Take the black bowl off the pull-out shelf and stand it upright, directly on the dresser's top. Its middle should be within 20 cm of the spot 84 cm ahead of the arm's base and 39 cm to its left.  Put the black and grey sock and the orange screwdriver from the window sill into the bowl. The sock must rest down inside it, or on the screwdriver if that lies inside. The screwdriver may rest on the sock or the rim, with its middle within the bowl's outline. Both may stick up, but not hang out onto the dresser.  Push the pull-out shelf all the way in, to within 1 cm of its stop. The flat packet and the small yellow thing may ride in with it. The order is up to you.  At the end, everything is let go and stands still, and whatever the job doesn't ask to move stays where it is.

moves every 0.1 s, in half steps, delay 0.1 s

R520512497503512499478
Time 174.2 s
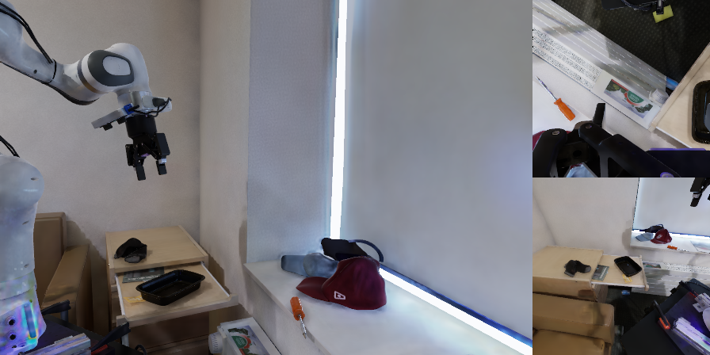C507 R428536478523597489422525558086e339461391

R539522496503526499478
R565536495505540498481
R582544493505550498491
R591548494504554500500
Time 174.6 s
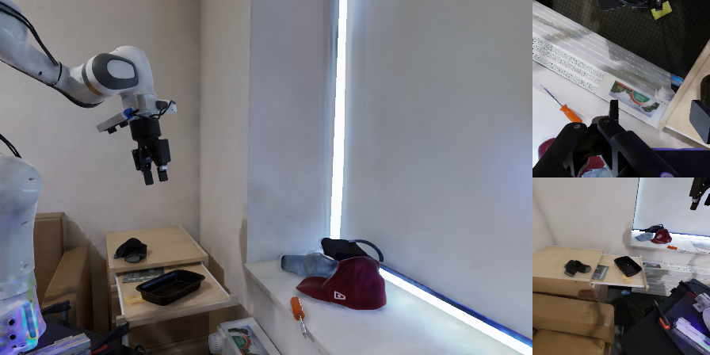C507 R431538478522597489428524565064e340459393

R595548494504556500500
R598544497505556498500
R601542499505556498500
R602540498505556498500
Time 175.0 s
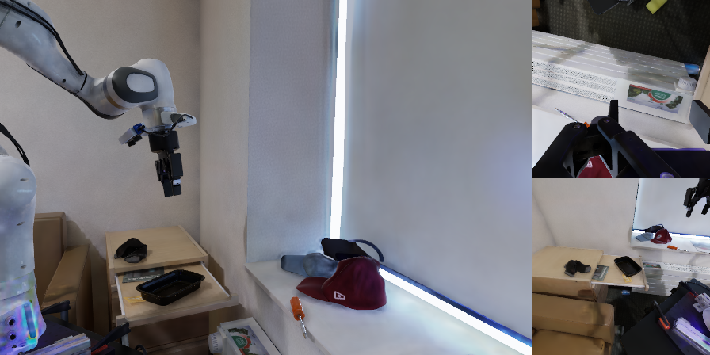C507 R443547476518597487451520585064e346454405

R602540498505556498500
R602542498503556499500
R599544498504556500500
R601544499504556500500
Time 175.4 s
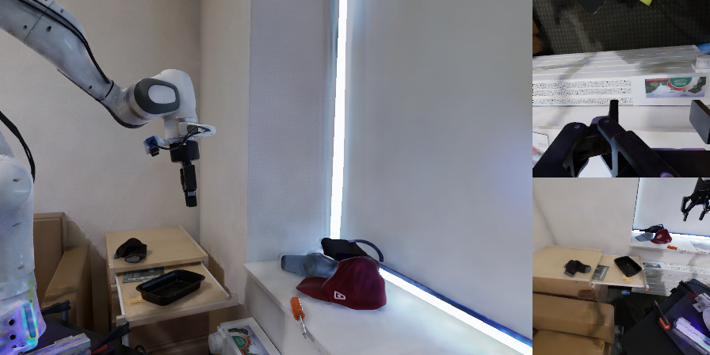C507 R454552475515598486473518595064e354450414

R600544501505556498500
R600544501507556499500
R598546502507556499500
R598546502509558500500
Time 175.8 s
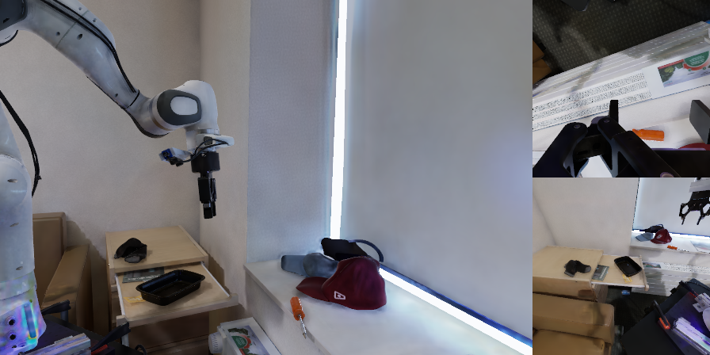C507 R467559474512598485499515599064e366448423

R597546504509558500500
R597546504509558500500
R597546506509558500500
R597548506509556500500
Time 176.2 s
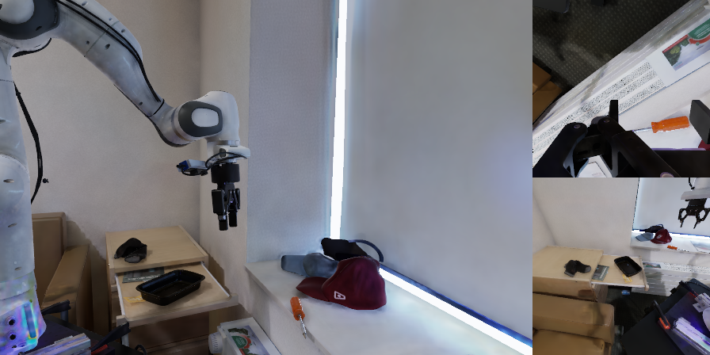C507 R480567473508599486530511595064e379450431

R598548505509556500500
R598548505509558500500
R599548503509558500500
R601548504510558499500
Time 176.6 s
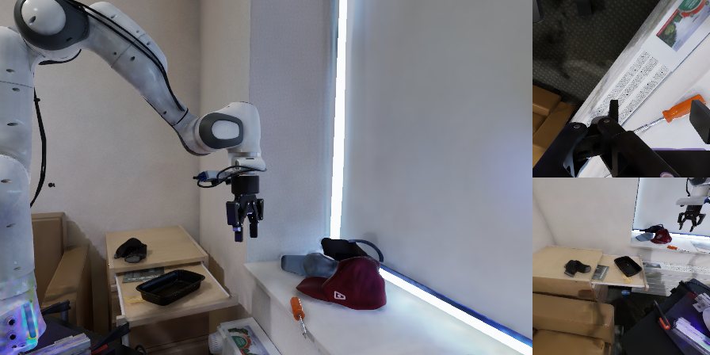C507 R492574472505599487555508583064e392454437

R601548504510556499500
R599548503510556499500
R599548503509556500500
R596550505509558500500
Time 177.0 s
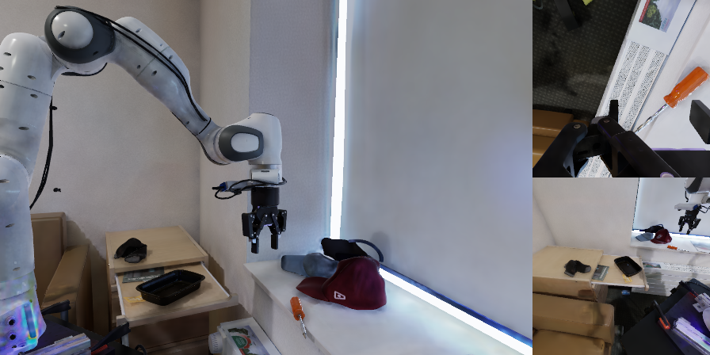C507 R503580471502599490573505568064e402458442

R595554507509558500500
R587558508509558500500
R579560510509554500500
R561546509507540499500
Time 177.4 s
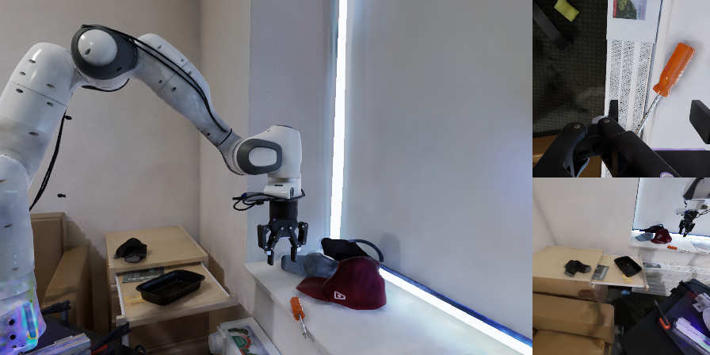C507 R515587471501600494589502545064e412466446

R553542511507536499500
R546536512507534499500
R542532512507532499500
R538528510505528498500
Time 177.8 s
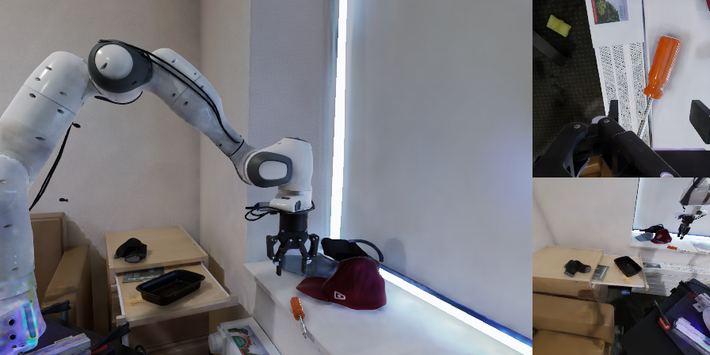C507 R521596471499600496597502526064e419473448

R532520509505522498500
R528518507505518498500
R526514507505516498500
R524514507505516498500
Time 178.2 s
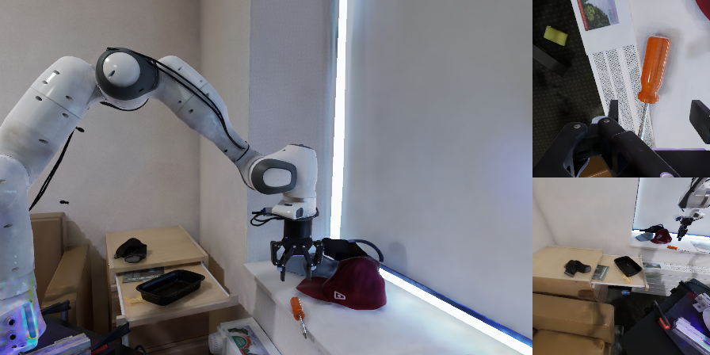C507 R524600472499600497599502517064e422476450

R524514507505516498500
R522516506505516498500
R521514507505516498500
R519510506504512497500
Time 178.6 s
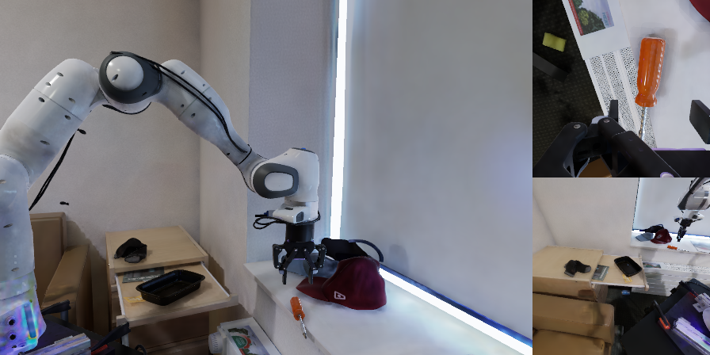C507 R525602472499600498599501512064e424478450

R518504505504508497500
R515500506503506499500
R513498505503506499500
R513496505503506499500
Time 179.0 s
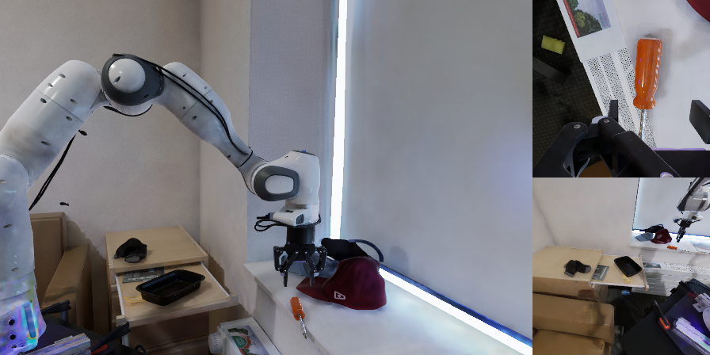C507 R526603472499600498600501509064e424479451

R511498504503506499500
R510498503
R505500503
hold
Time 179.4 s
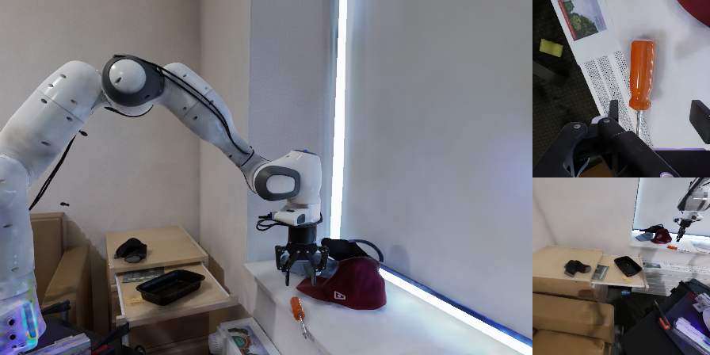C507 R527603473500600499600500507064e425480451

hold
hold
R494518499502500501492
R491538500502500501492
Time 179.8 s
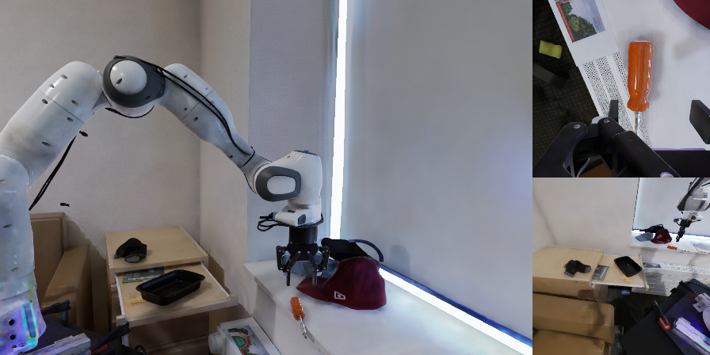C507 R528603473500600500600500506064e425480451

R487562499500500500494
R487580499
R489580503
R491576504
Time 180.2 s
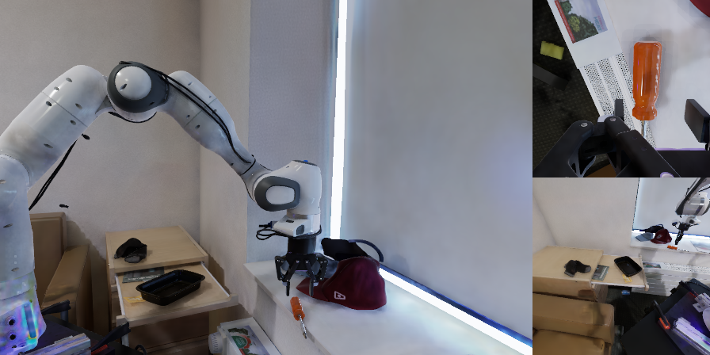C507 R527611472499600499600501505056e427483452

R493560505
R497548505
R499528506504498497460
R501512507504498497460
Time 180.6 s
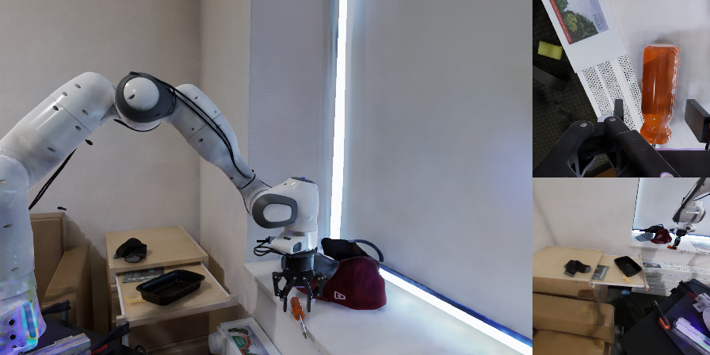C507 R525621472499600499600501504057e430488453

R502502508504498497460
R502498508504496497460
R502498508503496499465
R502498505503496499468
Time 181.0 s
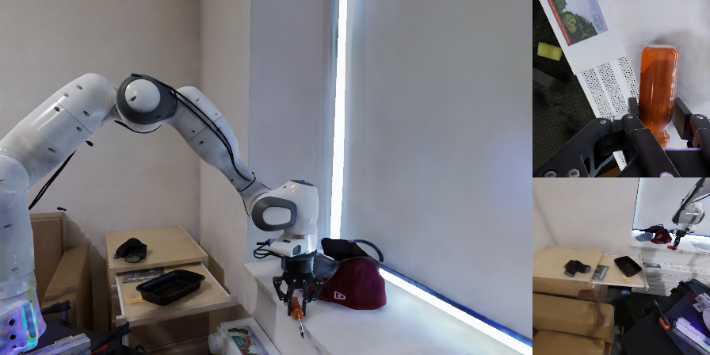C507 R525622472499600499600501504032e430489454

R502498505503496499468
R502498501501498498468
hold
hold
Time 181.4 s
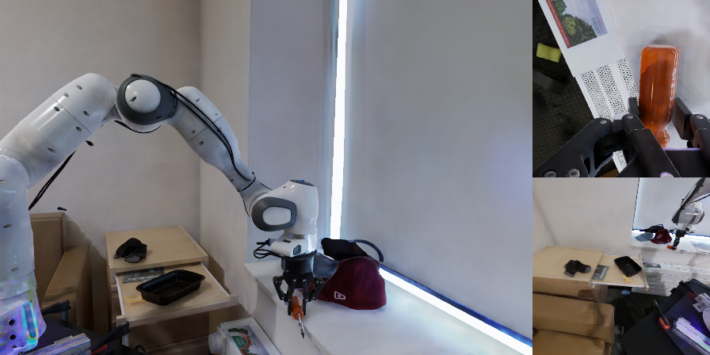C507 R526622473499600500600501505032e430489453

hold
hold
R498480499
R498462499
R497434498
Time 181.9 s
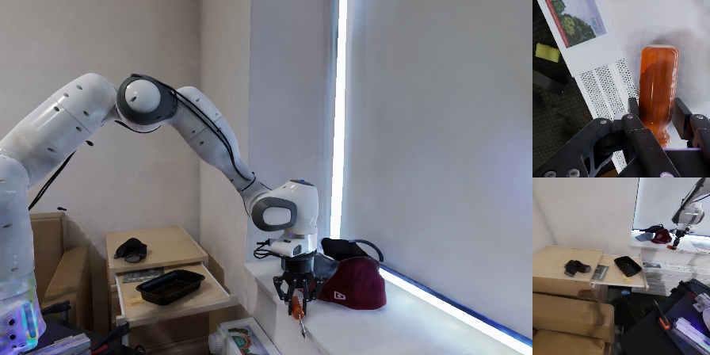C507 R526622473500600500600500505032e430488453

R495410497
R490410494
R484418491
R479446488
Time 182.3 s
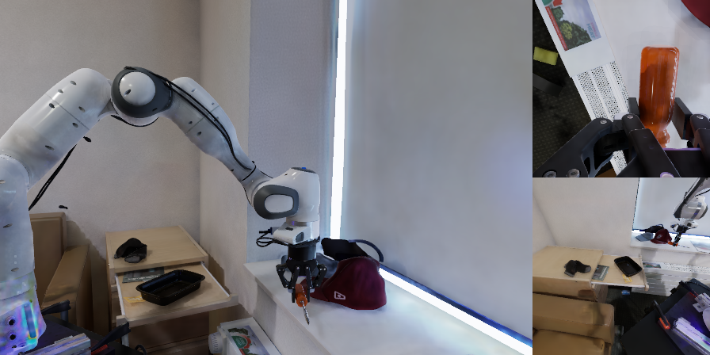C507 R528614475501600502600498505032e428485452

R477470485495498504490
R477486485494498503490
R477494485494498503490
R481492485494500503490
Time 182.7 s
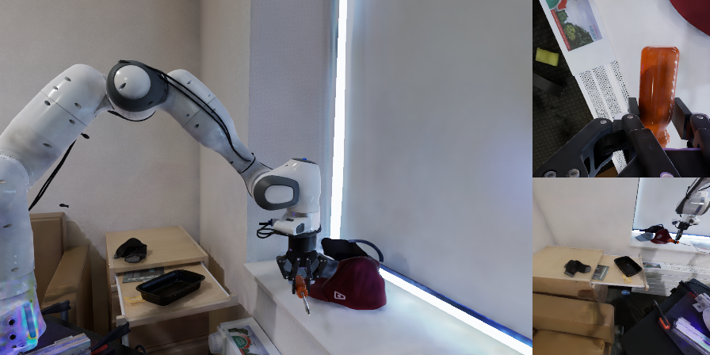C507 R528608475501600503600499505032e426482451

R483490486494500503490
R485488489494500503490
R488490493
R492492498
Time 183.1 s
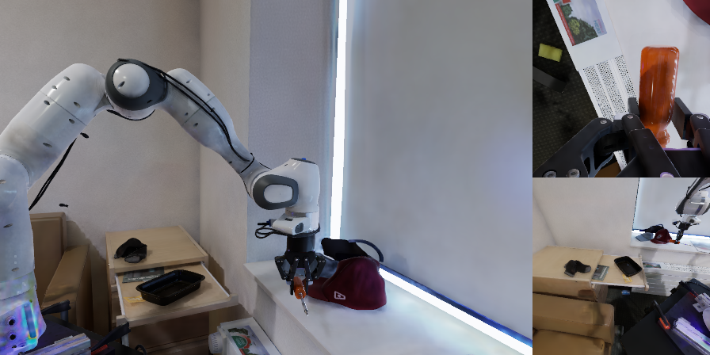C507 R526608473500600501600500506032e426481451

R497498498
hold
hold
hold
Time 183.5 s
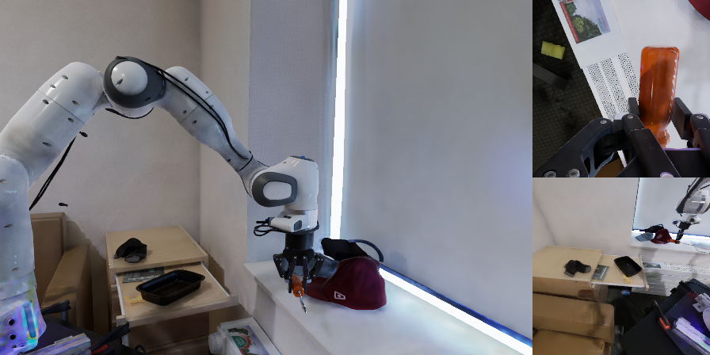C507 R525607473500600500600501506032e425480452

hold
hold
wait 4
R483504514501488498490
R463506525501476498490
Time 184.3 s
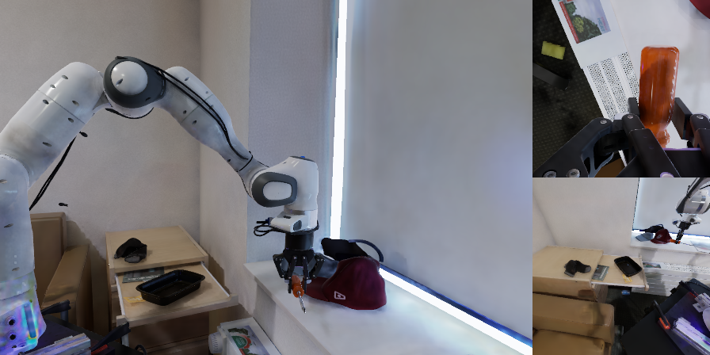C507 R525607473499600499600501505032e425480452

R438506541501462498490
R423504551502454497490
R413498552503450495490
R408494549503448495490
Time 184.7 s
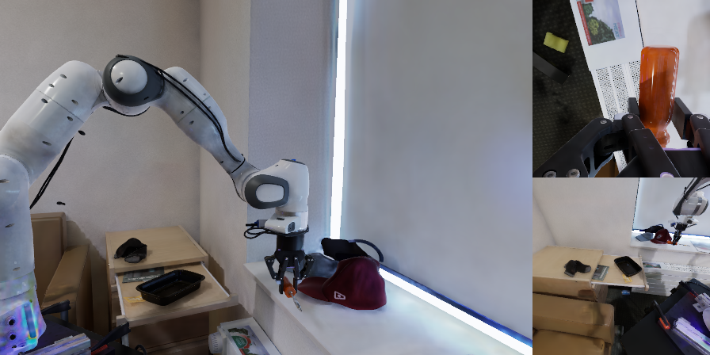C507 R518610479499600498598501521032e423478453

R407492547503448495490
R407492544503448495490
R408492545503448495490
R409492543503448495490
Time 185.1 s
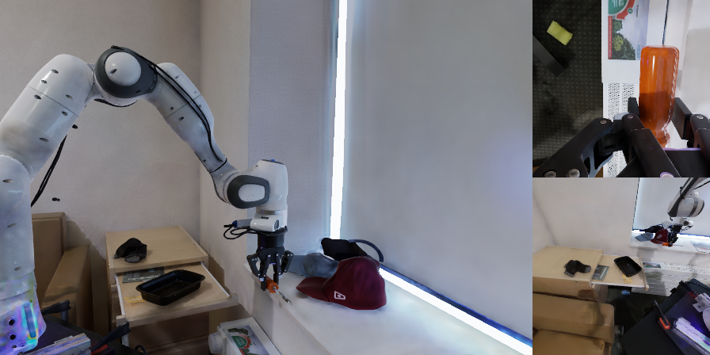C507 R507611486500600498591501541032e418474454

R409492543503448495490
R409492543503448495490
R411492544503448495490
R412494542504448493490
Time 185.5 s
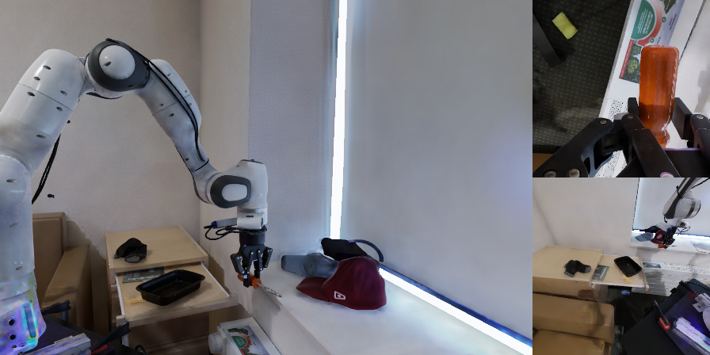C507 R493611494502600498576500565032e412470455

R414494543504448493490
R414494543503448495490
R414492543503448495490
R416492544503448495490
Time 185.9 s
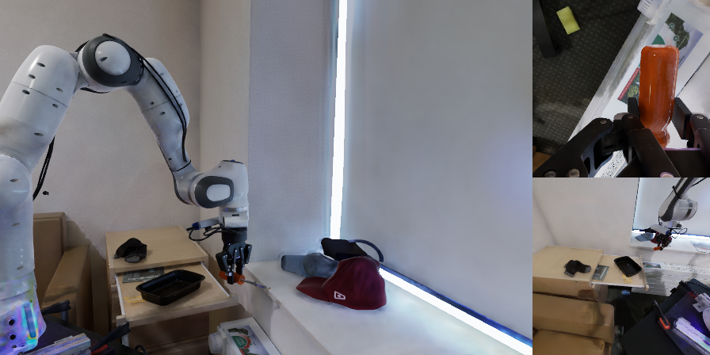C507 R482612501503600498560499580032e408467455

R416492543503448495490
R416494543503448495490
R418494544503448495490
R417494545503446495490
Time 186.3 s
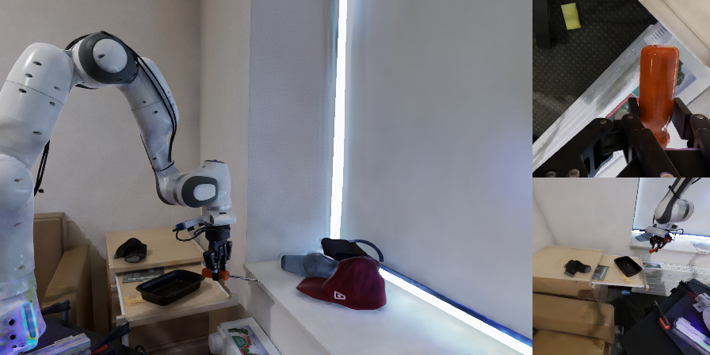C507 R467613509505600499536499593032e403465457

R417494545503446495490
R419494546503448495490
R420494545503448495490
R420494545505448496490
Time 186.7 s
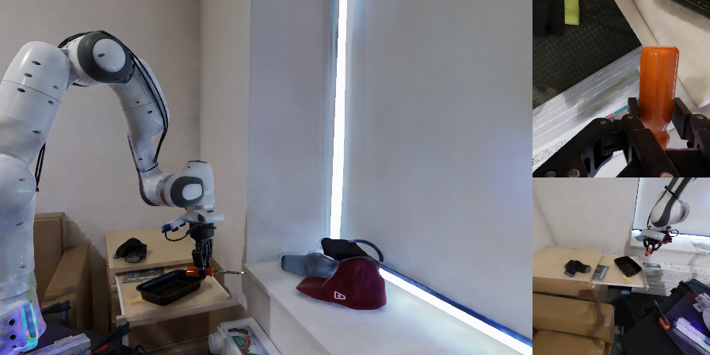C507 R455614517506600500511500599032e399463458

R420494545505448496490
R422494546505448496490
R421494547503448495490
R421494547503448495490
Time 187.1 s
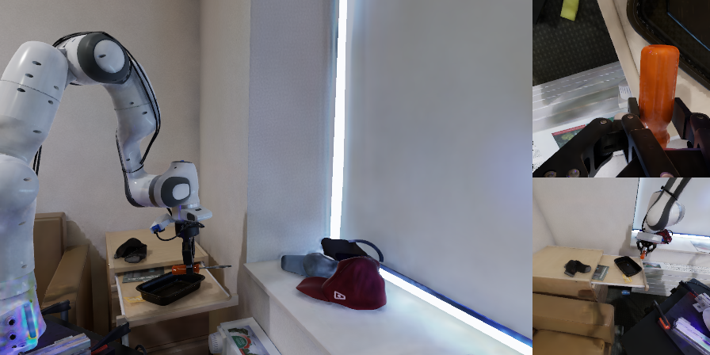C507 R444615523507600501490500599032e397463460

R420494549503448495490
R423494547504450497490
R445492533504462497490
R456494530504466497490
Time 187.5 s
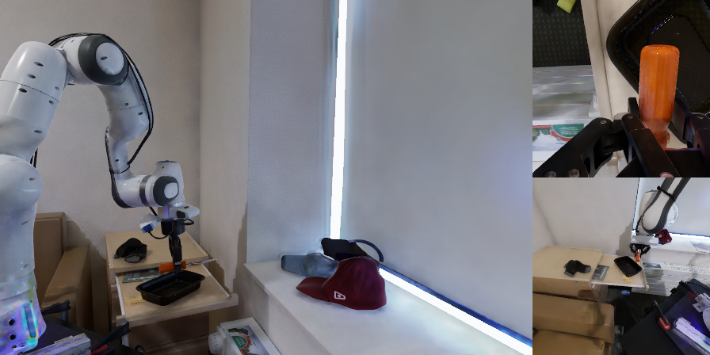C507 R431616530508600502466501594032e393463463

R463494525504470497490
R463496525505472498490
R466496524505474498490
R473496519505480498490
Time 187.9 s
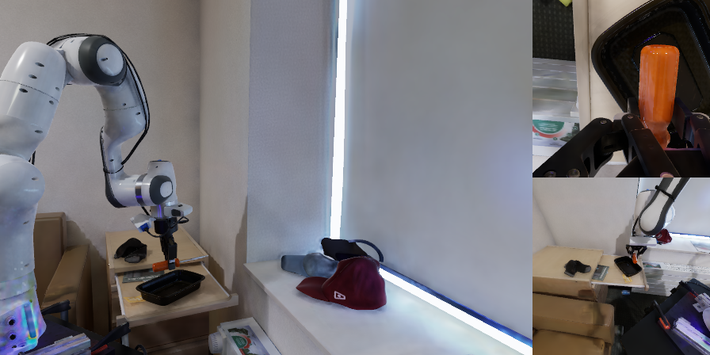C507 R424616534508600503452501587032e392463464

R479498518504482500490
R482498515504484500490
R482498515504484500490
R481498517504484500490
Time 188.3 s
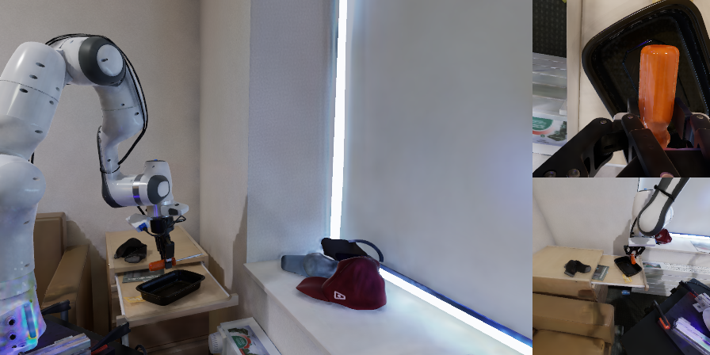C507 R421616536508600504446501584032e391463464

R480500519504484500490
R480500519504484500490
R485500515504488500490
R490500513504492500490
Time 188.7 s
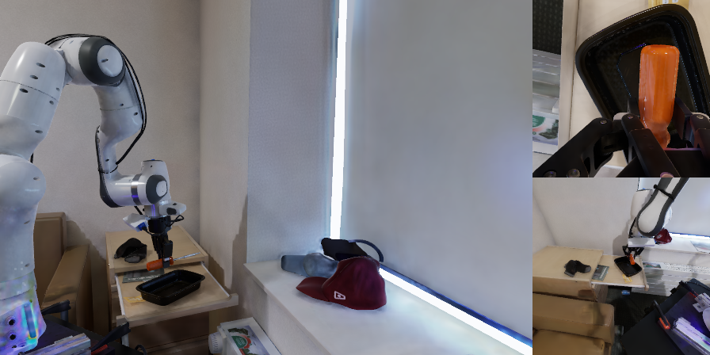C507 R419616537508600504442501581032e390463465

R496500511504494500490
R497500510504494500490
R497500510504494500490
R497500510504494500490
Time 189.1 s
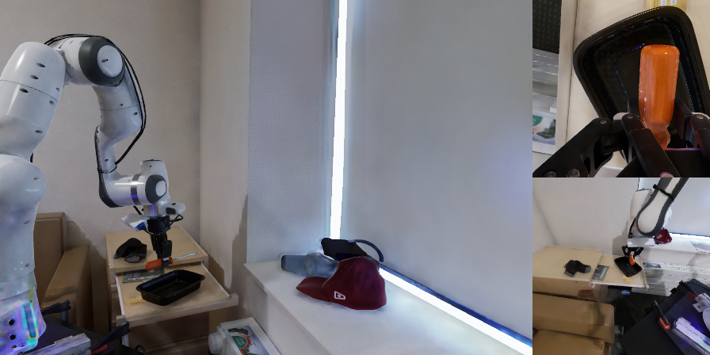C507 R418616538508600504441501580032e390463465

R498502508504496500490
R498502503
hold
hold
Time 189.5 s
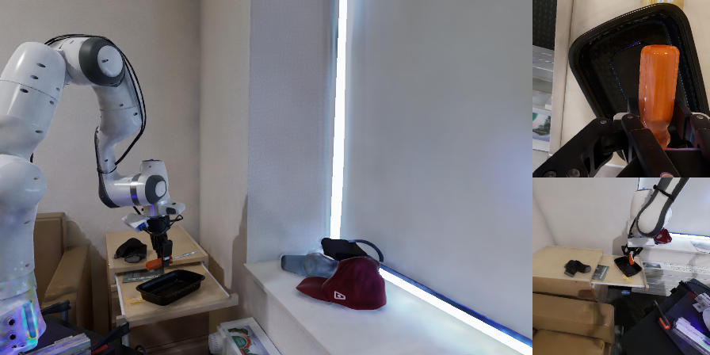C507 R417615539508599506439500579032e390463465

hold
hold
R500518500
R500538500
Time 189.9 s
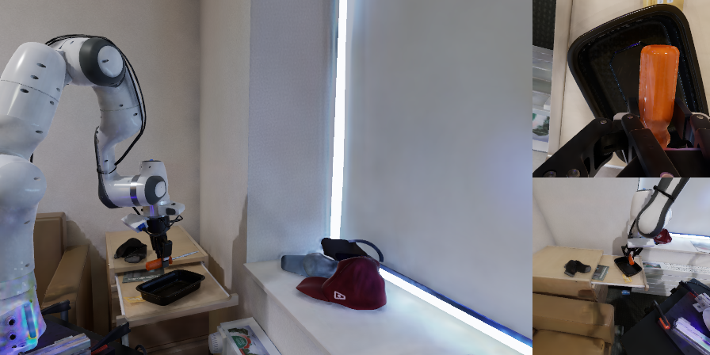C507 R417616539508599507439500579032e390463465

R500564500
R500582500
R503570504
R504564509
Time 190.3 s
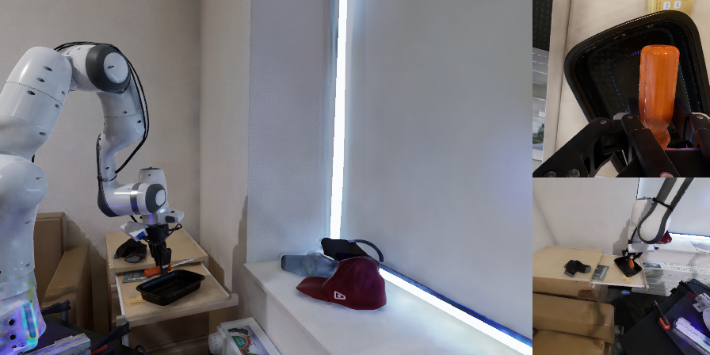C507 R416623537507599507437499578032e392467469

R508556514
R510540515
R508536514
R509534512
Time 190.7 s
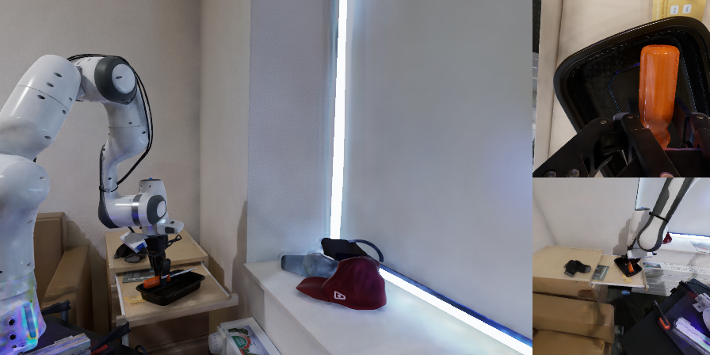C507 R416631537507600507437499578032e394472475

R509532512
R509530512
R510526510
R510524510
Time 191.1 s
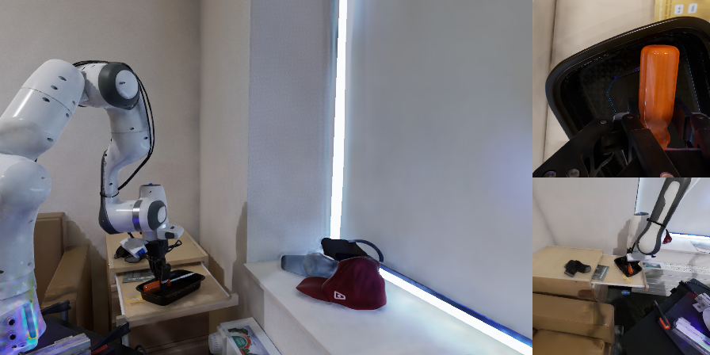C507 R416635538507600507437499578032e394475478

R509524509
R509524509
R509518509
R509512509499504497516
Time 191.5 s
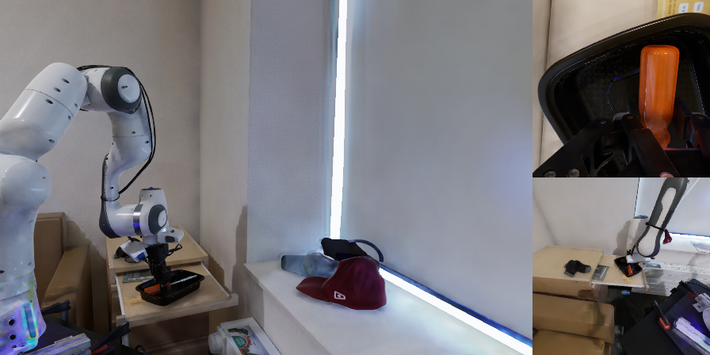C507 R416638538507600507437499578032e395477480

R509508509499504497516
R509504509499504497516
R508502507499504497509
R508504507
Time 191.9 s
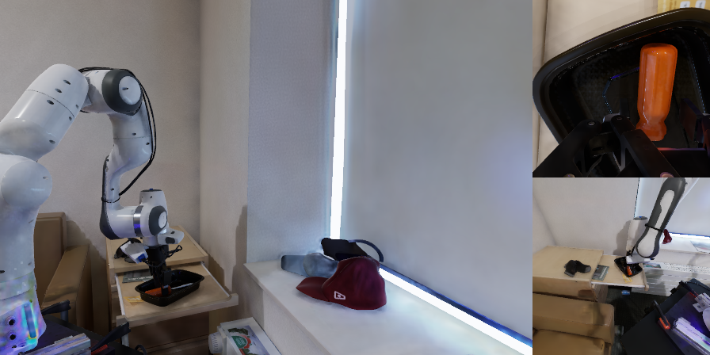C507 R416639538507600507437499578048e395478481

R507504504
R503504502
R502504501
hold
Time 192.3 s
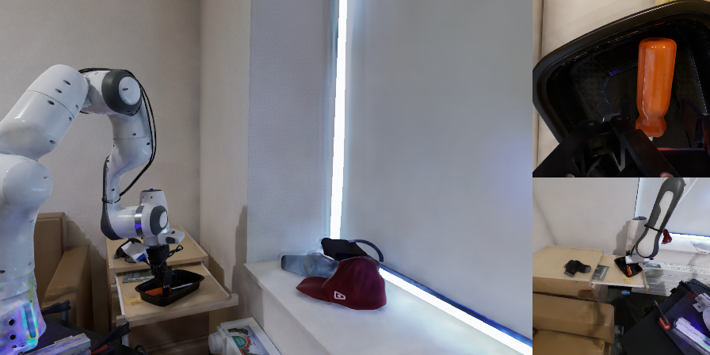C507 R417639539508599507438499579048e394479482

hold
hold
hold
hold
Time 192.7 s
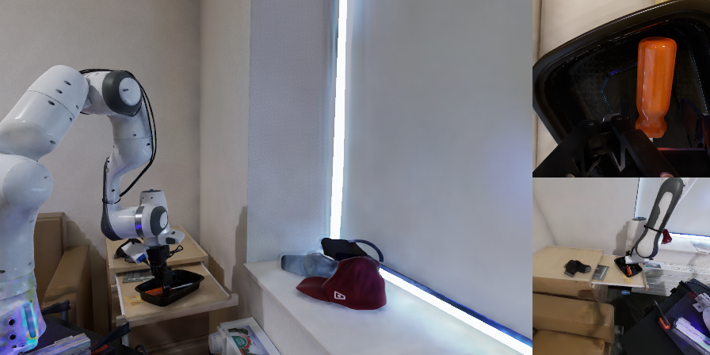C507 R417640539508599507439500579048e394479482

hold
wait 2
R498476499
R498456499
R498430499503492506500
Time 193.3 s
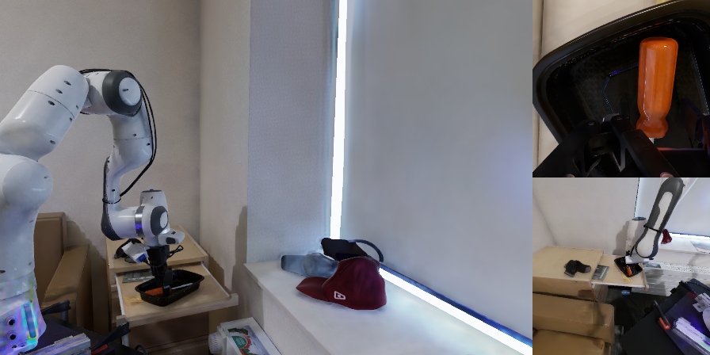C507 R417640539508599506439500579048e395479481

R497410498507484513500
R506402485509476521491
R521404471511470525491
R541426456512470527493
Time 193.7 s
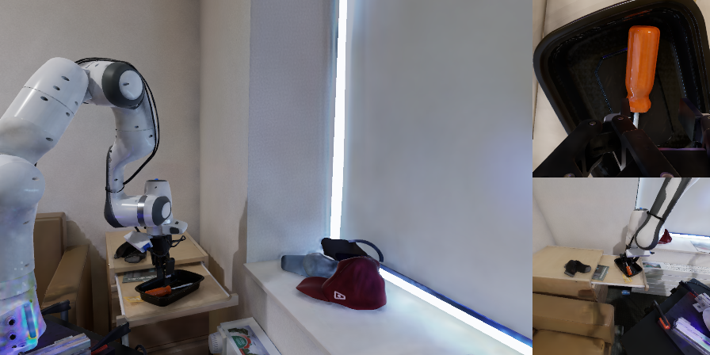C507 R417630541502600509433494574042e400474472

R552452449515470527500
R557474447515470527500
R550488455515472527500
R530496475513478521500
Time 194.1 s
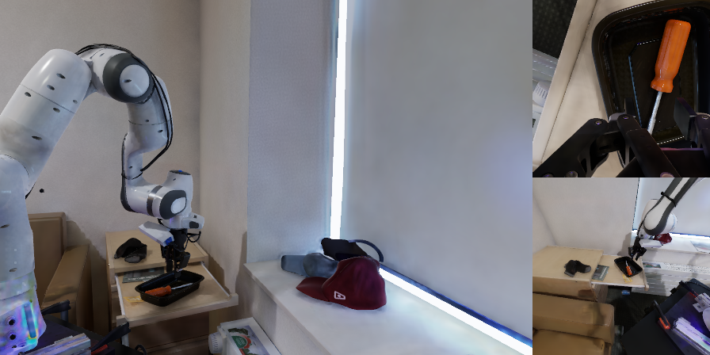C507 R428622534489599513425483564038e413471455

R522498489512482520500
R516498500513484519500
R517496503511484518500
R519496504512486516500
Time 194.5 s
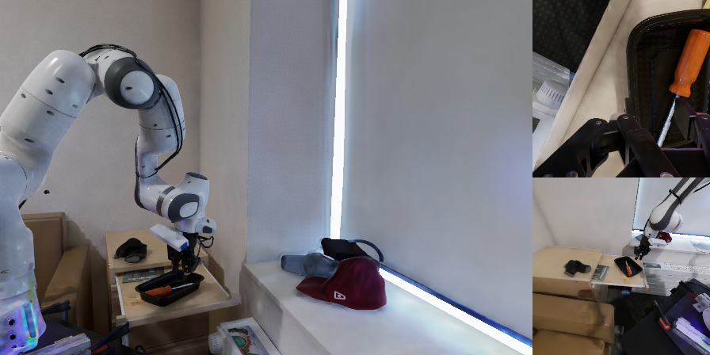C507 R433622529481597514421476557038e420473446

R513496505511490513500
R510496506509492512500
R508494507509492512500
R508494507509492512500
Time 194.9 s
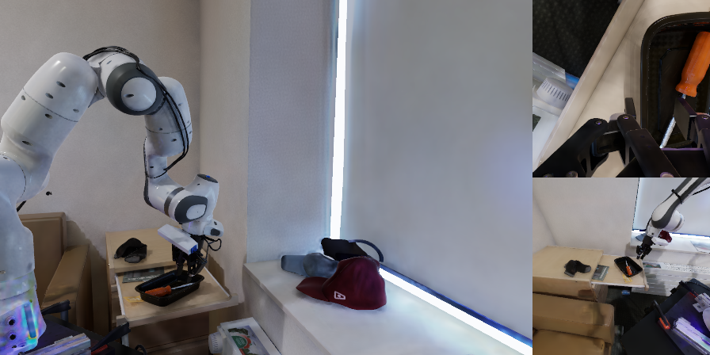C507 R437622527475596515419471552038e425476442

R508492507510494510500
R509492505510494510500
R505494507509494509500
R500494509509496509500
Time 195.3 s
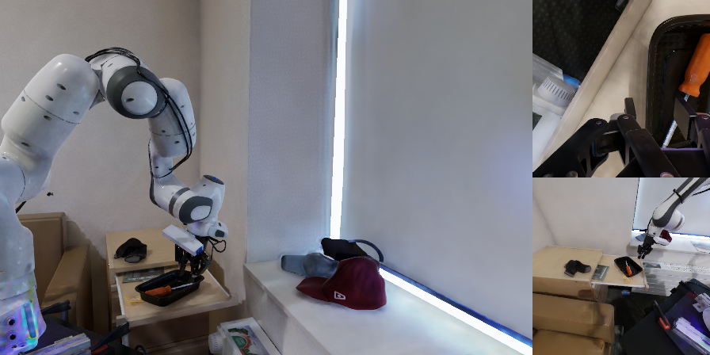C507 R439622526472595515419468549038e426477439

R495494513508498507500
R492492514508498507500
R492492514508498507500
R495492513506498506500
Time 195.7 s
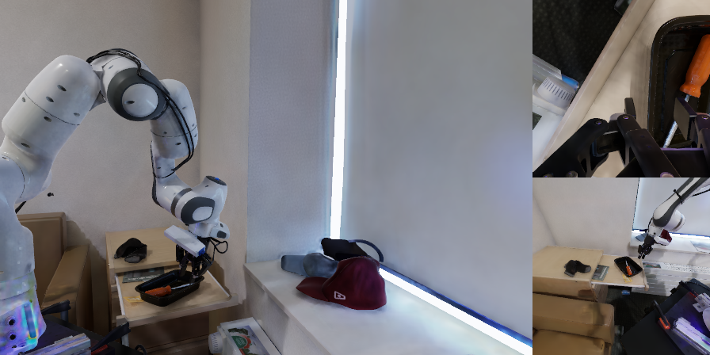C507 R440622526471594515419467548038e427478439

R497494510507500504500
R500496504
hold
hold
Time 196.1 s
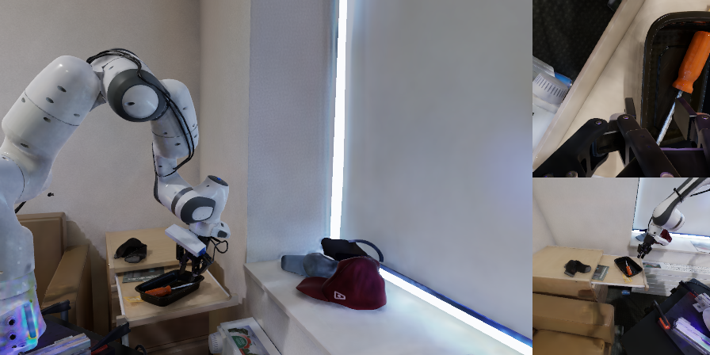C507 R439621527469593518419464547038e428478438

hold
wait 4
R498520512498498499500
R497540526
R496562537498494499500
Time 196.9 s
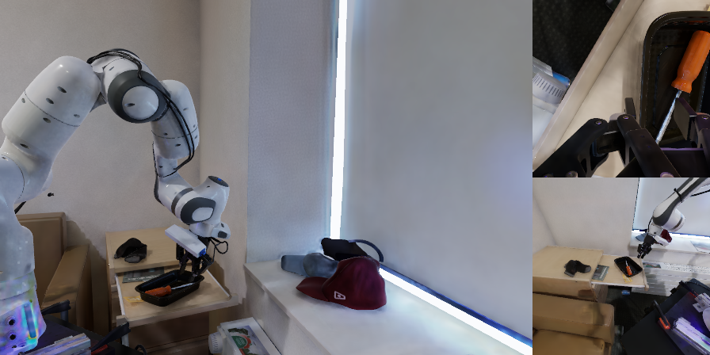C507 R439622528468593518419463546038e428479438

R498580545499494497500
R498586540
R498586533
R500578525
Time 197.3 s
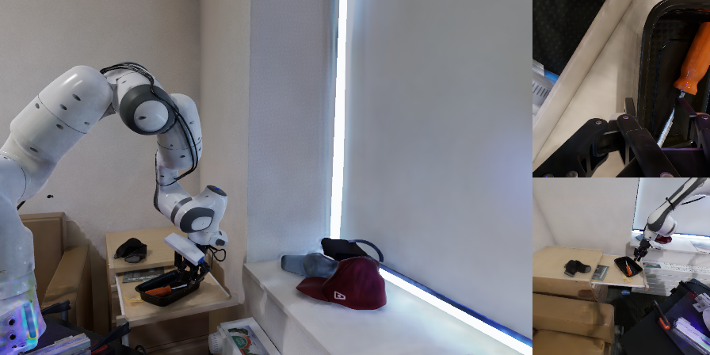C507 R436630533467593518419462545038e431485444

R503570520
R508548514497500496461
R511530509496500495461
R514518503496500495464
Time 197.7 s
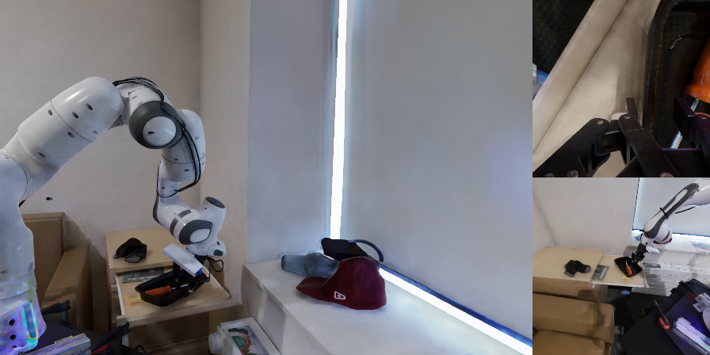C507 R434638535466592519419461544036e434492449

R516512500497500494474
R513510498494498494483
R512510500494498494489
R511510497496500495489
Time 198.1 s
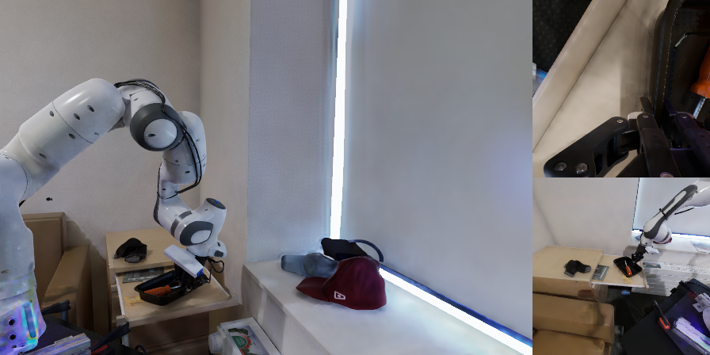C507 R434639536467592519419462544011e434493449

R509510496496500495489
R508508493
R508506493
R506506494
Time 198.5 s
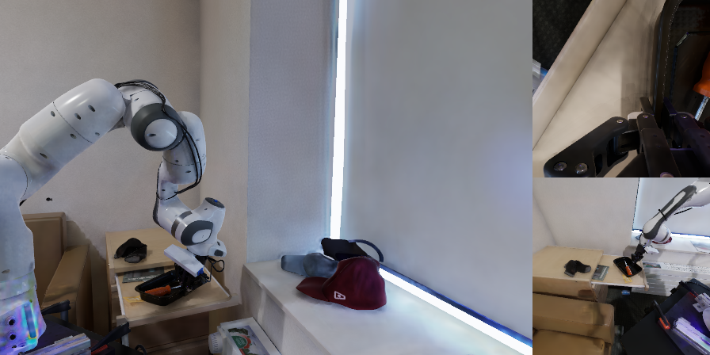C507 R435640537468593517418464544011e434493450

R506504494
R505484496501500503490
R504464497503500506490
R503428502505500512490
R498394503508500518490
R492368507512498520490
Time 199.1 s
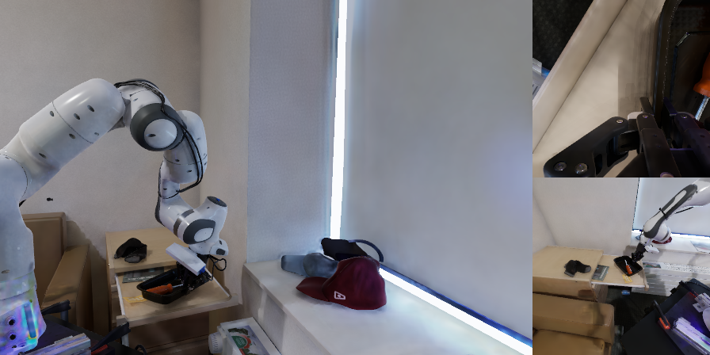C507 R437637537467593518419462545011e434492448

R488356505512498520490
R481376501510496519490
R476398498507496516490
R471432495507496513490
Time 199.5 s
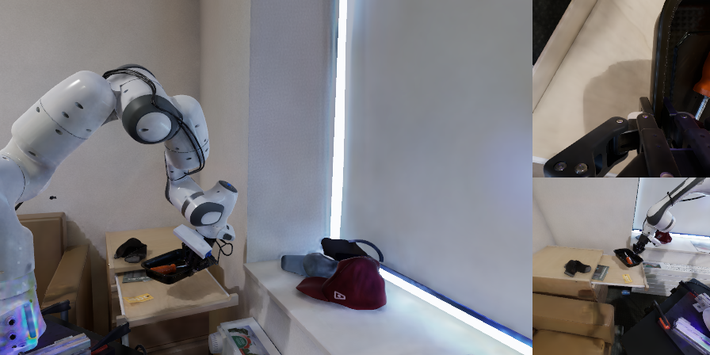C507 R439621539460589522422454544011e434487440

R471454495504496509490
R470468492505496507490
R473472492503496506490
R474472493503496506490
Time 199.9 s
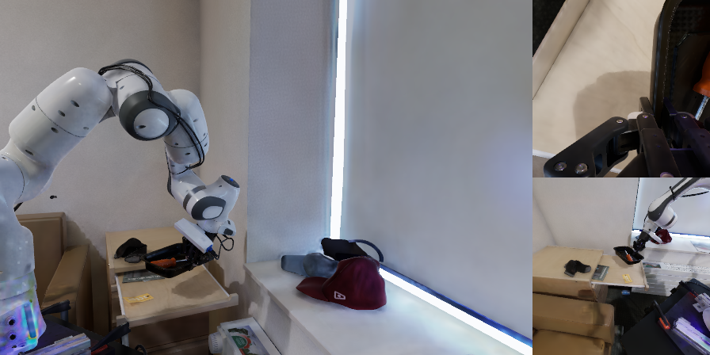C507 R438618539459588523423453543011e433486438

R474472493503496506490
R480474491504498505490
R488480493
R495488493
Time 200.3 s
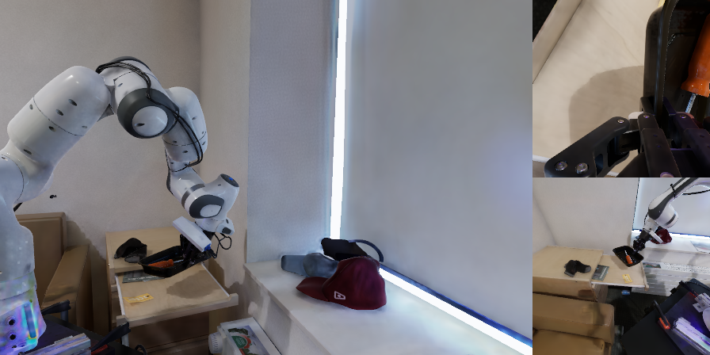C507 R436616539456587524424450541010e433485437

R497496496
hold
R500502504
R502502505
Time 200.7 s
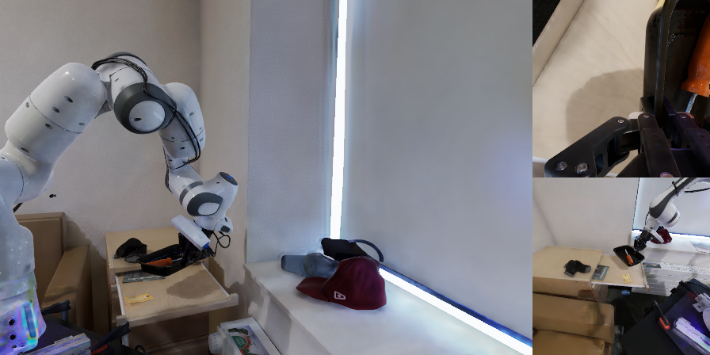C507 R435614538456587524424450541010e431482436

R502502505
R502502505
R502502505
R502502505
R502502505
R502502505
R494488522500512500491
R486472541500522500491
R477456558498534499491
R469448563497542498491
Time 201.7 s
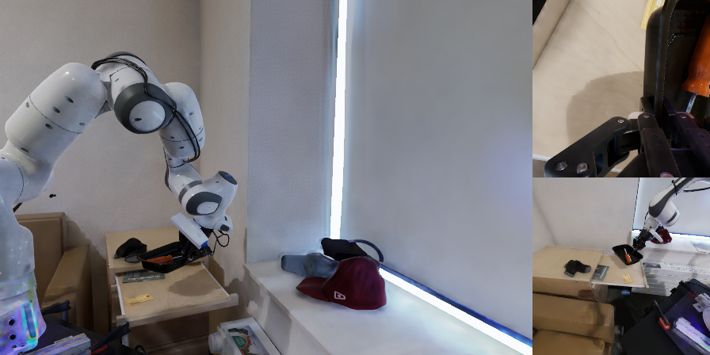C507 R434612542456586527427448545010e431482437

R465446563495546497491
R464448560493548496491
R464454560491548495491
R463460562491550495491
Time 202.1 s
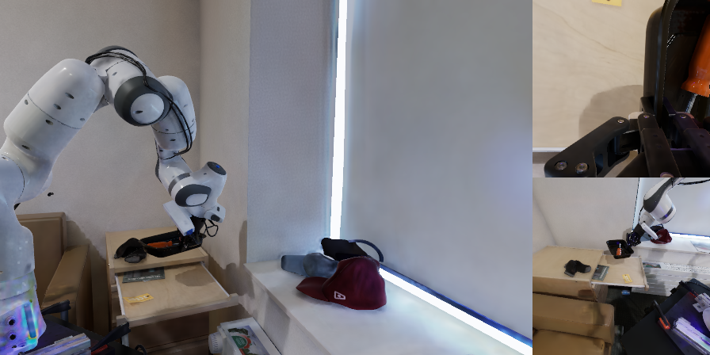C507 R429604554462585536439447559010e427478441

R463468566491550495491
R465476567494550494491
R468486569494550494491
R470492570494550494491
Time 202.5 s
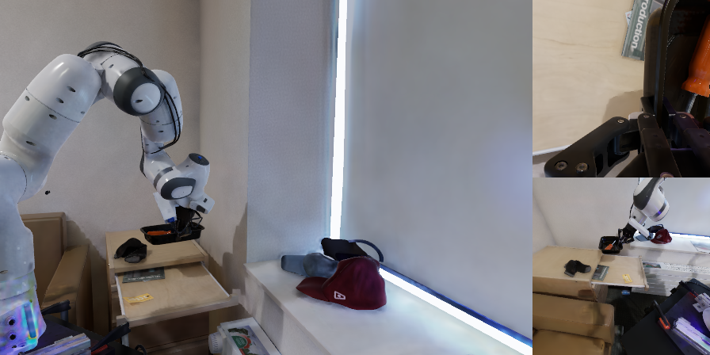C507 R423599565470586542453448571010e421474448

R472496571494550494491
R473494577496550495491
R474490584497550496491
R474488587497550496491
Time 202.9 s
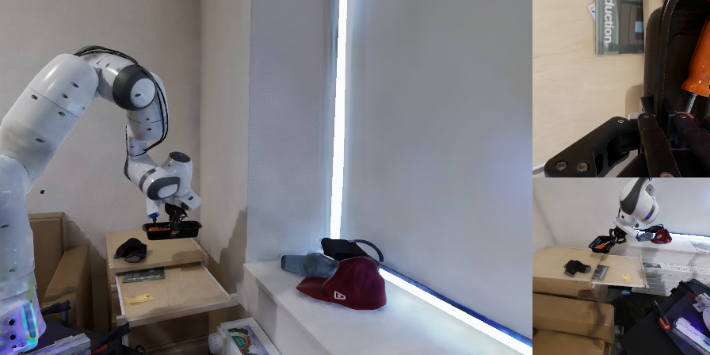C507 R415600577482587546473451583010e410472462

R473486588497550496491
R472486590499548497491
R471484592501548498491
R473486593501548498491
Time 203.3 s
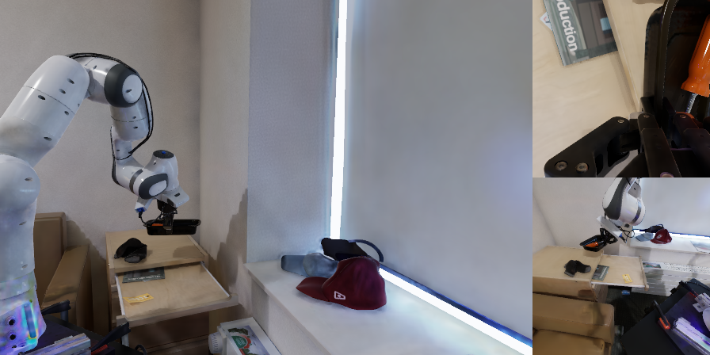C507 R409599590494588547492453588010e395472474

R474490591501550498491
R473494593501548498491
R470502595498548499491
R470510598498548499491
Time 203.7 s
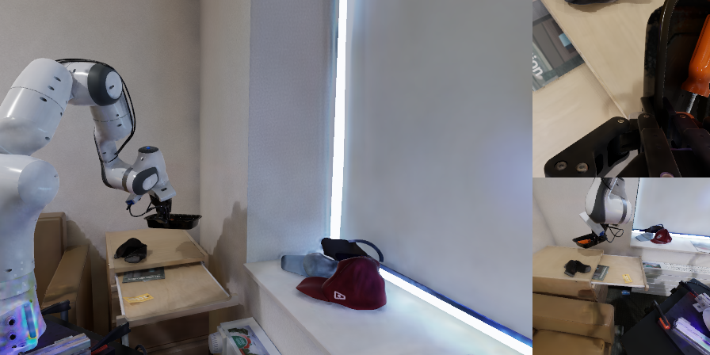C507 R403596602506588547513453587009e378475483

R473514602499548497491
R475516603499548497491
R478528600500548496491
R482538598500548496491
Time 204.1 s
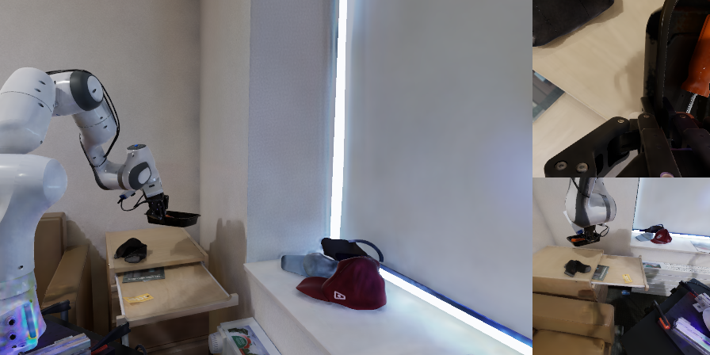C507 R396596614516589543534454582009e362482490

R491564582501534494491
R500586566501520494491
R510602544501510494491
R517610530500506496491
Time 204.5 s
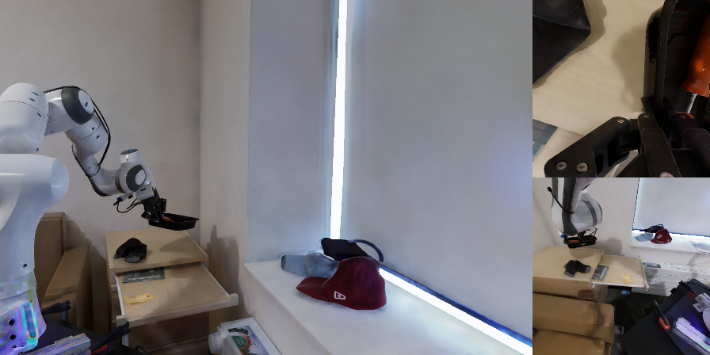C507 R391604623522589539546455576009e353494497

R519602524502504497491
R517590523504504497491
R512572523
R508560523
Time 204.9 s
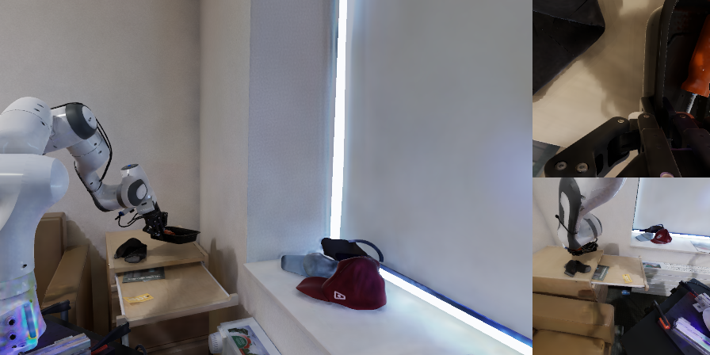C507 R393617623524589537547455576009e353504501

R506550522
R504542521
R505538519
R506530517
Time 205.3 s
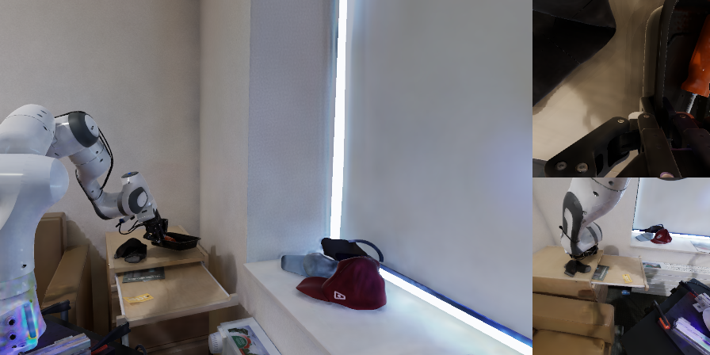C507 R393625624525589537547455576009e353510503

R507528516
R506526515
R506528515
R506528515
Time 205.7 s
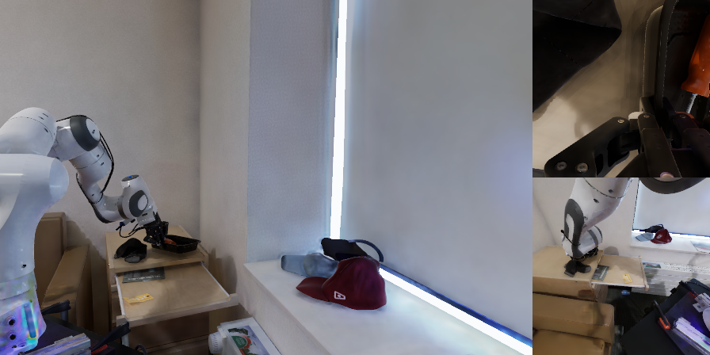C507 R393628624525589538547455576009e354512504

R505528512
R504526509503500499527
R505526507503500499527
R504524505503500499526
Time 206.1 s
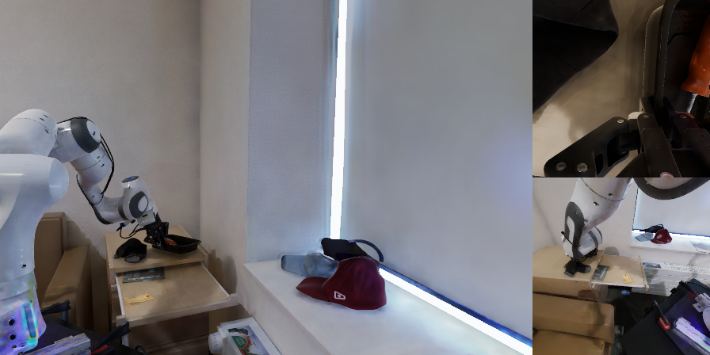C507 R393629625525589538547454575015e354514504

R503520506503500499517
R503516506502500501508
R503514506
R504510505
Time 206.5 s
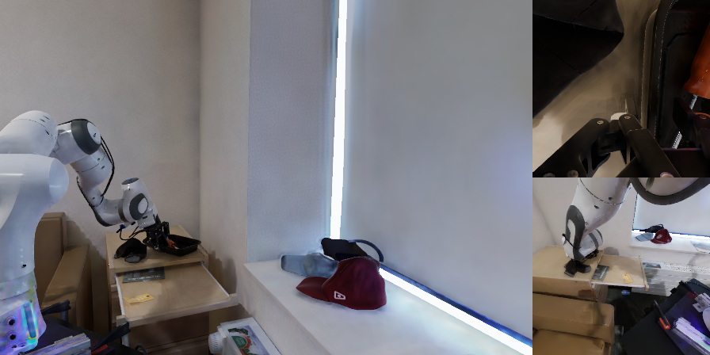C507 R393631625525589539547454575036e354515504

R504506505
hold
hold
hold
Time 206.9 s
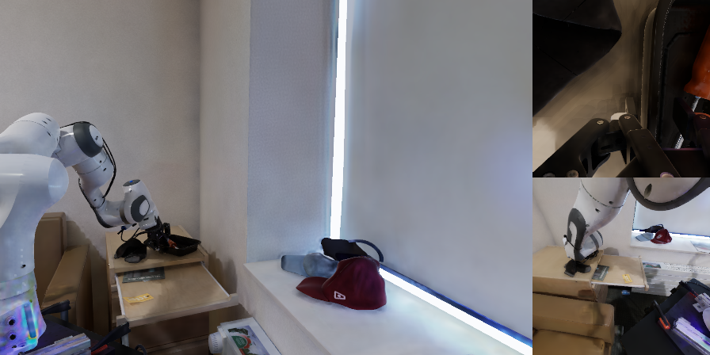C507 R394632626525589539548454575036e355517505

hold
hold
R500498496
R500498496
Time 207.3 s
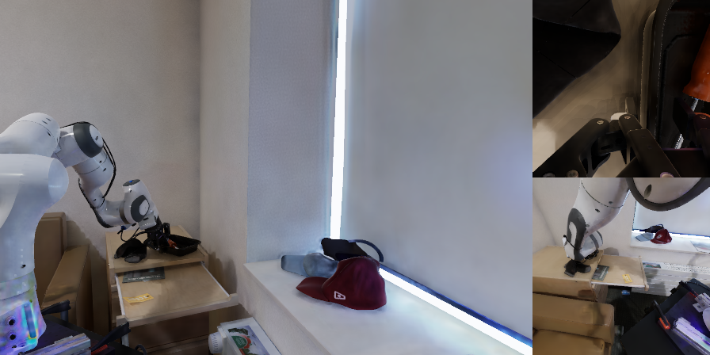C507 R394632627525588540547453575036e355517505

R500498496
R500498496
R500498496
R500498496
R500498496
R500498496
R500498496
R500498496
R500498496
R500498496
R495478488
R488458480
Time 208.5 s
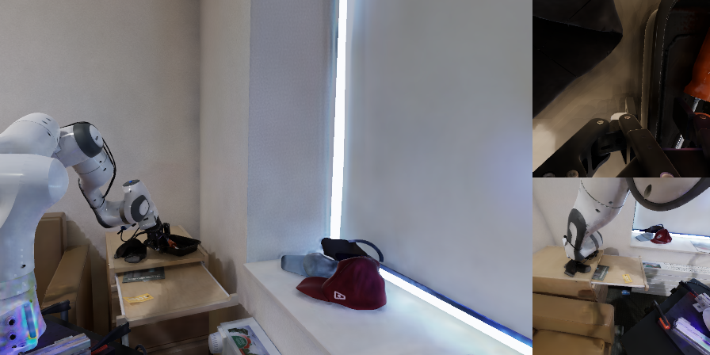C507 R394632626525589539547454575036e355516505

R482434474499496497500
R479418468499492497500
R483408470496482495500
R489404471492472493500
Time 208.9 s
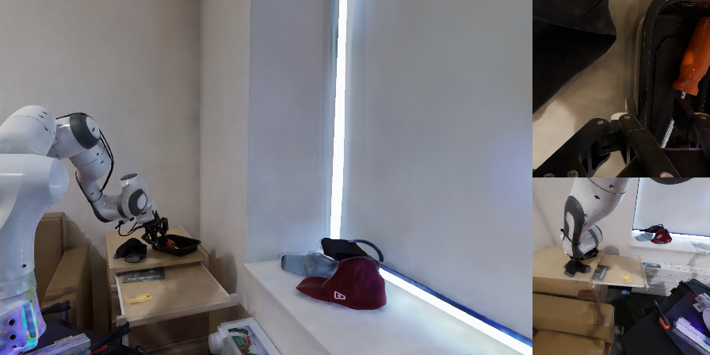C507 R392624625525588540546453575036e354509503

R492402473491466492500
R490406474489462491500
R471418470486456492540
R454428467484452491540
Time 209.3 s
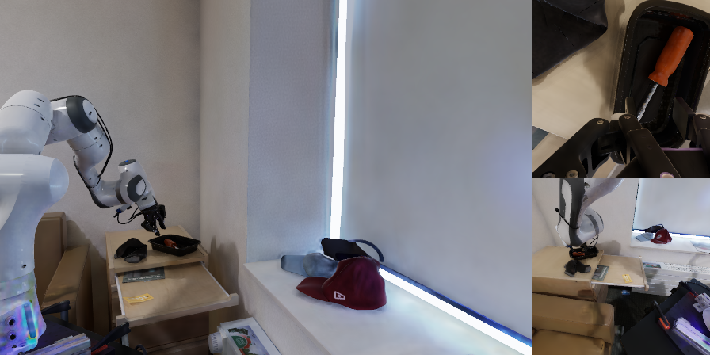C507 R391609623523588541531453583037e354497499

R436450462484452491540
R424470460484454491538
R418488458484456491529
R415500459486458492520
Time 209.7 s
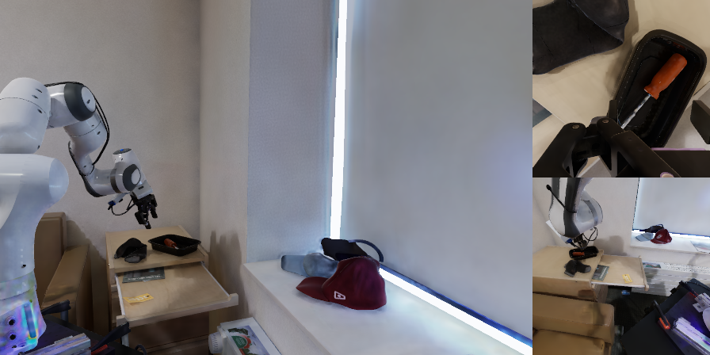C507 R381601620518590541510457590070e355488494

R416504462486460492511
R422506463489462491500
R447502472491472492500
R458500477492476493500
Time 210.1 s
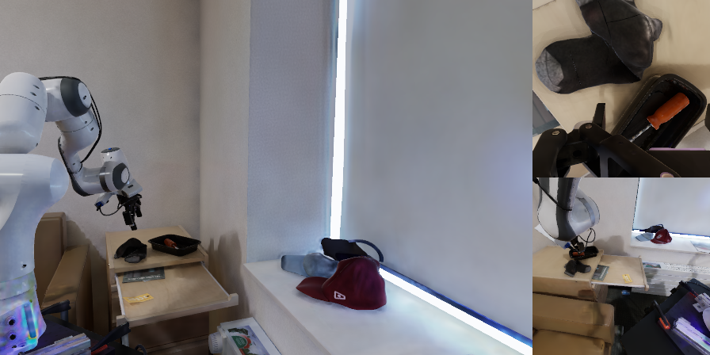C507 R368602615513591539491462592086e353484491

R465498480492478493500
R469500482494480494500
R470500483493482496500
R480500487495486497500
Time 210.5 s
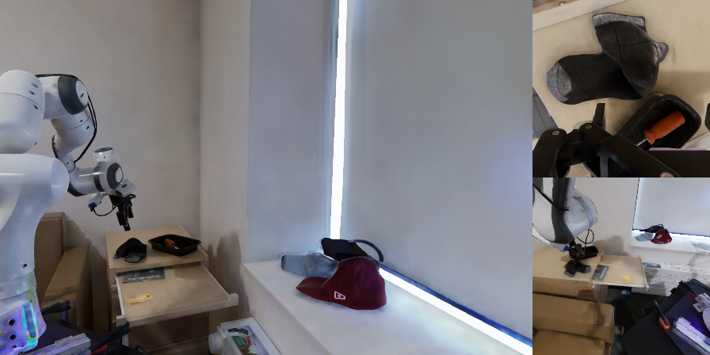C507 R361603613512592538481465591086e351483490

R484498488495488497500
R488498489495488497500
R488498489495488497500
R487498490495488497500
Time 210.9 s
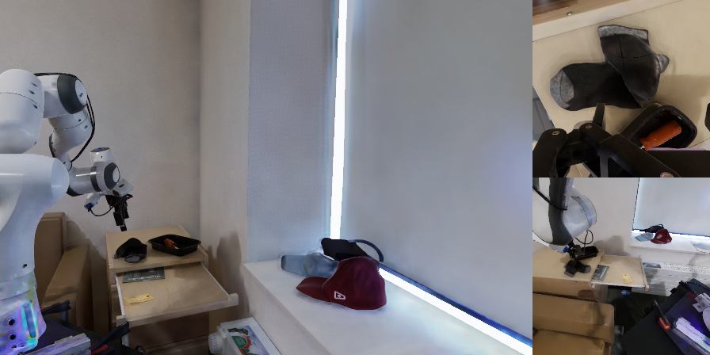C507 R357603611511592538476466591086e351482489

R487500490495488497500
R489500491495490497500
R495500493495494497500
R501498494495496497500
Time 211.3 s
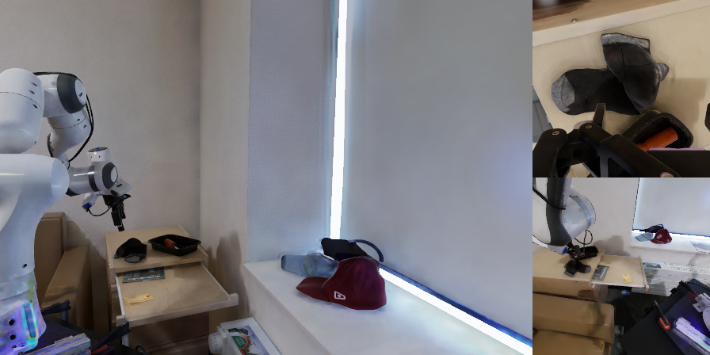C507 R355603611510592537472467590086e351482489

R503498495
R506498497
R505498498
R505498498
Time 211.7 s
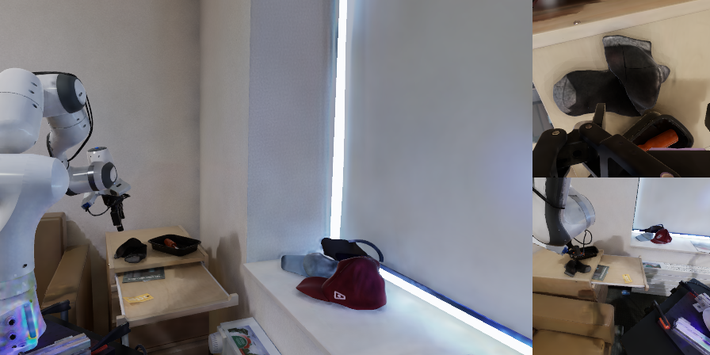C507 R354603610510593536471468590086e351482489

R504498500
R504498500
R503498502
R503500504
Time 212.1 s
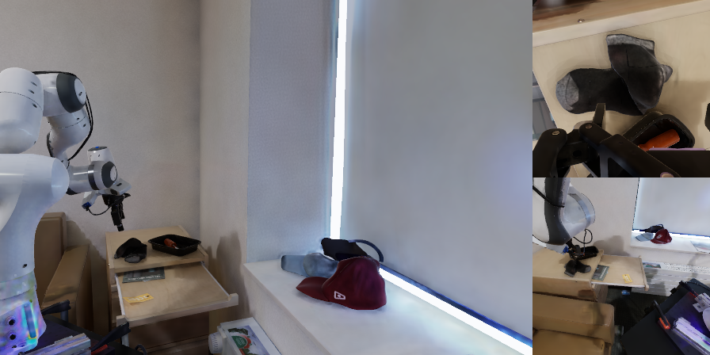C507 R355603609510593535470469590086e351481489

hold
hold
R498500503
R498502503
R498502503
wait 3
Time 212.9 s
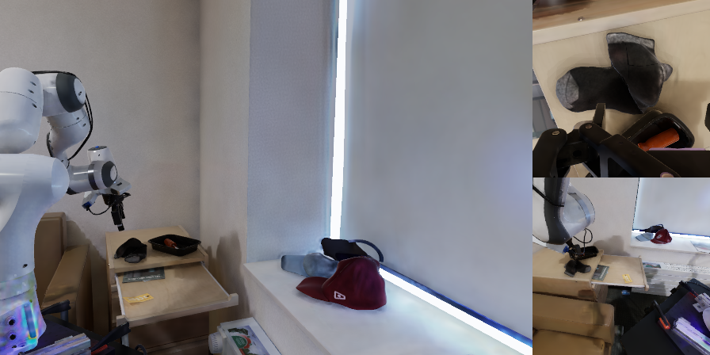C507 R355602610510593535470469590086e350481489

hold
hold
R505520512
R506536522
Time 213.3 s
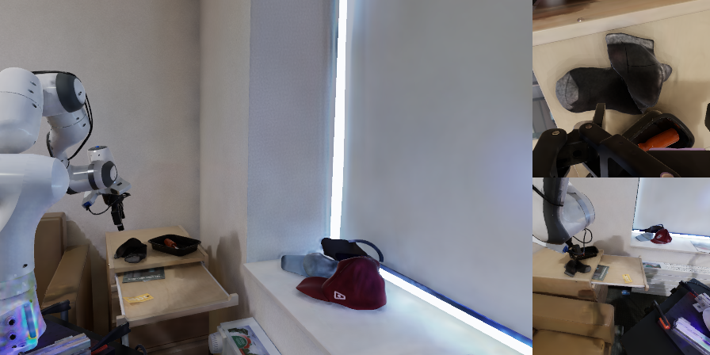C507 R355602610510593535470469590086e350482489

R511558534503502499500
R515572543503504499500
R516578546
R516576550
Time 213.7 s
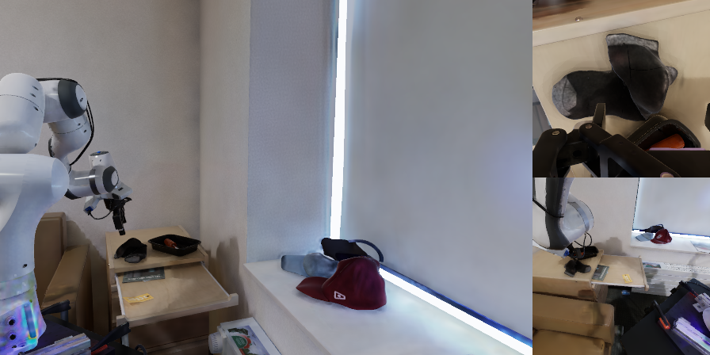C507 R356609612511593534471470591086e350487492

R512570548
R509566546505502503500
R505558544505502503500
R503554540507502504500
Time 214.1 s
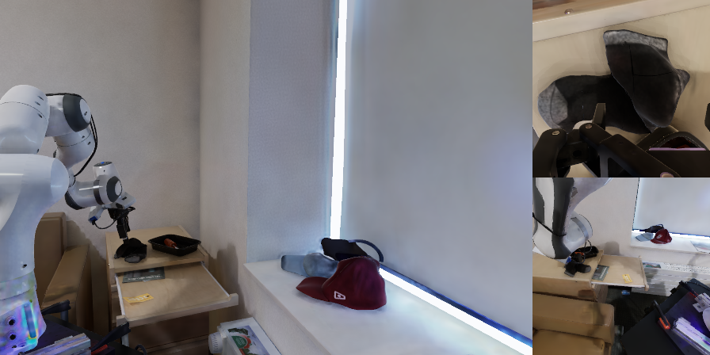C507 R358618615512593533471471591086e350495497

R500536532507502504460
R498522524506502506460
R496510519504502505460
R496502516504502505460
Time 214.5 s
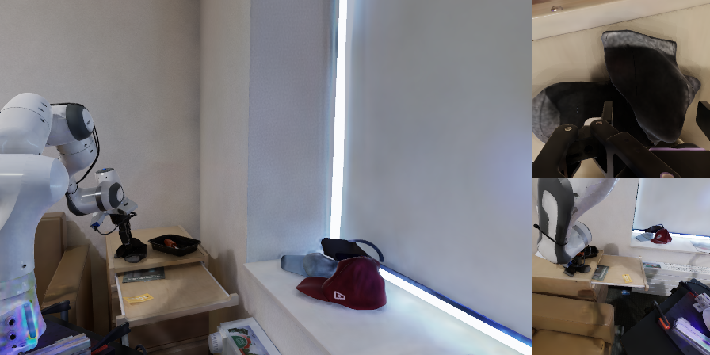C507 R359624619513593534471471591069e350501500

R497504510504502505460
R497510505503502504460
R500514500503502504460
R500514500501502503462
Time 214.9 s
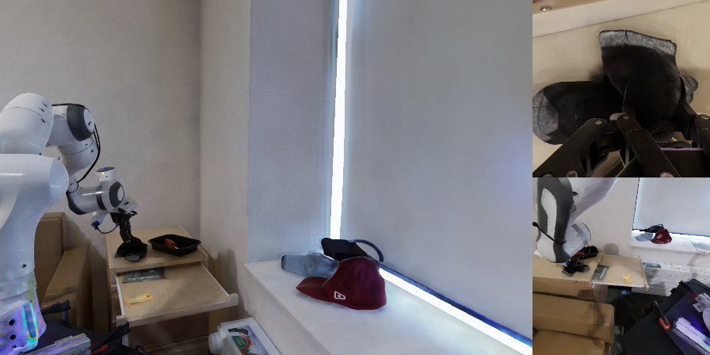C507 R358623620512593535471469591038e351502500

R500512500502502501462
R501510498500500500462
R501508498
R501508498
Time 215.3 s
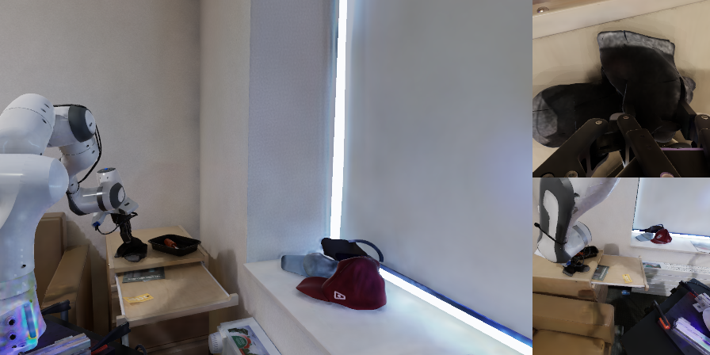C507 R358624621511593536472468591038e351502500

R501508498
R501506498
R501486498
R501466498
R501442498
R502418497
R503398495
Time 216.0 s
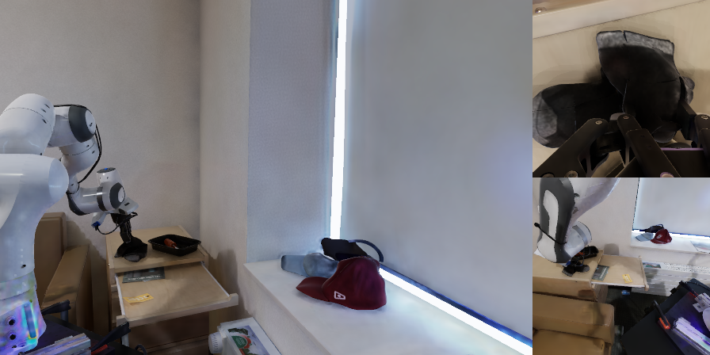C507 R358623621511593536472468591038e352501500

R503382490
R503376486
R506376481
R507378474
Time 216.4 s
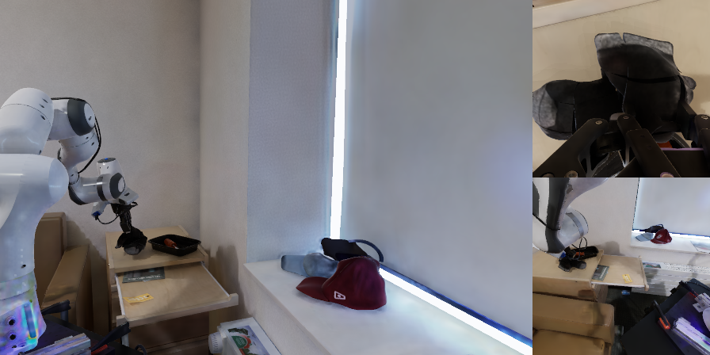C507 R357612624510592537473466590038e352496498

R509380471496498495490
R509394471496498495490
R510406469496498495490
R509430468496498495490
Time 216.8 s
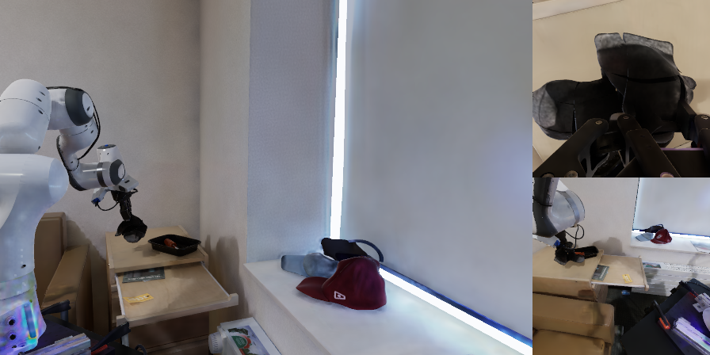C507 R357599624509592537474466590038e353490495

R508448470496496495490
R508462470494496494490
R508466473494496494490
R507466474497496494490
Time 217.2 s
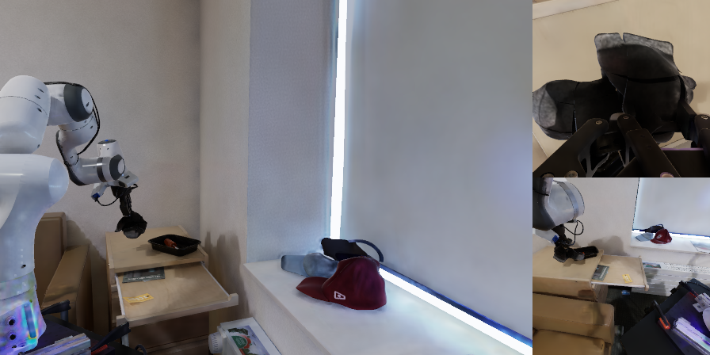C507 R358596623509593537475467591038e353487493

R507464476497496494490
R505466480
R502470485
R500480491
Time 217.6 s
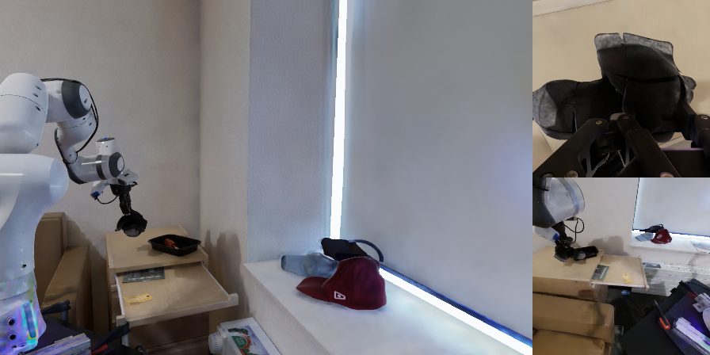C507 R358594621511593536473468591038e353485492

R502492497
hold
R503506504
R501506507
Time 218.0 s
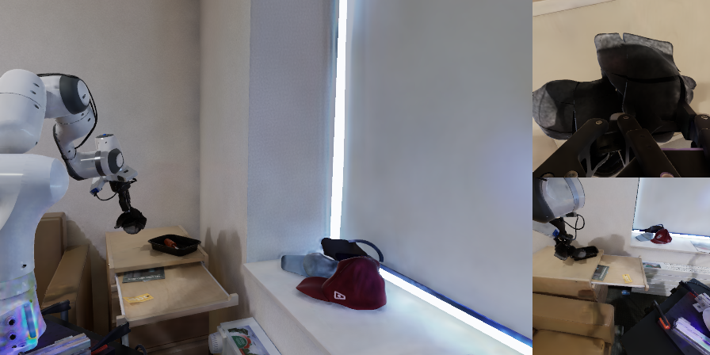C507 R358591620511593535472469591038e353482490

R500504509
R500502509
R500502509
R500502509
R500502509
R500502509
R519502520
R541502530503498502490
R565502539
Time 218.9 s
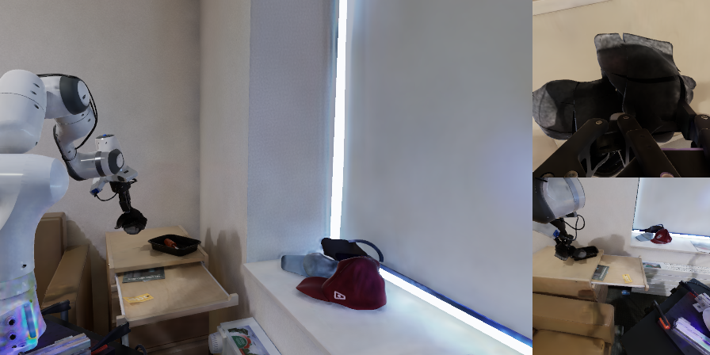C507 R359591620512593535472469591038e353483490

R578502544504496505490
R580504549503496506490
R575504551505496507490
R569504553504496509490
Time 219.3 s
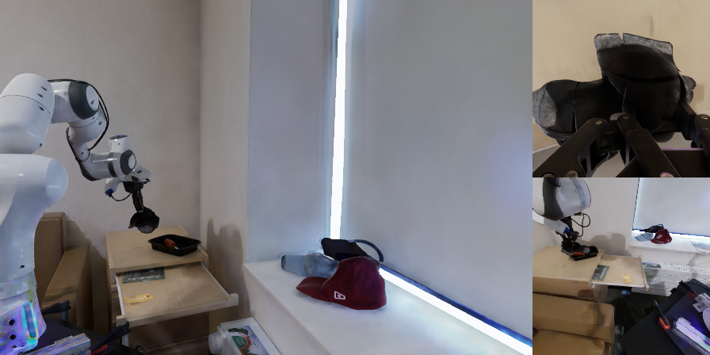C507 R373591625512592537470468590038e359486493

R566504553504496509490
R565504552501496510490
R567504552501496510490
R566506553501496510490
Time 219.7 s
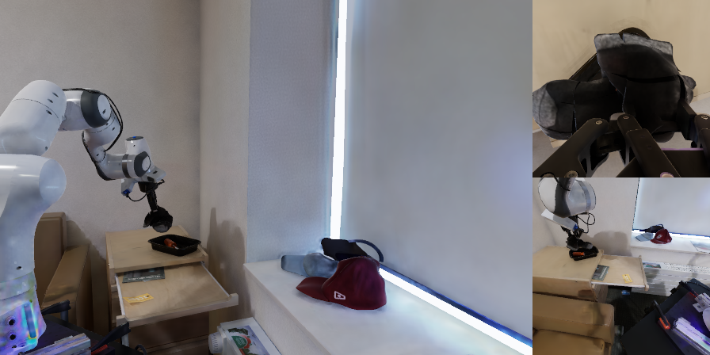C507 R384591631511592539468466589038e365490496

R566510553503496511490
R550534551501496510490
R535556547501498510490
R511576538501498510490
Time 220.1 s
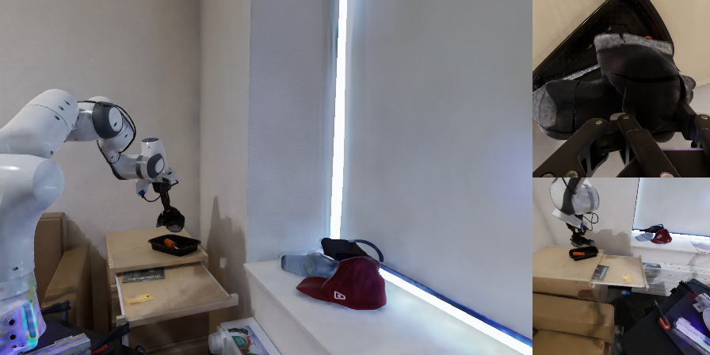C507 R397593637510591539467466588038e372499500

R493580533502498508490
R485566526502500508490
R486552524502500508490
R490538522505500507490
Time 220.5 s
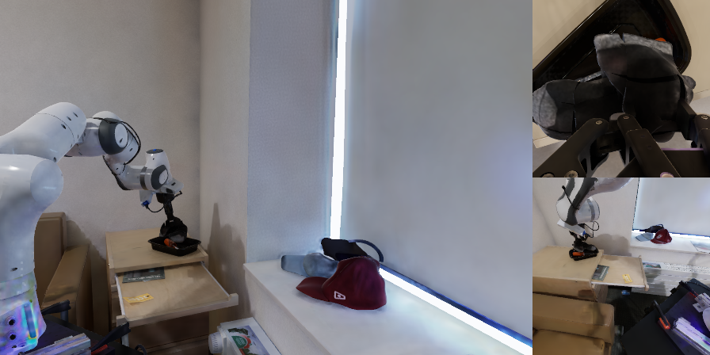C507 R398605639509592538466467588038e374509503

R492530518505502507490
R491524516505502507490
R492520514505502507490
R492518514505502507490
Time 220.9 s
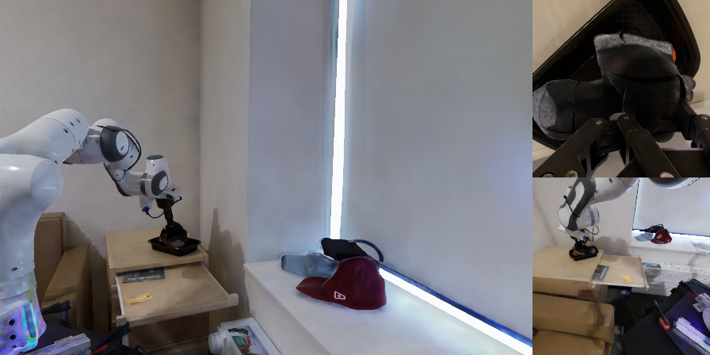C507 R398611640509592538466467588038e375514505

R493516512505502507490
R493516512504502509490
R494516510504502509490
R494512510504502509490
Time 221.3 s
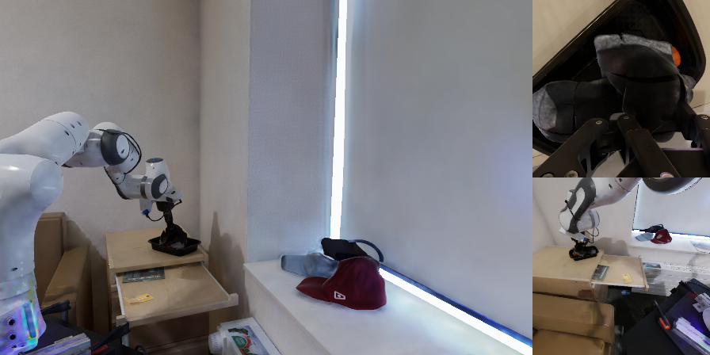C507 R398614641508592539466466588038e375517505

R494508510503502506535
R492502509503502506535
R492500509503502506535
R492498509503502506527
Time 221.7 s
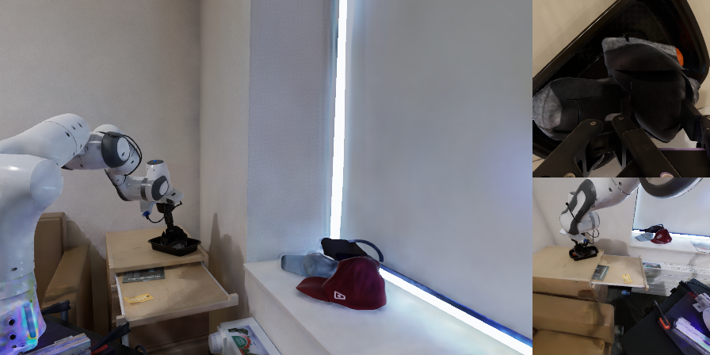C507 R398615641508592539466466588045e375518505

R492498509503502506519
R493498508503502506510
R495500504
hold
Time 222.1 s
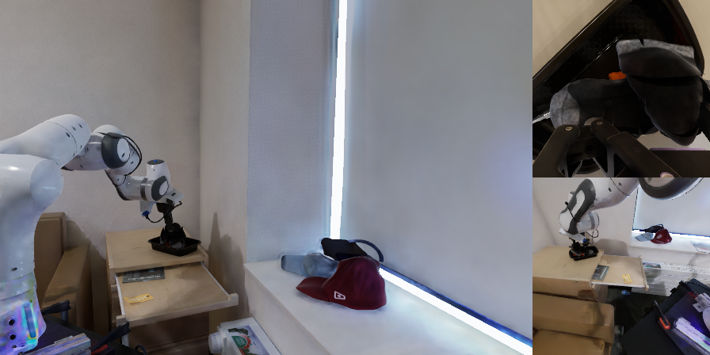C507 R397615642507592540468464588073e375519505

hold
hold
hold
hold
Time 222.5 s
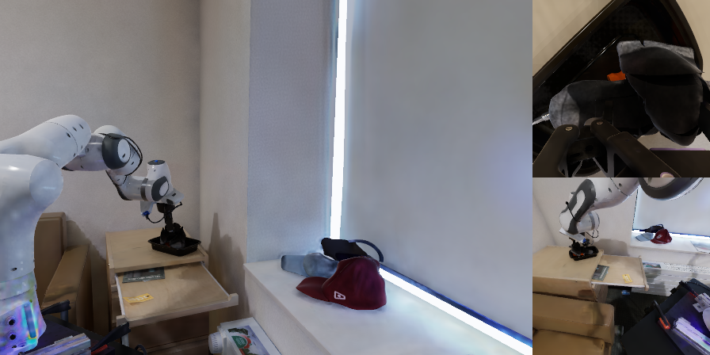C507 R397615642506591540468464588073e375519505

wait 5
R503504490
R504508484
R506512478
R507510476
R506508473
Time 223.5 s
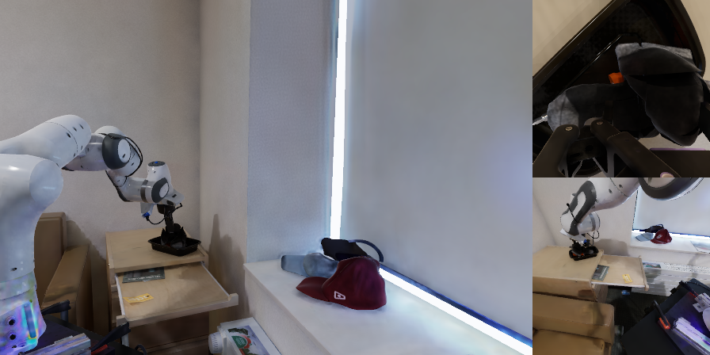C507 R398616642506591541468463587073e375519505

R505504471
R503502470
R502502464
R500498468
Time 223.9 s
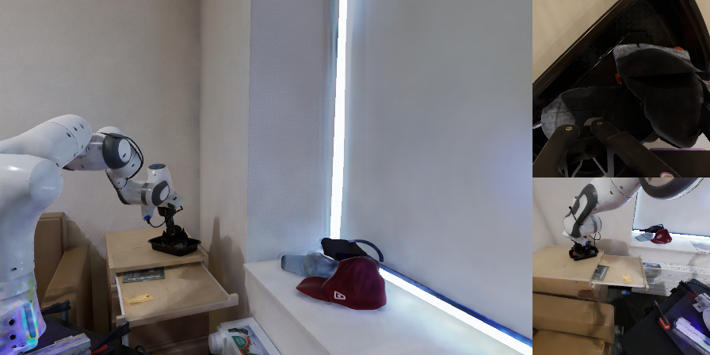C507 R399618641506591542468462587073e376519505

R498496471
R497494473
R498494476
R497492477
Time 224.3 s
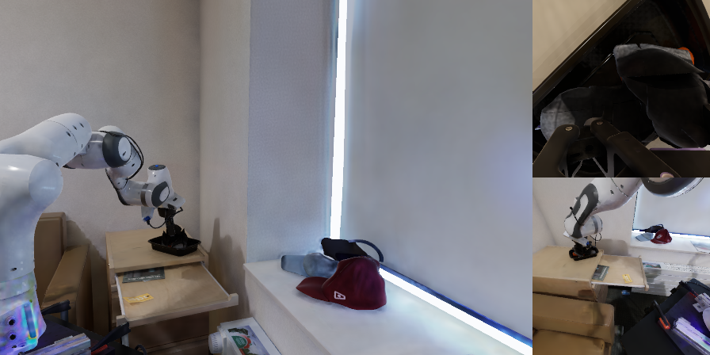C507 R400619639506591542468462587073e376517505

R497492480
R497494480
R498498483
R499504486
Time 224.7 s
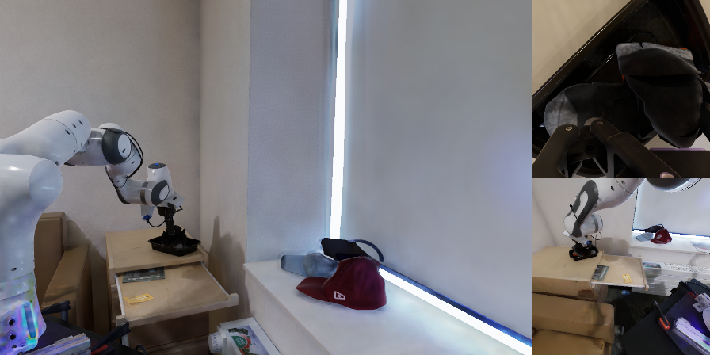C507 R399617638506591541468463587073e376515504

R499506493
R499506497
R502504501
R501502503
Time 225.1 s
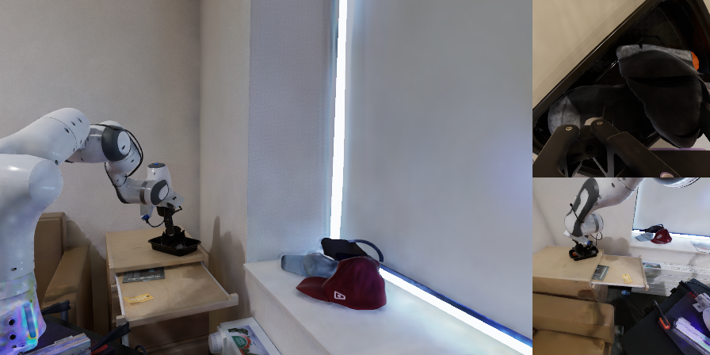C507 R399618636506592540468464588073e376513504

R502500505
R502500505
R502500505
R502500505
R500500504
R500500504
R500500504
R496500495
R491500488
R490484481
R491468472
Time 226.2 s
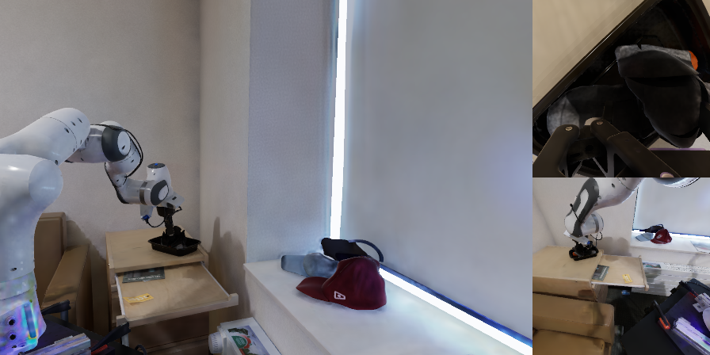C507 R399618636506591541468463587073e376513504

R490452465
R489440459
R488442456
R489448455
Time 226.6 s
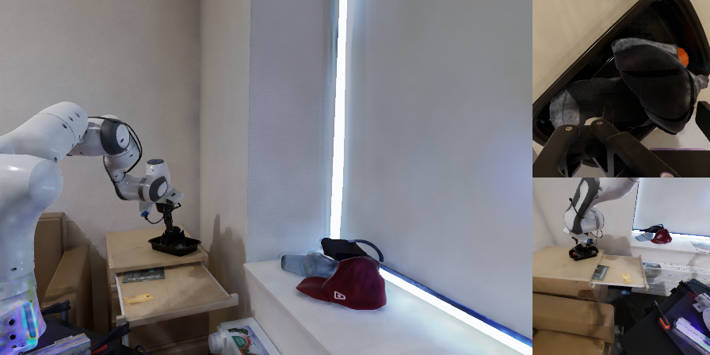C507 R399613635506591542468462587073e376508503

R490468460
R494484467
R494496474
R494502478
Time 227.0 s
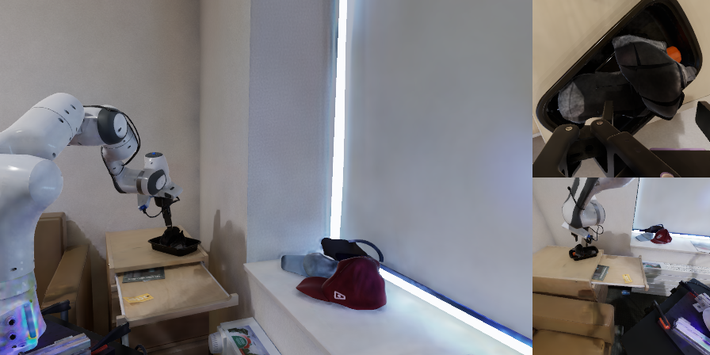C507 R398606632506591541468463587073e375500500

R495502484
R498498492
R502496497
R504496500
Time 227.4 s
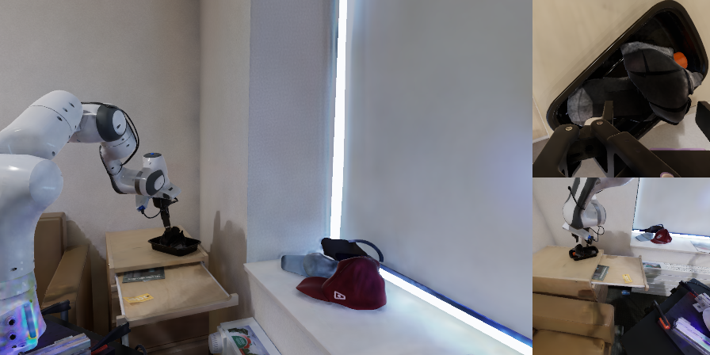C507 R397607630505591540468464588073e375499500

R503498502
R503500502
hold
hold
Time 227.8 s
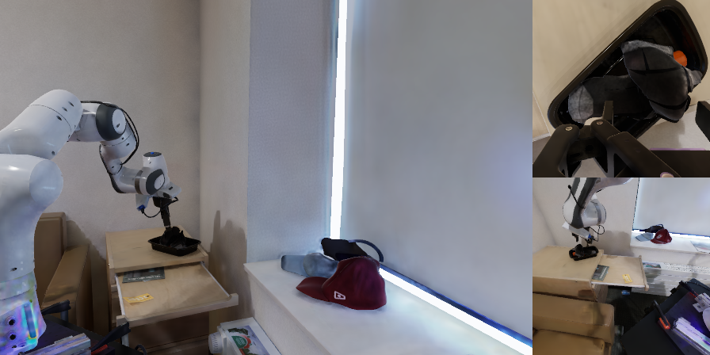C507 R397606629506591540468464588073e375498499

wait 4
R506504481498492499500
R512504458497484496500
R518504432496476495500
R519500412495470497500
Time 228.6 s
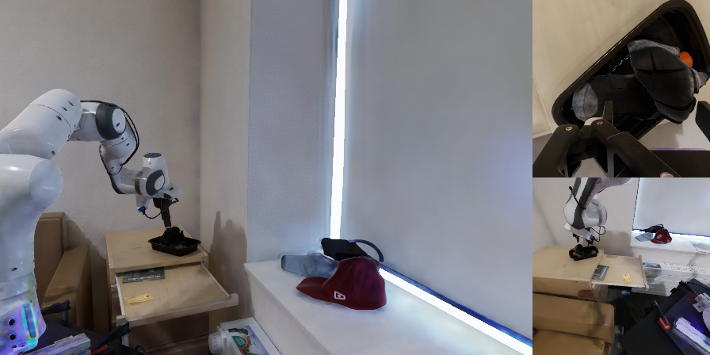C507 R398607627506592539464465586073e375497499

R517494400495466497500
R516490394495466497500
R513488390494464494500
R511488391494464494500
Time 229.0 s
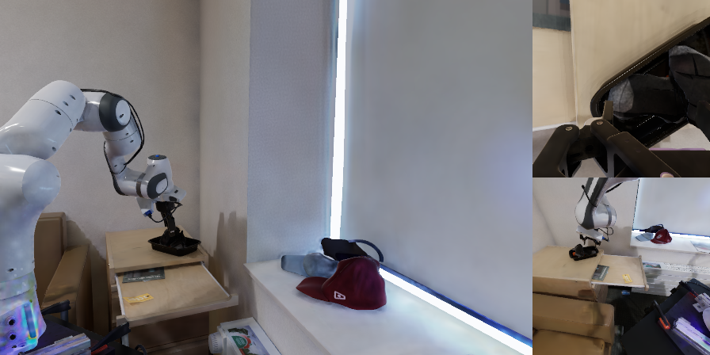C507 R402609617503593538452468582073e380491495

R510488393495462493500
R511488394495462493500
R513488395495462493500
R514488398495462493500
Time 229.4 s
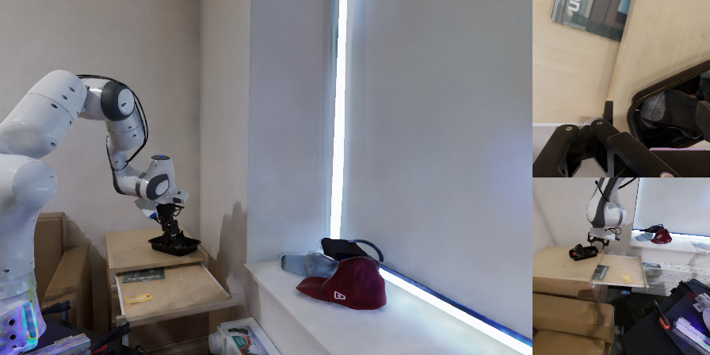C507 R406610600499594534437473573073e386482487

R516490399498462492500
R516490401498462492500
R518492402498462492500
R520494403496462491500
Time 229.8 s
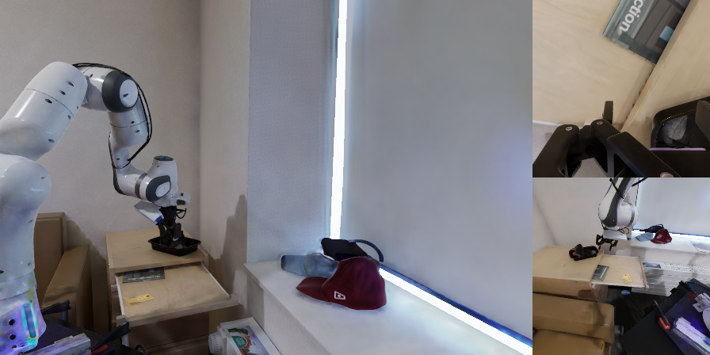C507 R409611586495595531425477561073e392476480

R522494407497462489460
R526496409499464490460
R527496412499464490460
R528498413498462492460
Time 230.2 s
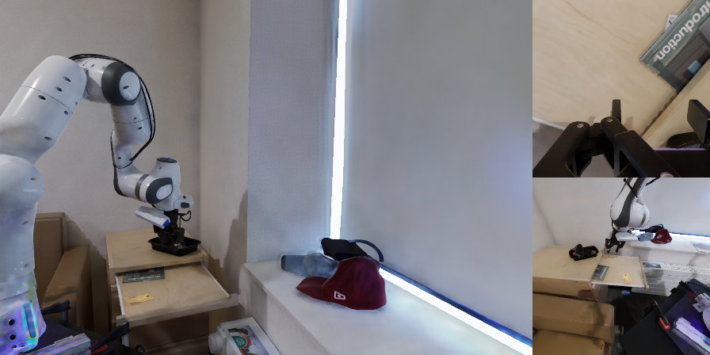C507 R413612571494596527414481548056e397472474

R529500415498462492460
R530502418499462490460
R532504419499462490468
R533504420499462490478
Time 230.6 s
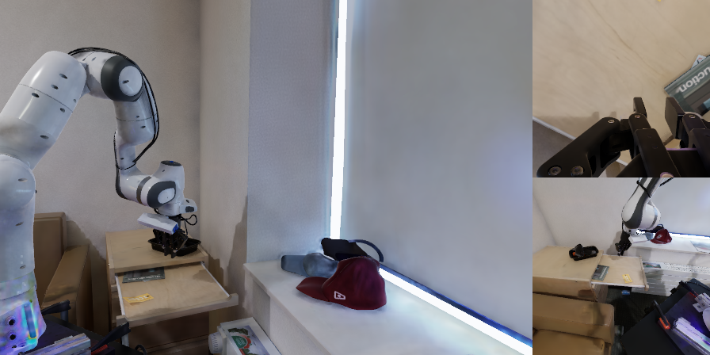C507 R418615558492597523407485533017e401470467

R536506424499462490488
R538506425499462490500
R538508428499464490500
R537508429499464490500
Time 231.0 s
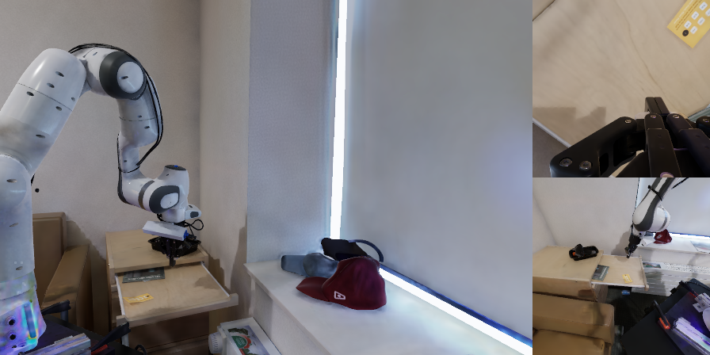C507 R424619544492598519402488517000e405469462

R537508429499462490500
R539508430499462490500
R542508429499462490500
R542508429499462490500
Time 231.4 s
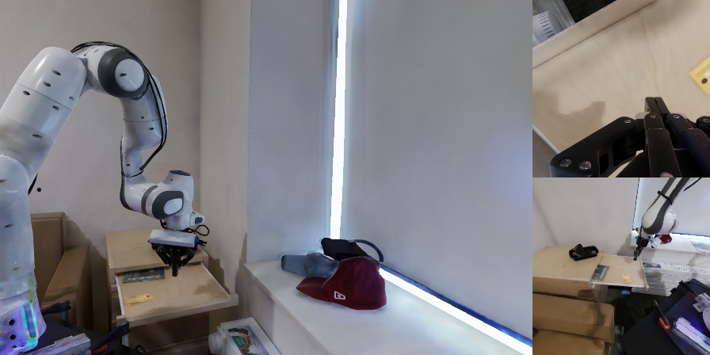C507 R429622532492599514400491500000e408468458

R545510429499464490500
R546510427499464490500
R547512428499464490500
R547512428500462488500
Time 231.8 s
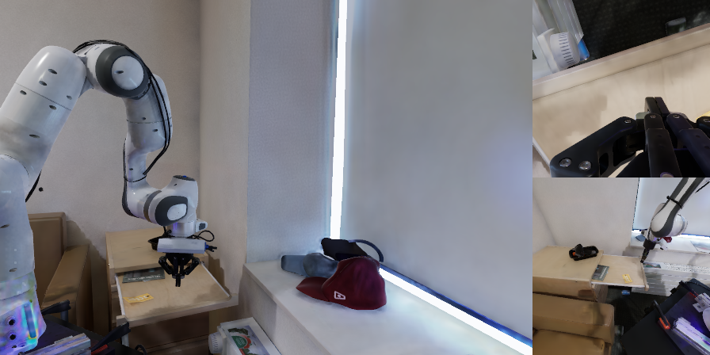C507 R435626519492599510402494483000e411469453

R547518432500460488500
R543526435500460488500
R537544450499464490500
R529558466499470493500
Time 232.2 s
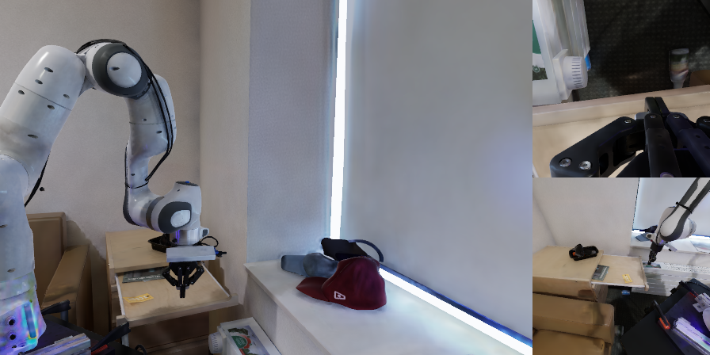C507 R441629507495600506406497466000e414469451

R519552487503480495500
R511556509504486497500
R511554522504490497500
R512552527504492497500
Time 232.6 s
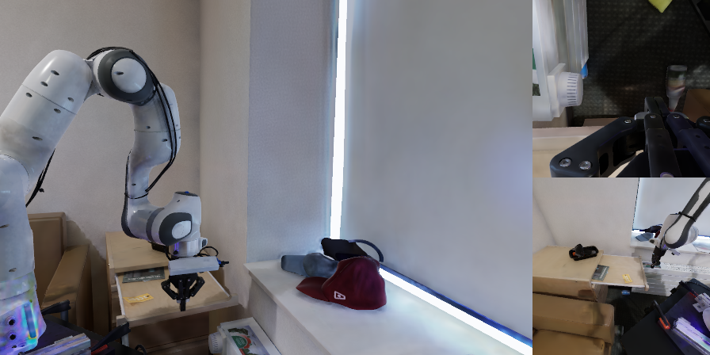C507 R442636500496600504409498459000e417473452

R514550528505494496500
R514538528506496497500
R513534526505496498500
R513528526
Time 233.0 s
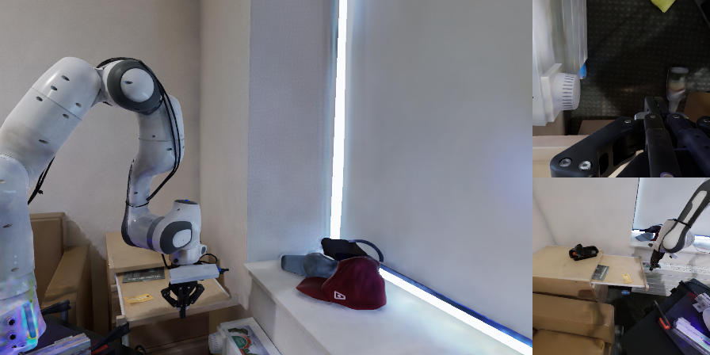C507 R442641501496600504410498457000e419477456

R513528526
R513528526
R510528526
R510528526
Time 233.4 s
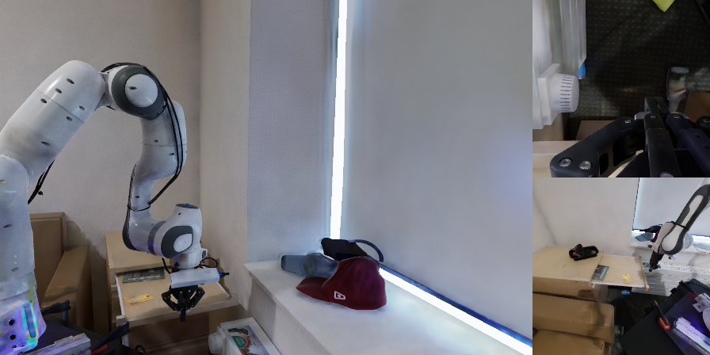C507 R442644502495600504410498457000e421479457

R510522526
R511516525
R511510522
R511508522
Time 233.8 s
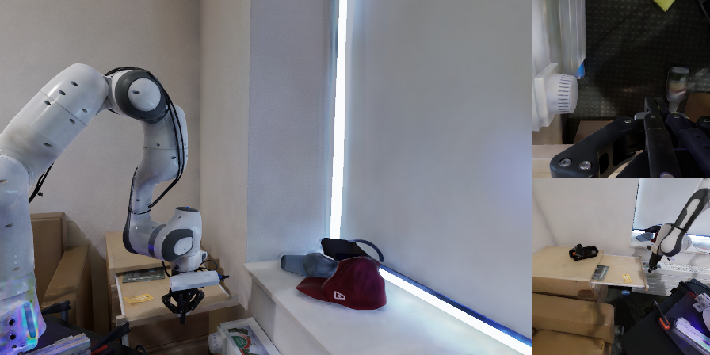C507 R442647502495600504410498456000e422482459

R509506517
R505506512
R503504506
hold
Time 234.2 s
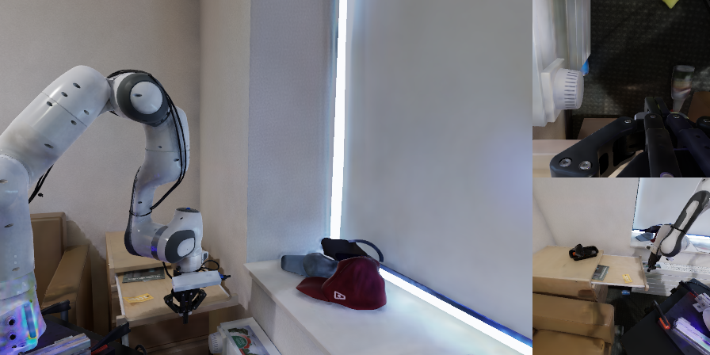C507 R443648505496600506411499455000e423483460

hold
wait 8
R491496511
R485496526
R478496538
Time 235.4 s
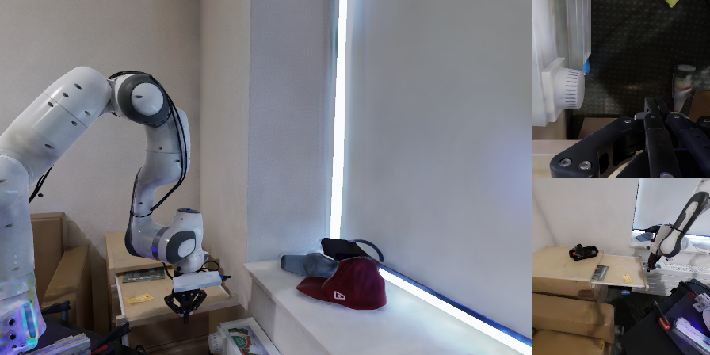C507 R443648505496600506410500456000e423484460

R474498550
R470498561
R466500568
R461504577
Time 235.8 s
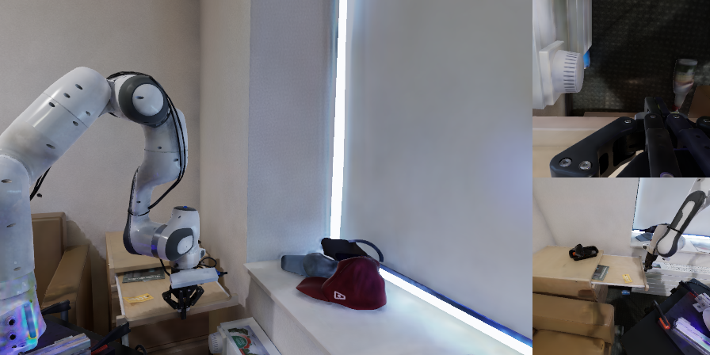C507 R440648512497600507411500455000e421484463

R456504587
R451506599
R448506604
R448508606
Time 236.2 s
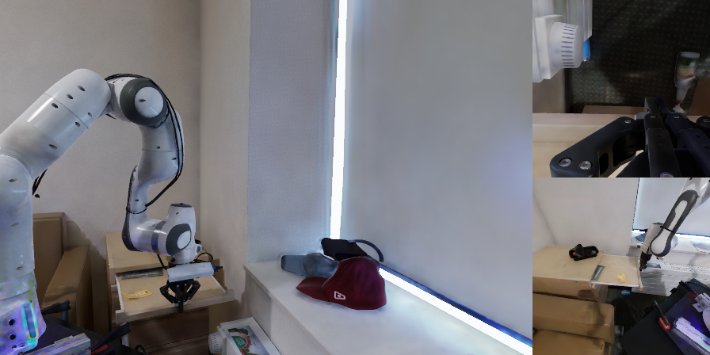C507 R435647521498600507411501455000e418485469

R448508606
R448508604
R447510603
R447510603
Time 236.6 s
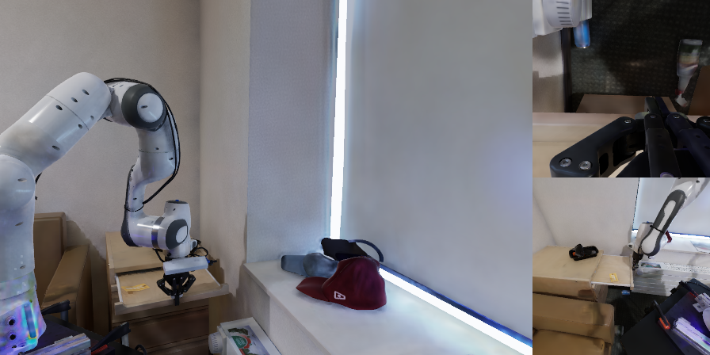C507 R430647533498600507411501455000e414486474

R447510603
R446510605
R446510605
R446510605
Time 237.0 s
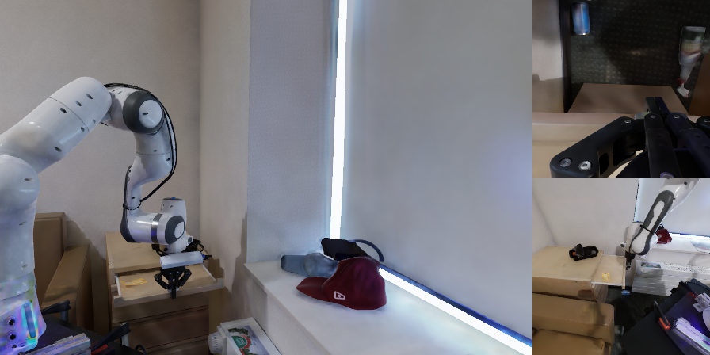C507 R423648547498600506411501454000e410489480

R445510607
R445510607
R443510606
R443510606
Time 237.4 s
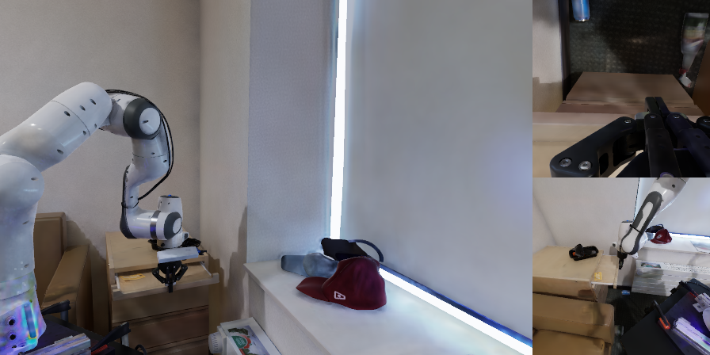C507 R417648559498600506411501454000e406493486

R443510606
R442510607
R444510604
R454510582
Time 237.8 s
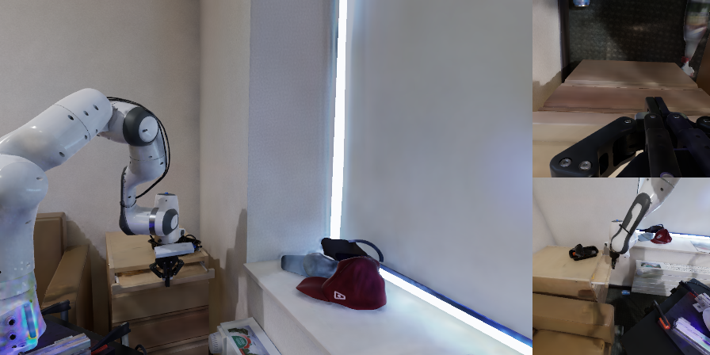C507 R411648572499600506411502454000e402498490

R458510575500504504500
R460508567500504504500
R464508560499504506500
R464508556499504506500
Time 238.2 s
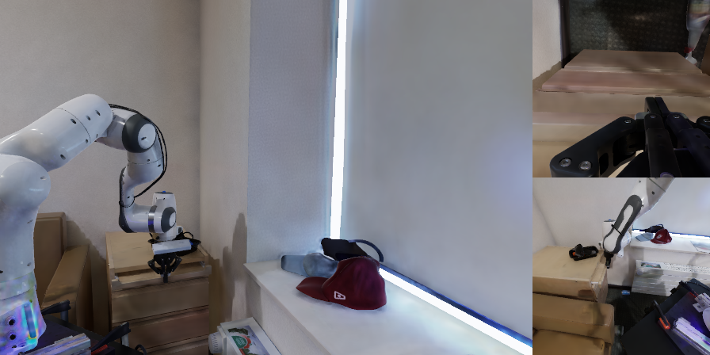C507 R407648581499600507411502455000e399502494

R467508550499502506500
R470508545499502506500
R472508537499502506500
R471506534499502506500
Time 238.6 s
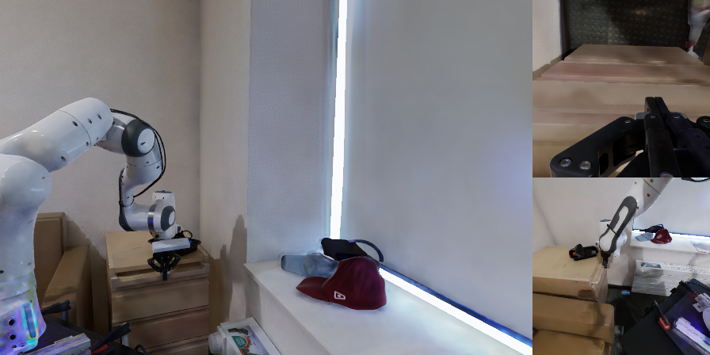C507 R405649585499600506411502455000e398505496

R471506532499504506500
R470506533499504506500
R468506533499502506500
R470506529499502506500
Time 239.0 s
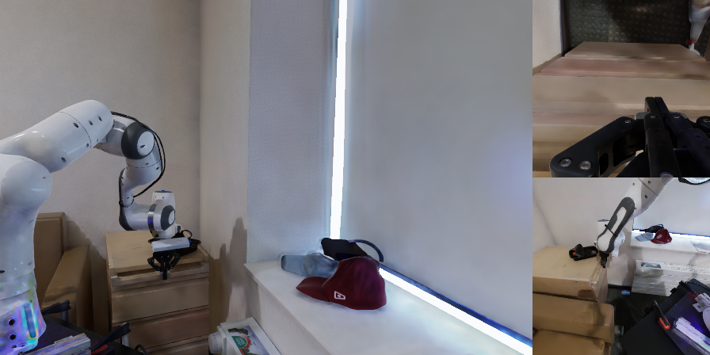C507 R404649588499600506411502455000e397506496

R473506524499502506500
R476506519499502506500
R478504515499502506500
R476504514499502506500
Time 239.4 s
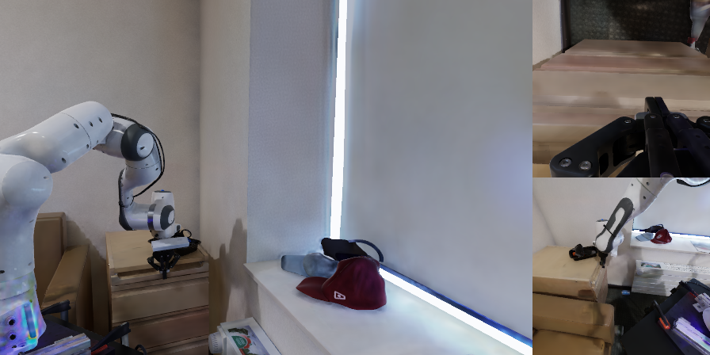C507 R404649590499600507411502455000e397507497

R477504512
R482504508
R488504505
R494502503
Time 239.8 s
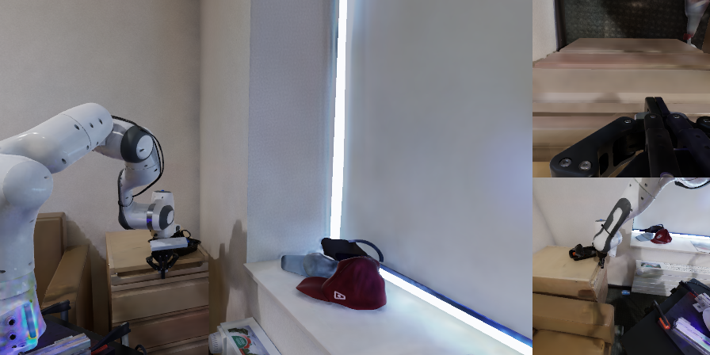C507 R402649591498600506410500457000e396509498

R495500504
R495498504
R495498504
R495498504
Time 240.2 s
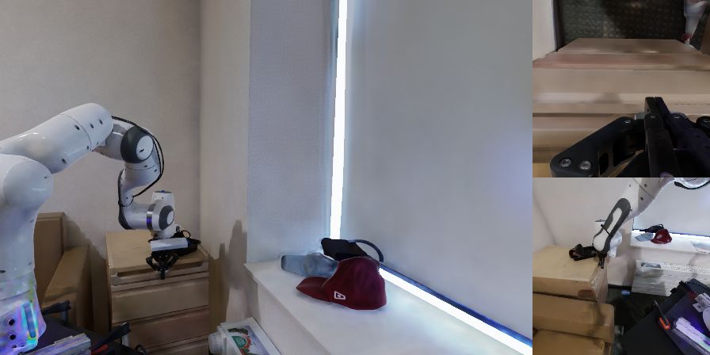C507 R401650591497600505410500456000e396509498

R495498504
R495498504
R495498504
R495498504
R495498504
R505492487
R514488467
R523476446502500501540
R534462427502500501540
R538440416498500499540
R541420411497500498540
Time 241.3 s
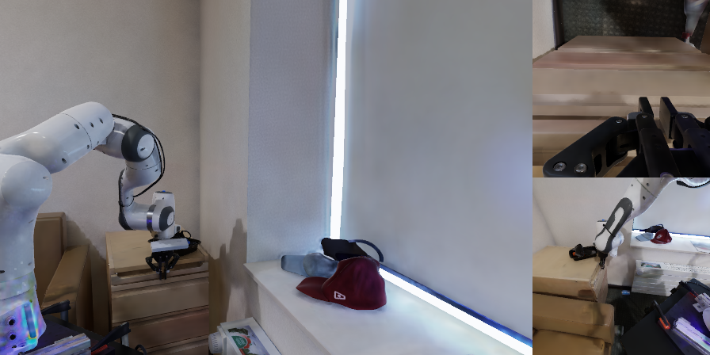C507 R402649589496600507410500456017e397506496

R535404417497500498540
R528396422497500498540
R523396421497500498540
R523398419495500497537
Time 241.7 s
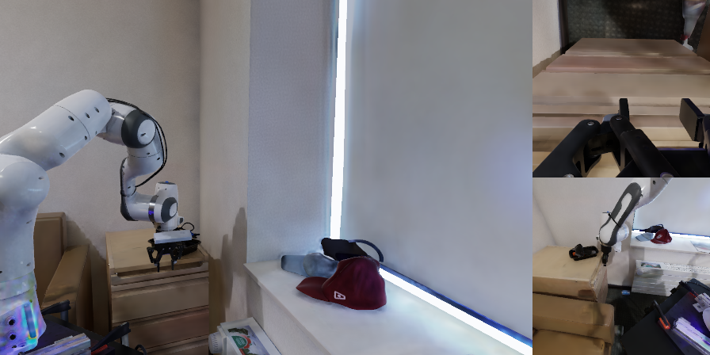C507 R406638585496600509410500455053e400497491

R521412418492500498528
R522424420492502498520
R517448429492502498510
R516470435492502498500
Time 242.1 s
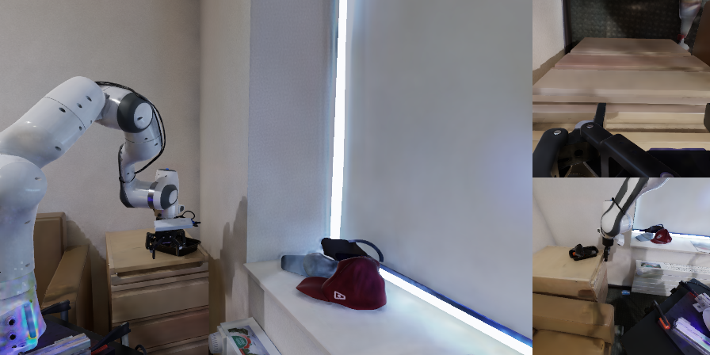C507 R407627582495599510410500455084e400488486

R514486442492500498500
R514492446492500498500
R515494449492500498500
R516492451493502496500
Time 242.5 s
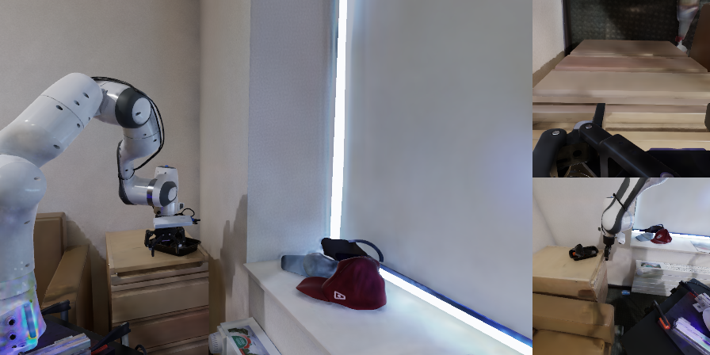C507 R407624580495599509411500455086e399485484

R515492458495502497500
R510492466
R506496478
R501500489
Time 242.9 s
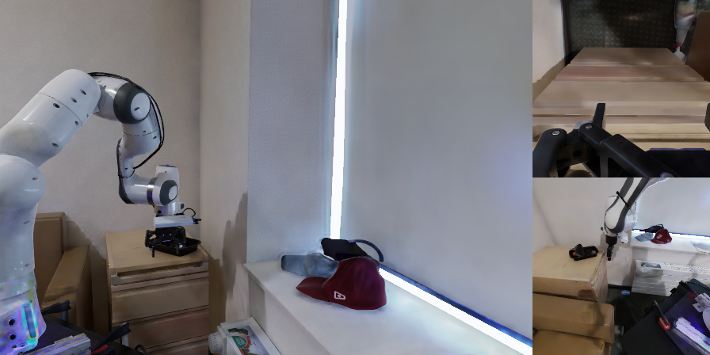C507 R409623575496600507410499456086e400482482

hold
R501504503
R502504505
R502504508
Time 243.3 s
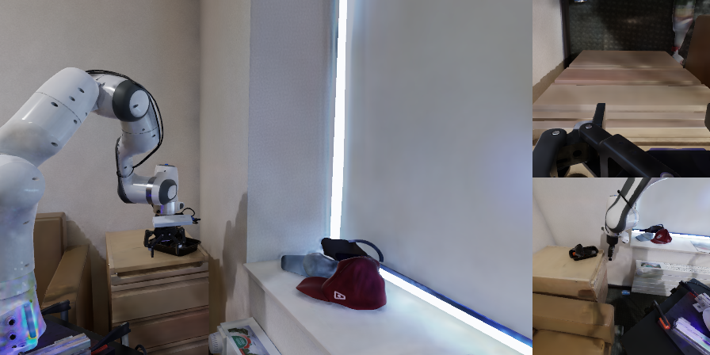C507 R409622573496600506410499456086e399481481

R502504508
R502504508
R501504507
R502504508
R502502508
R502502508
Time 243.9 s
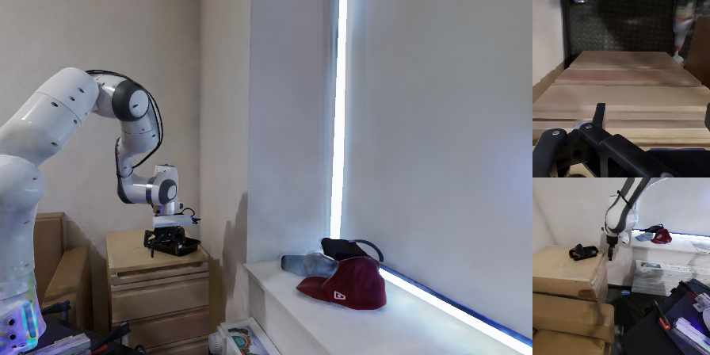C507 R409622573497600506410500456086e399481481

R502504505
R500506504
R499506502
R499504502
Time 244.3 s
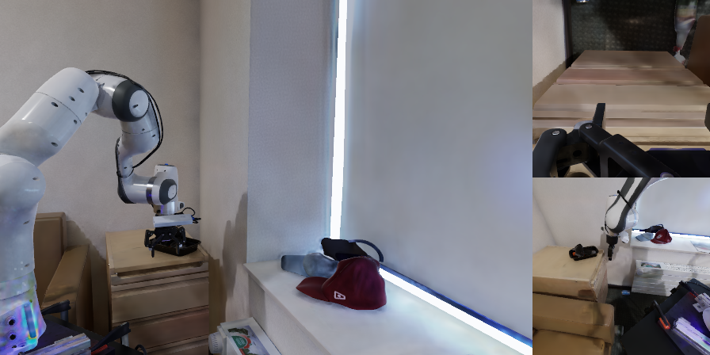C507 R409622574497600506410500456086e399481481

hold
hold
hold
hold
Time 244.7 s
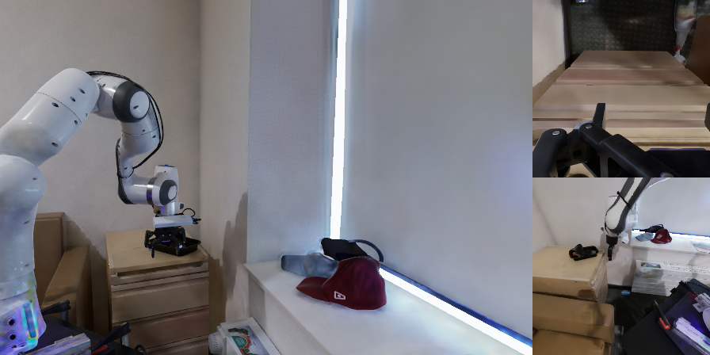C507 R409623574497600506410500456086e399482482

hold
hold
hold
hold
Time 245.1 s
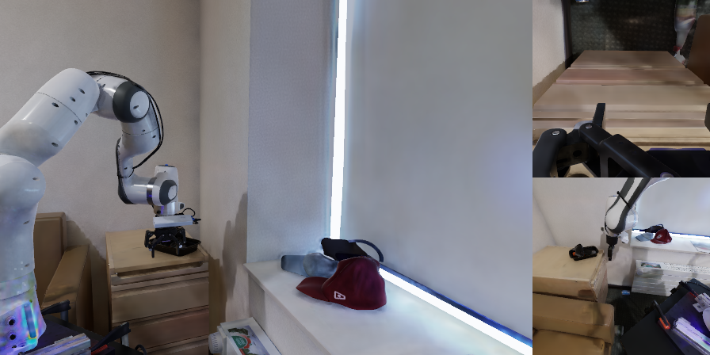C507 R409623574497600506410500456086e399482482

hold
hold
hold
hold
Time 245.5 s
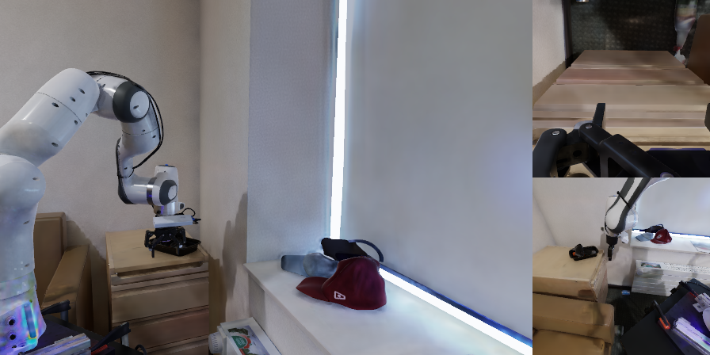C507 R409623574497600506410500456086e399482482

hold
hold
hold
hold
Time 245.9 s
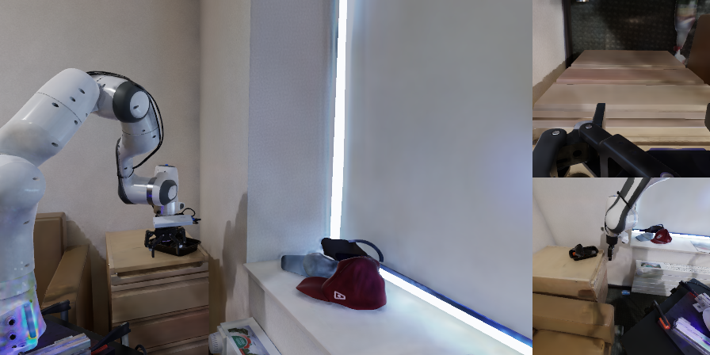C507 R409623574497600506410500456086e399482482

done
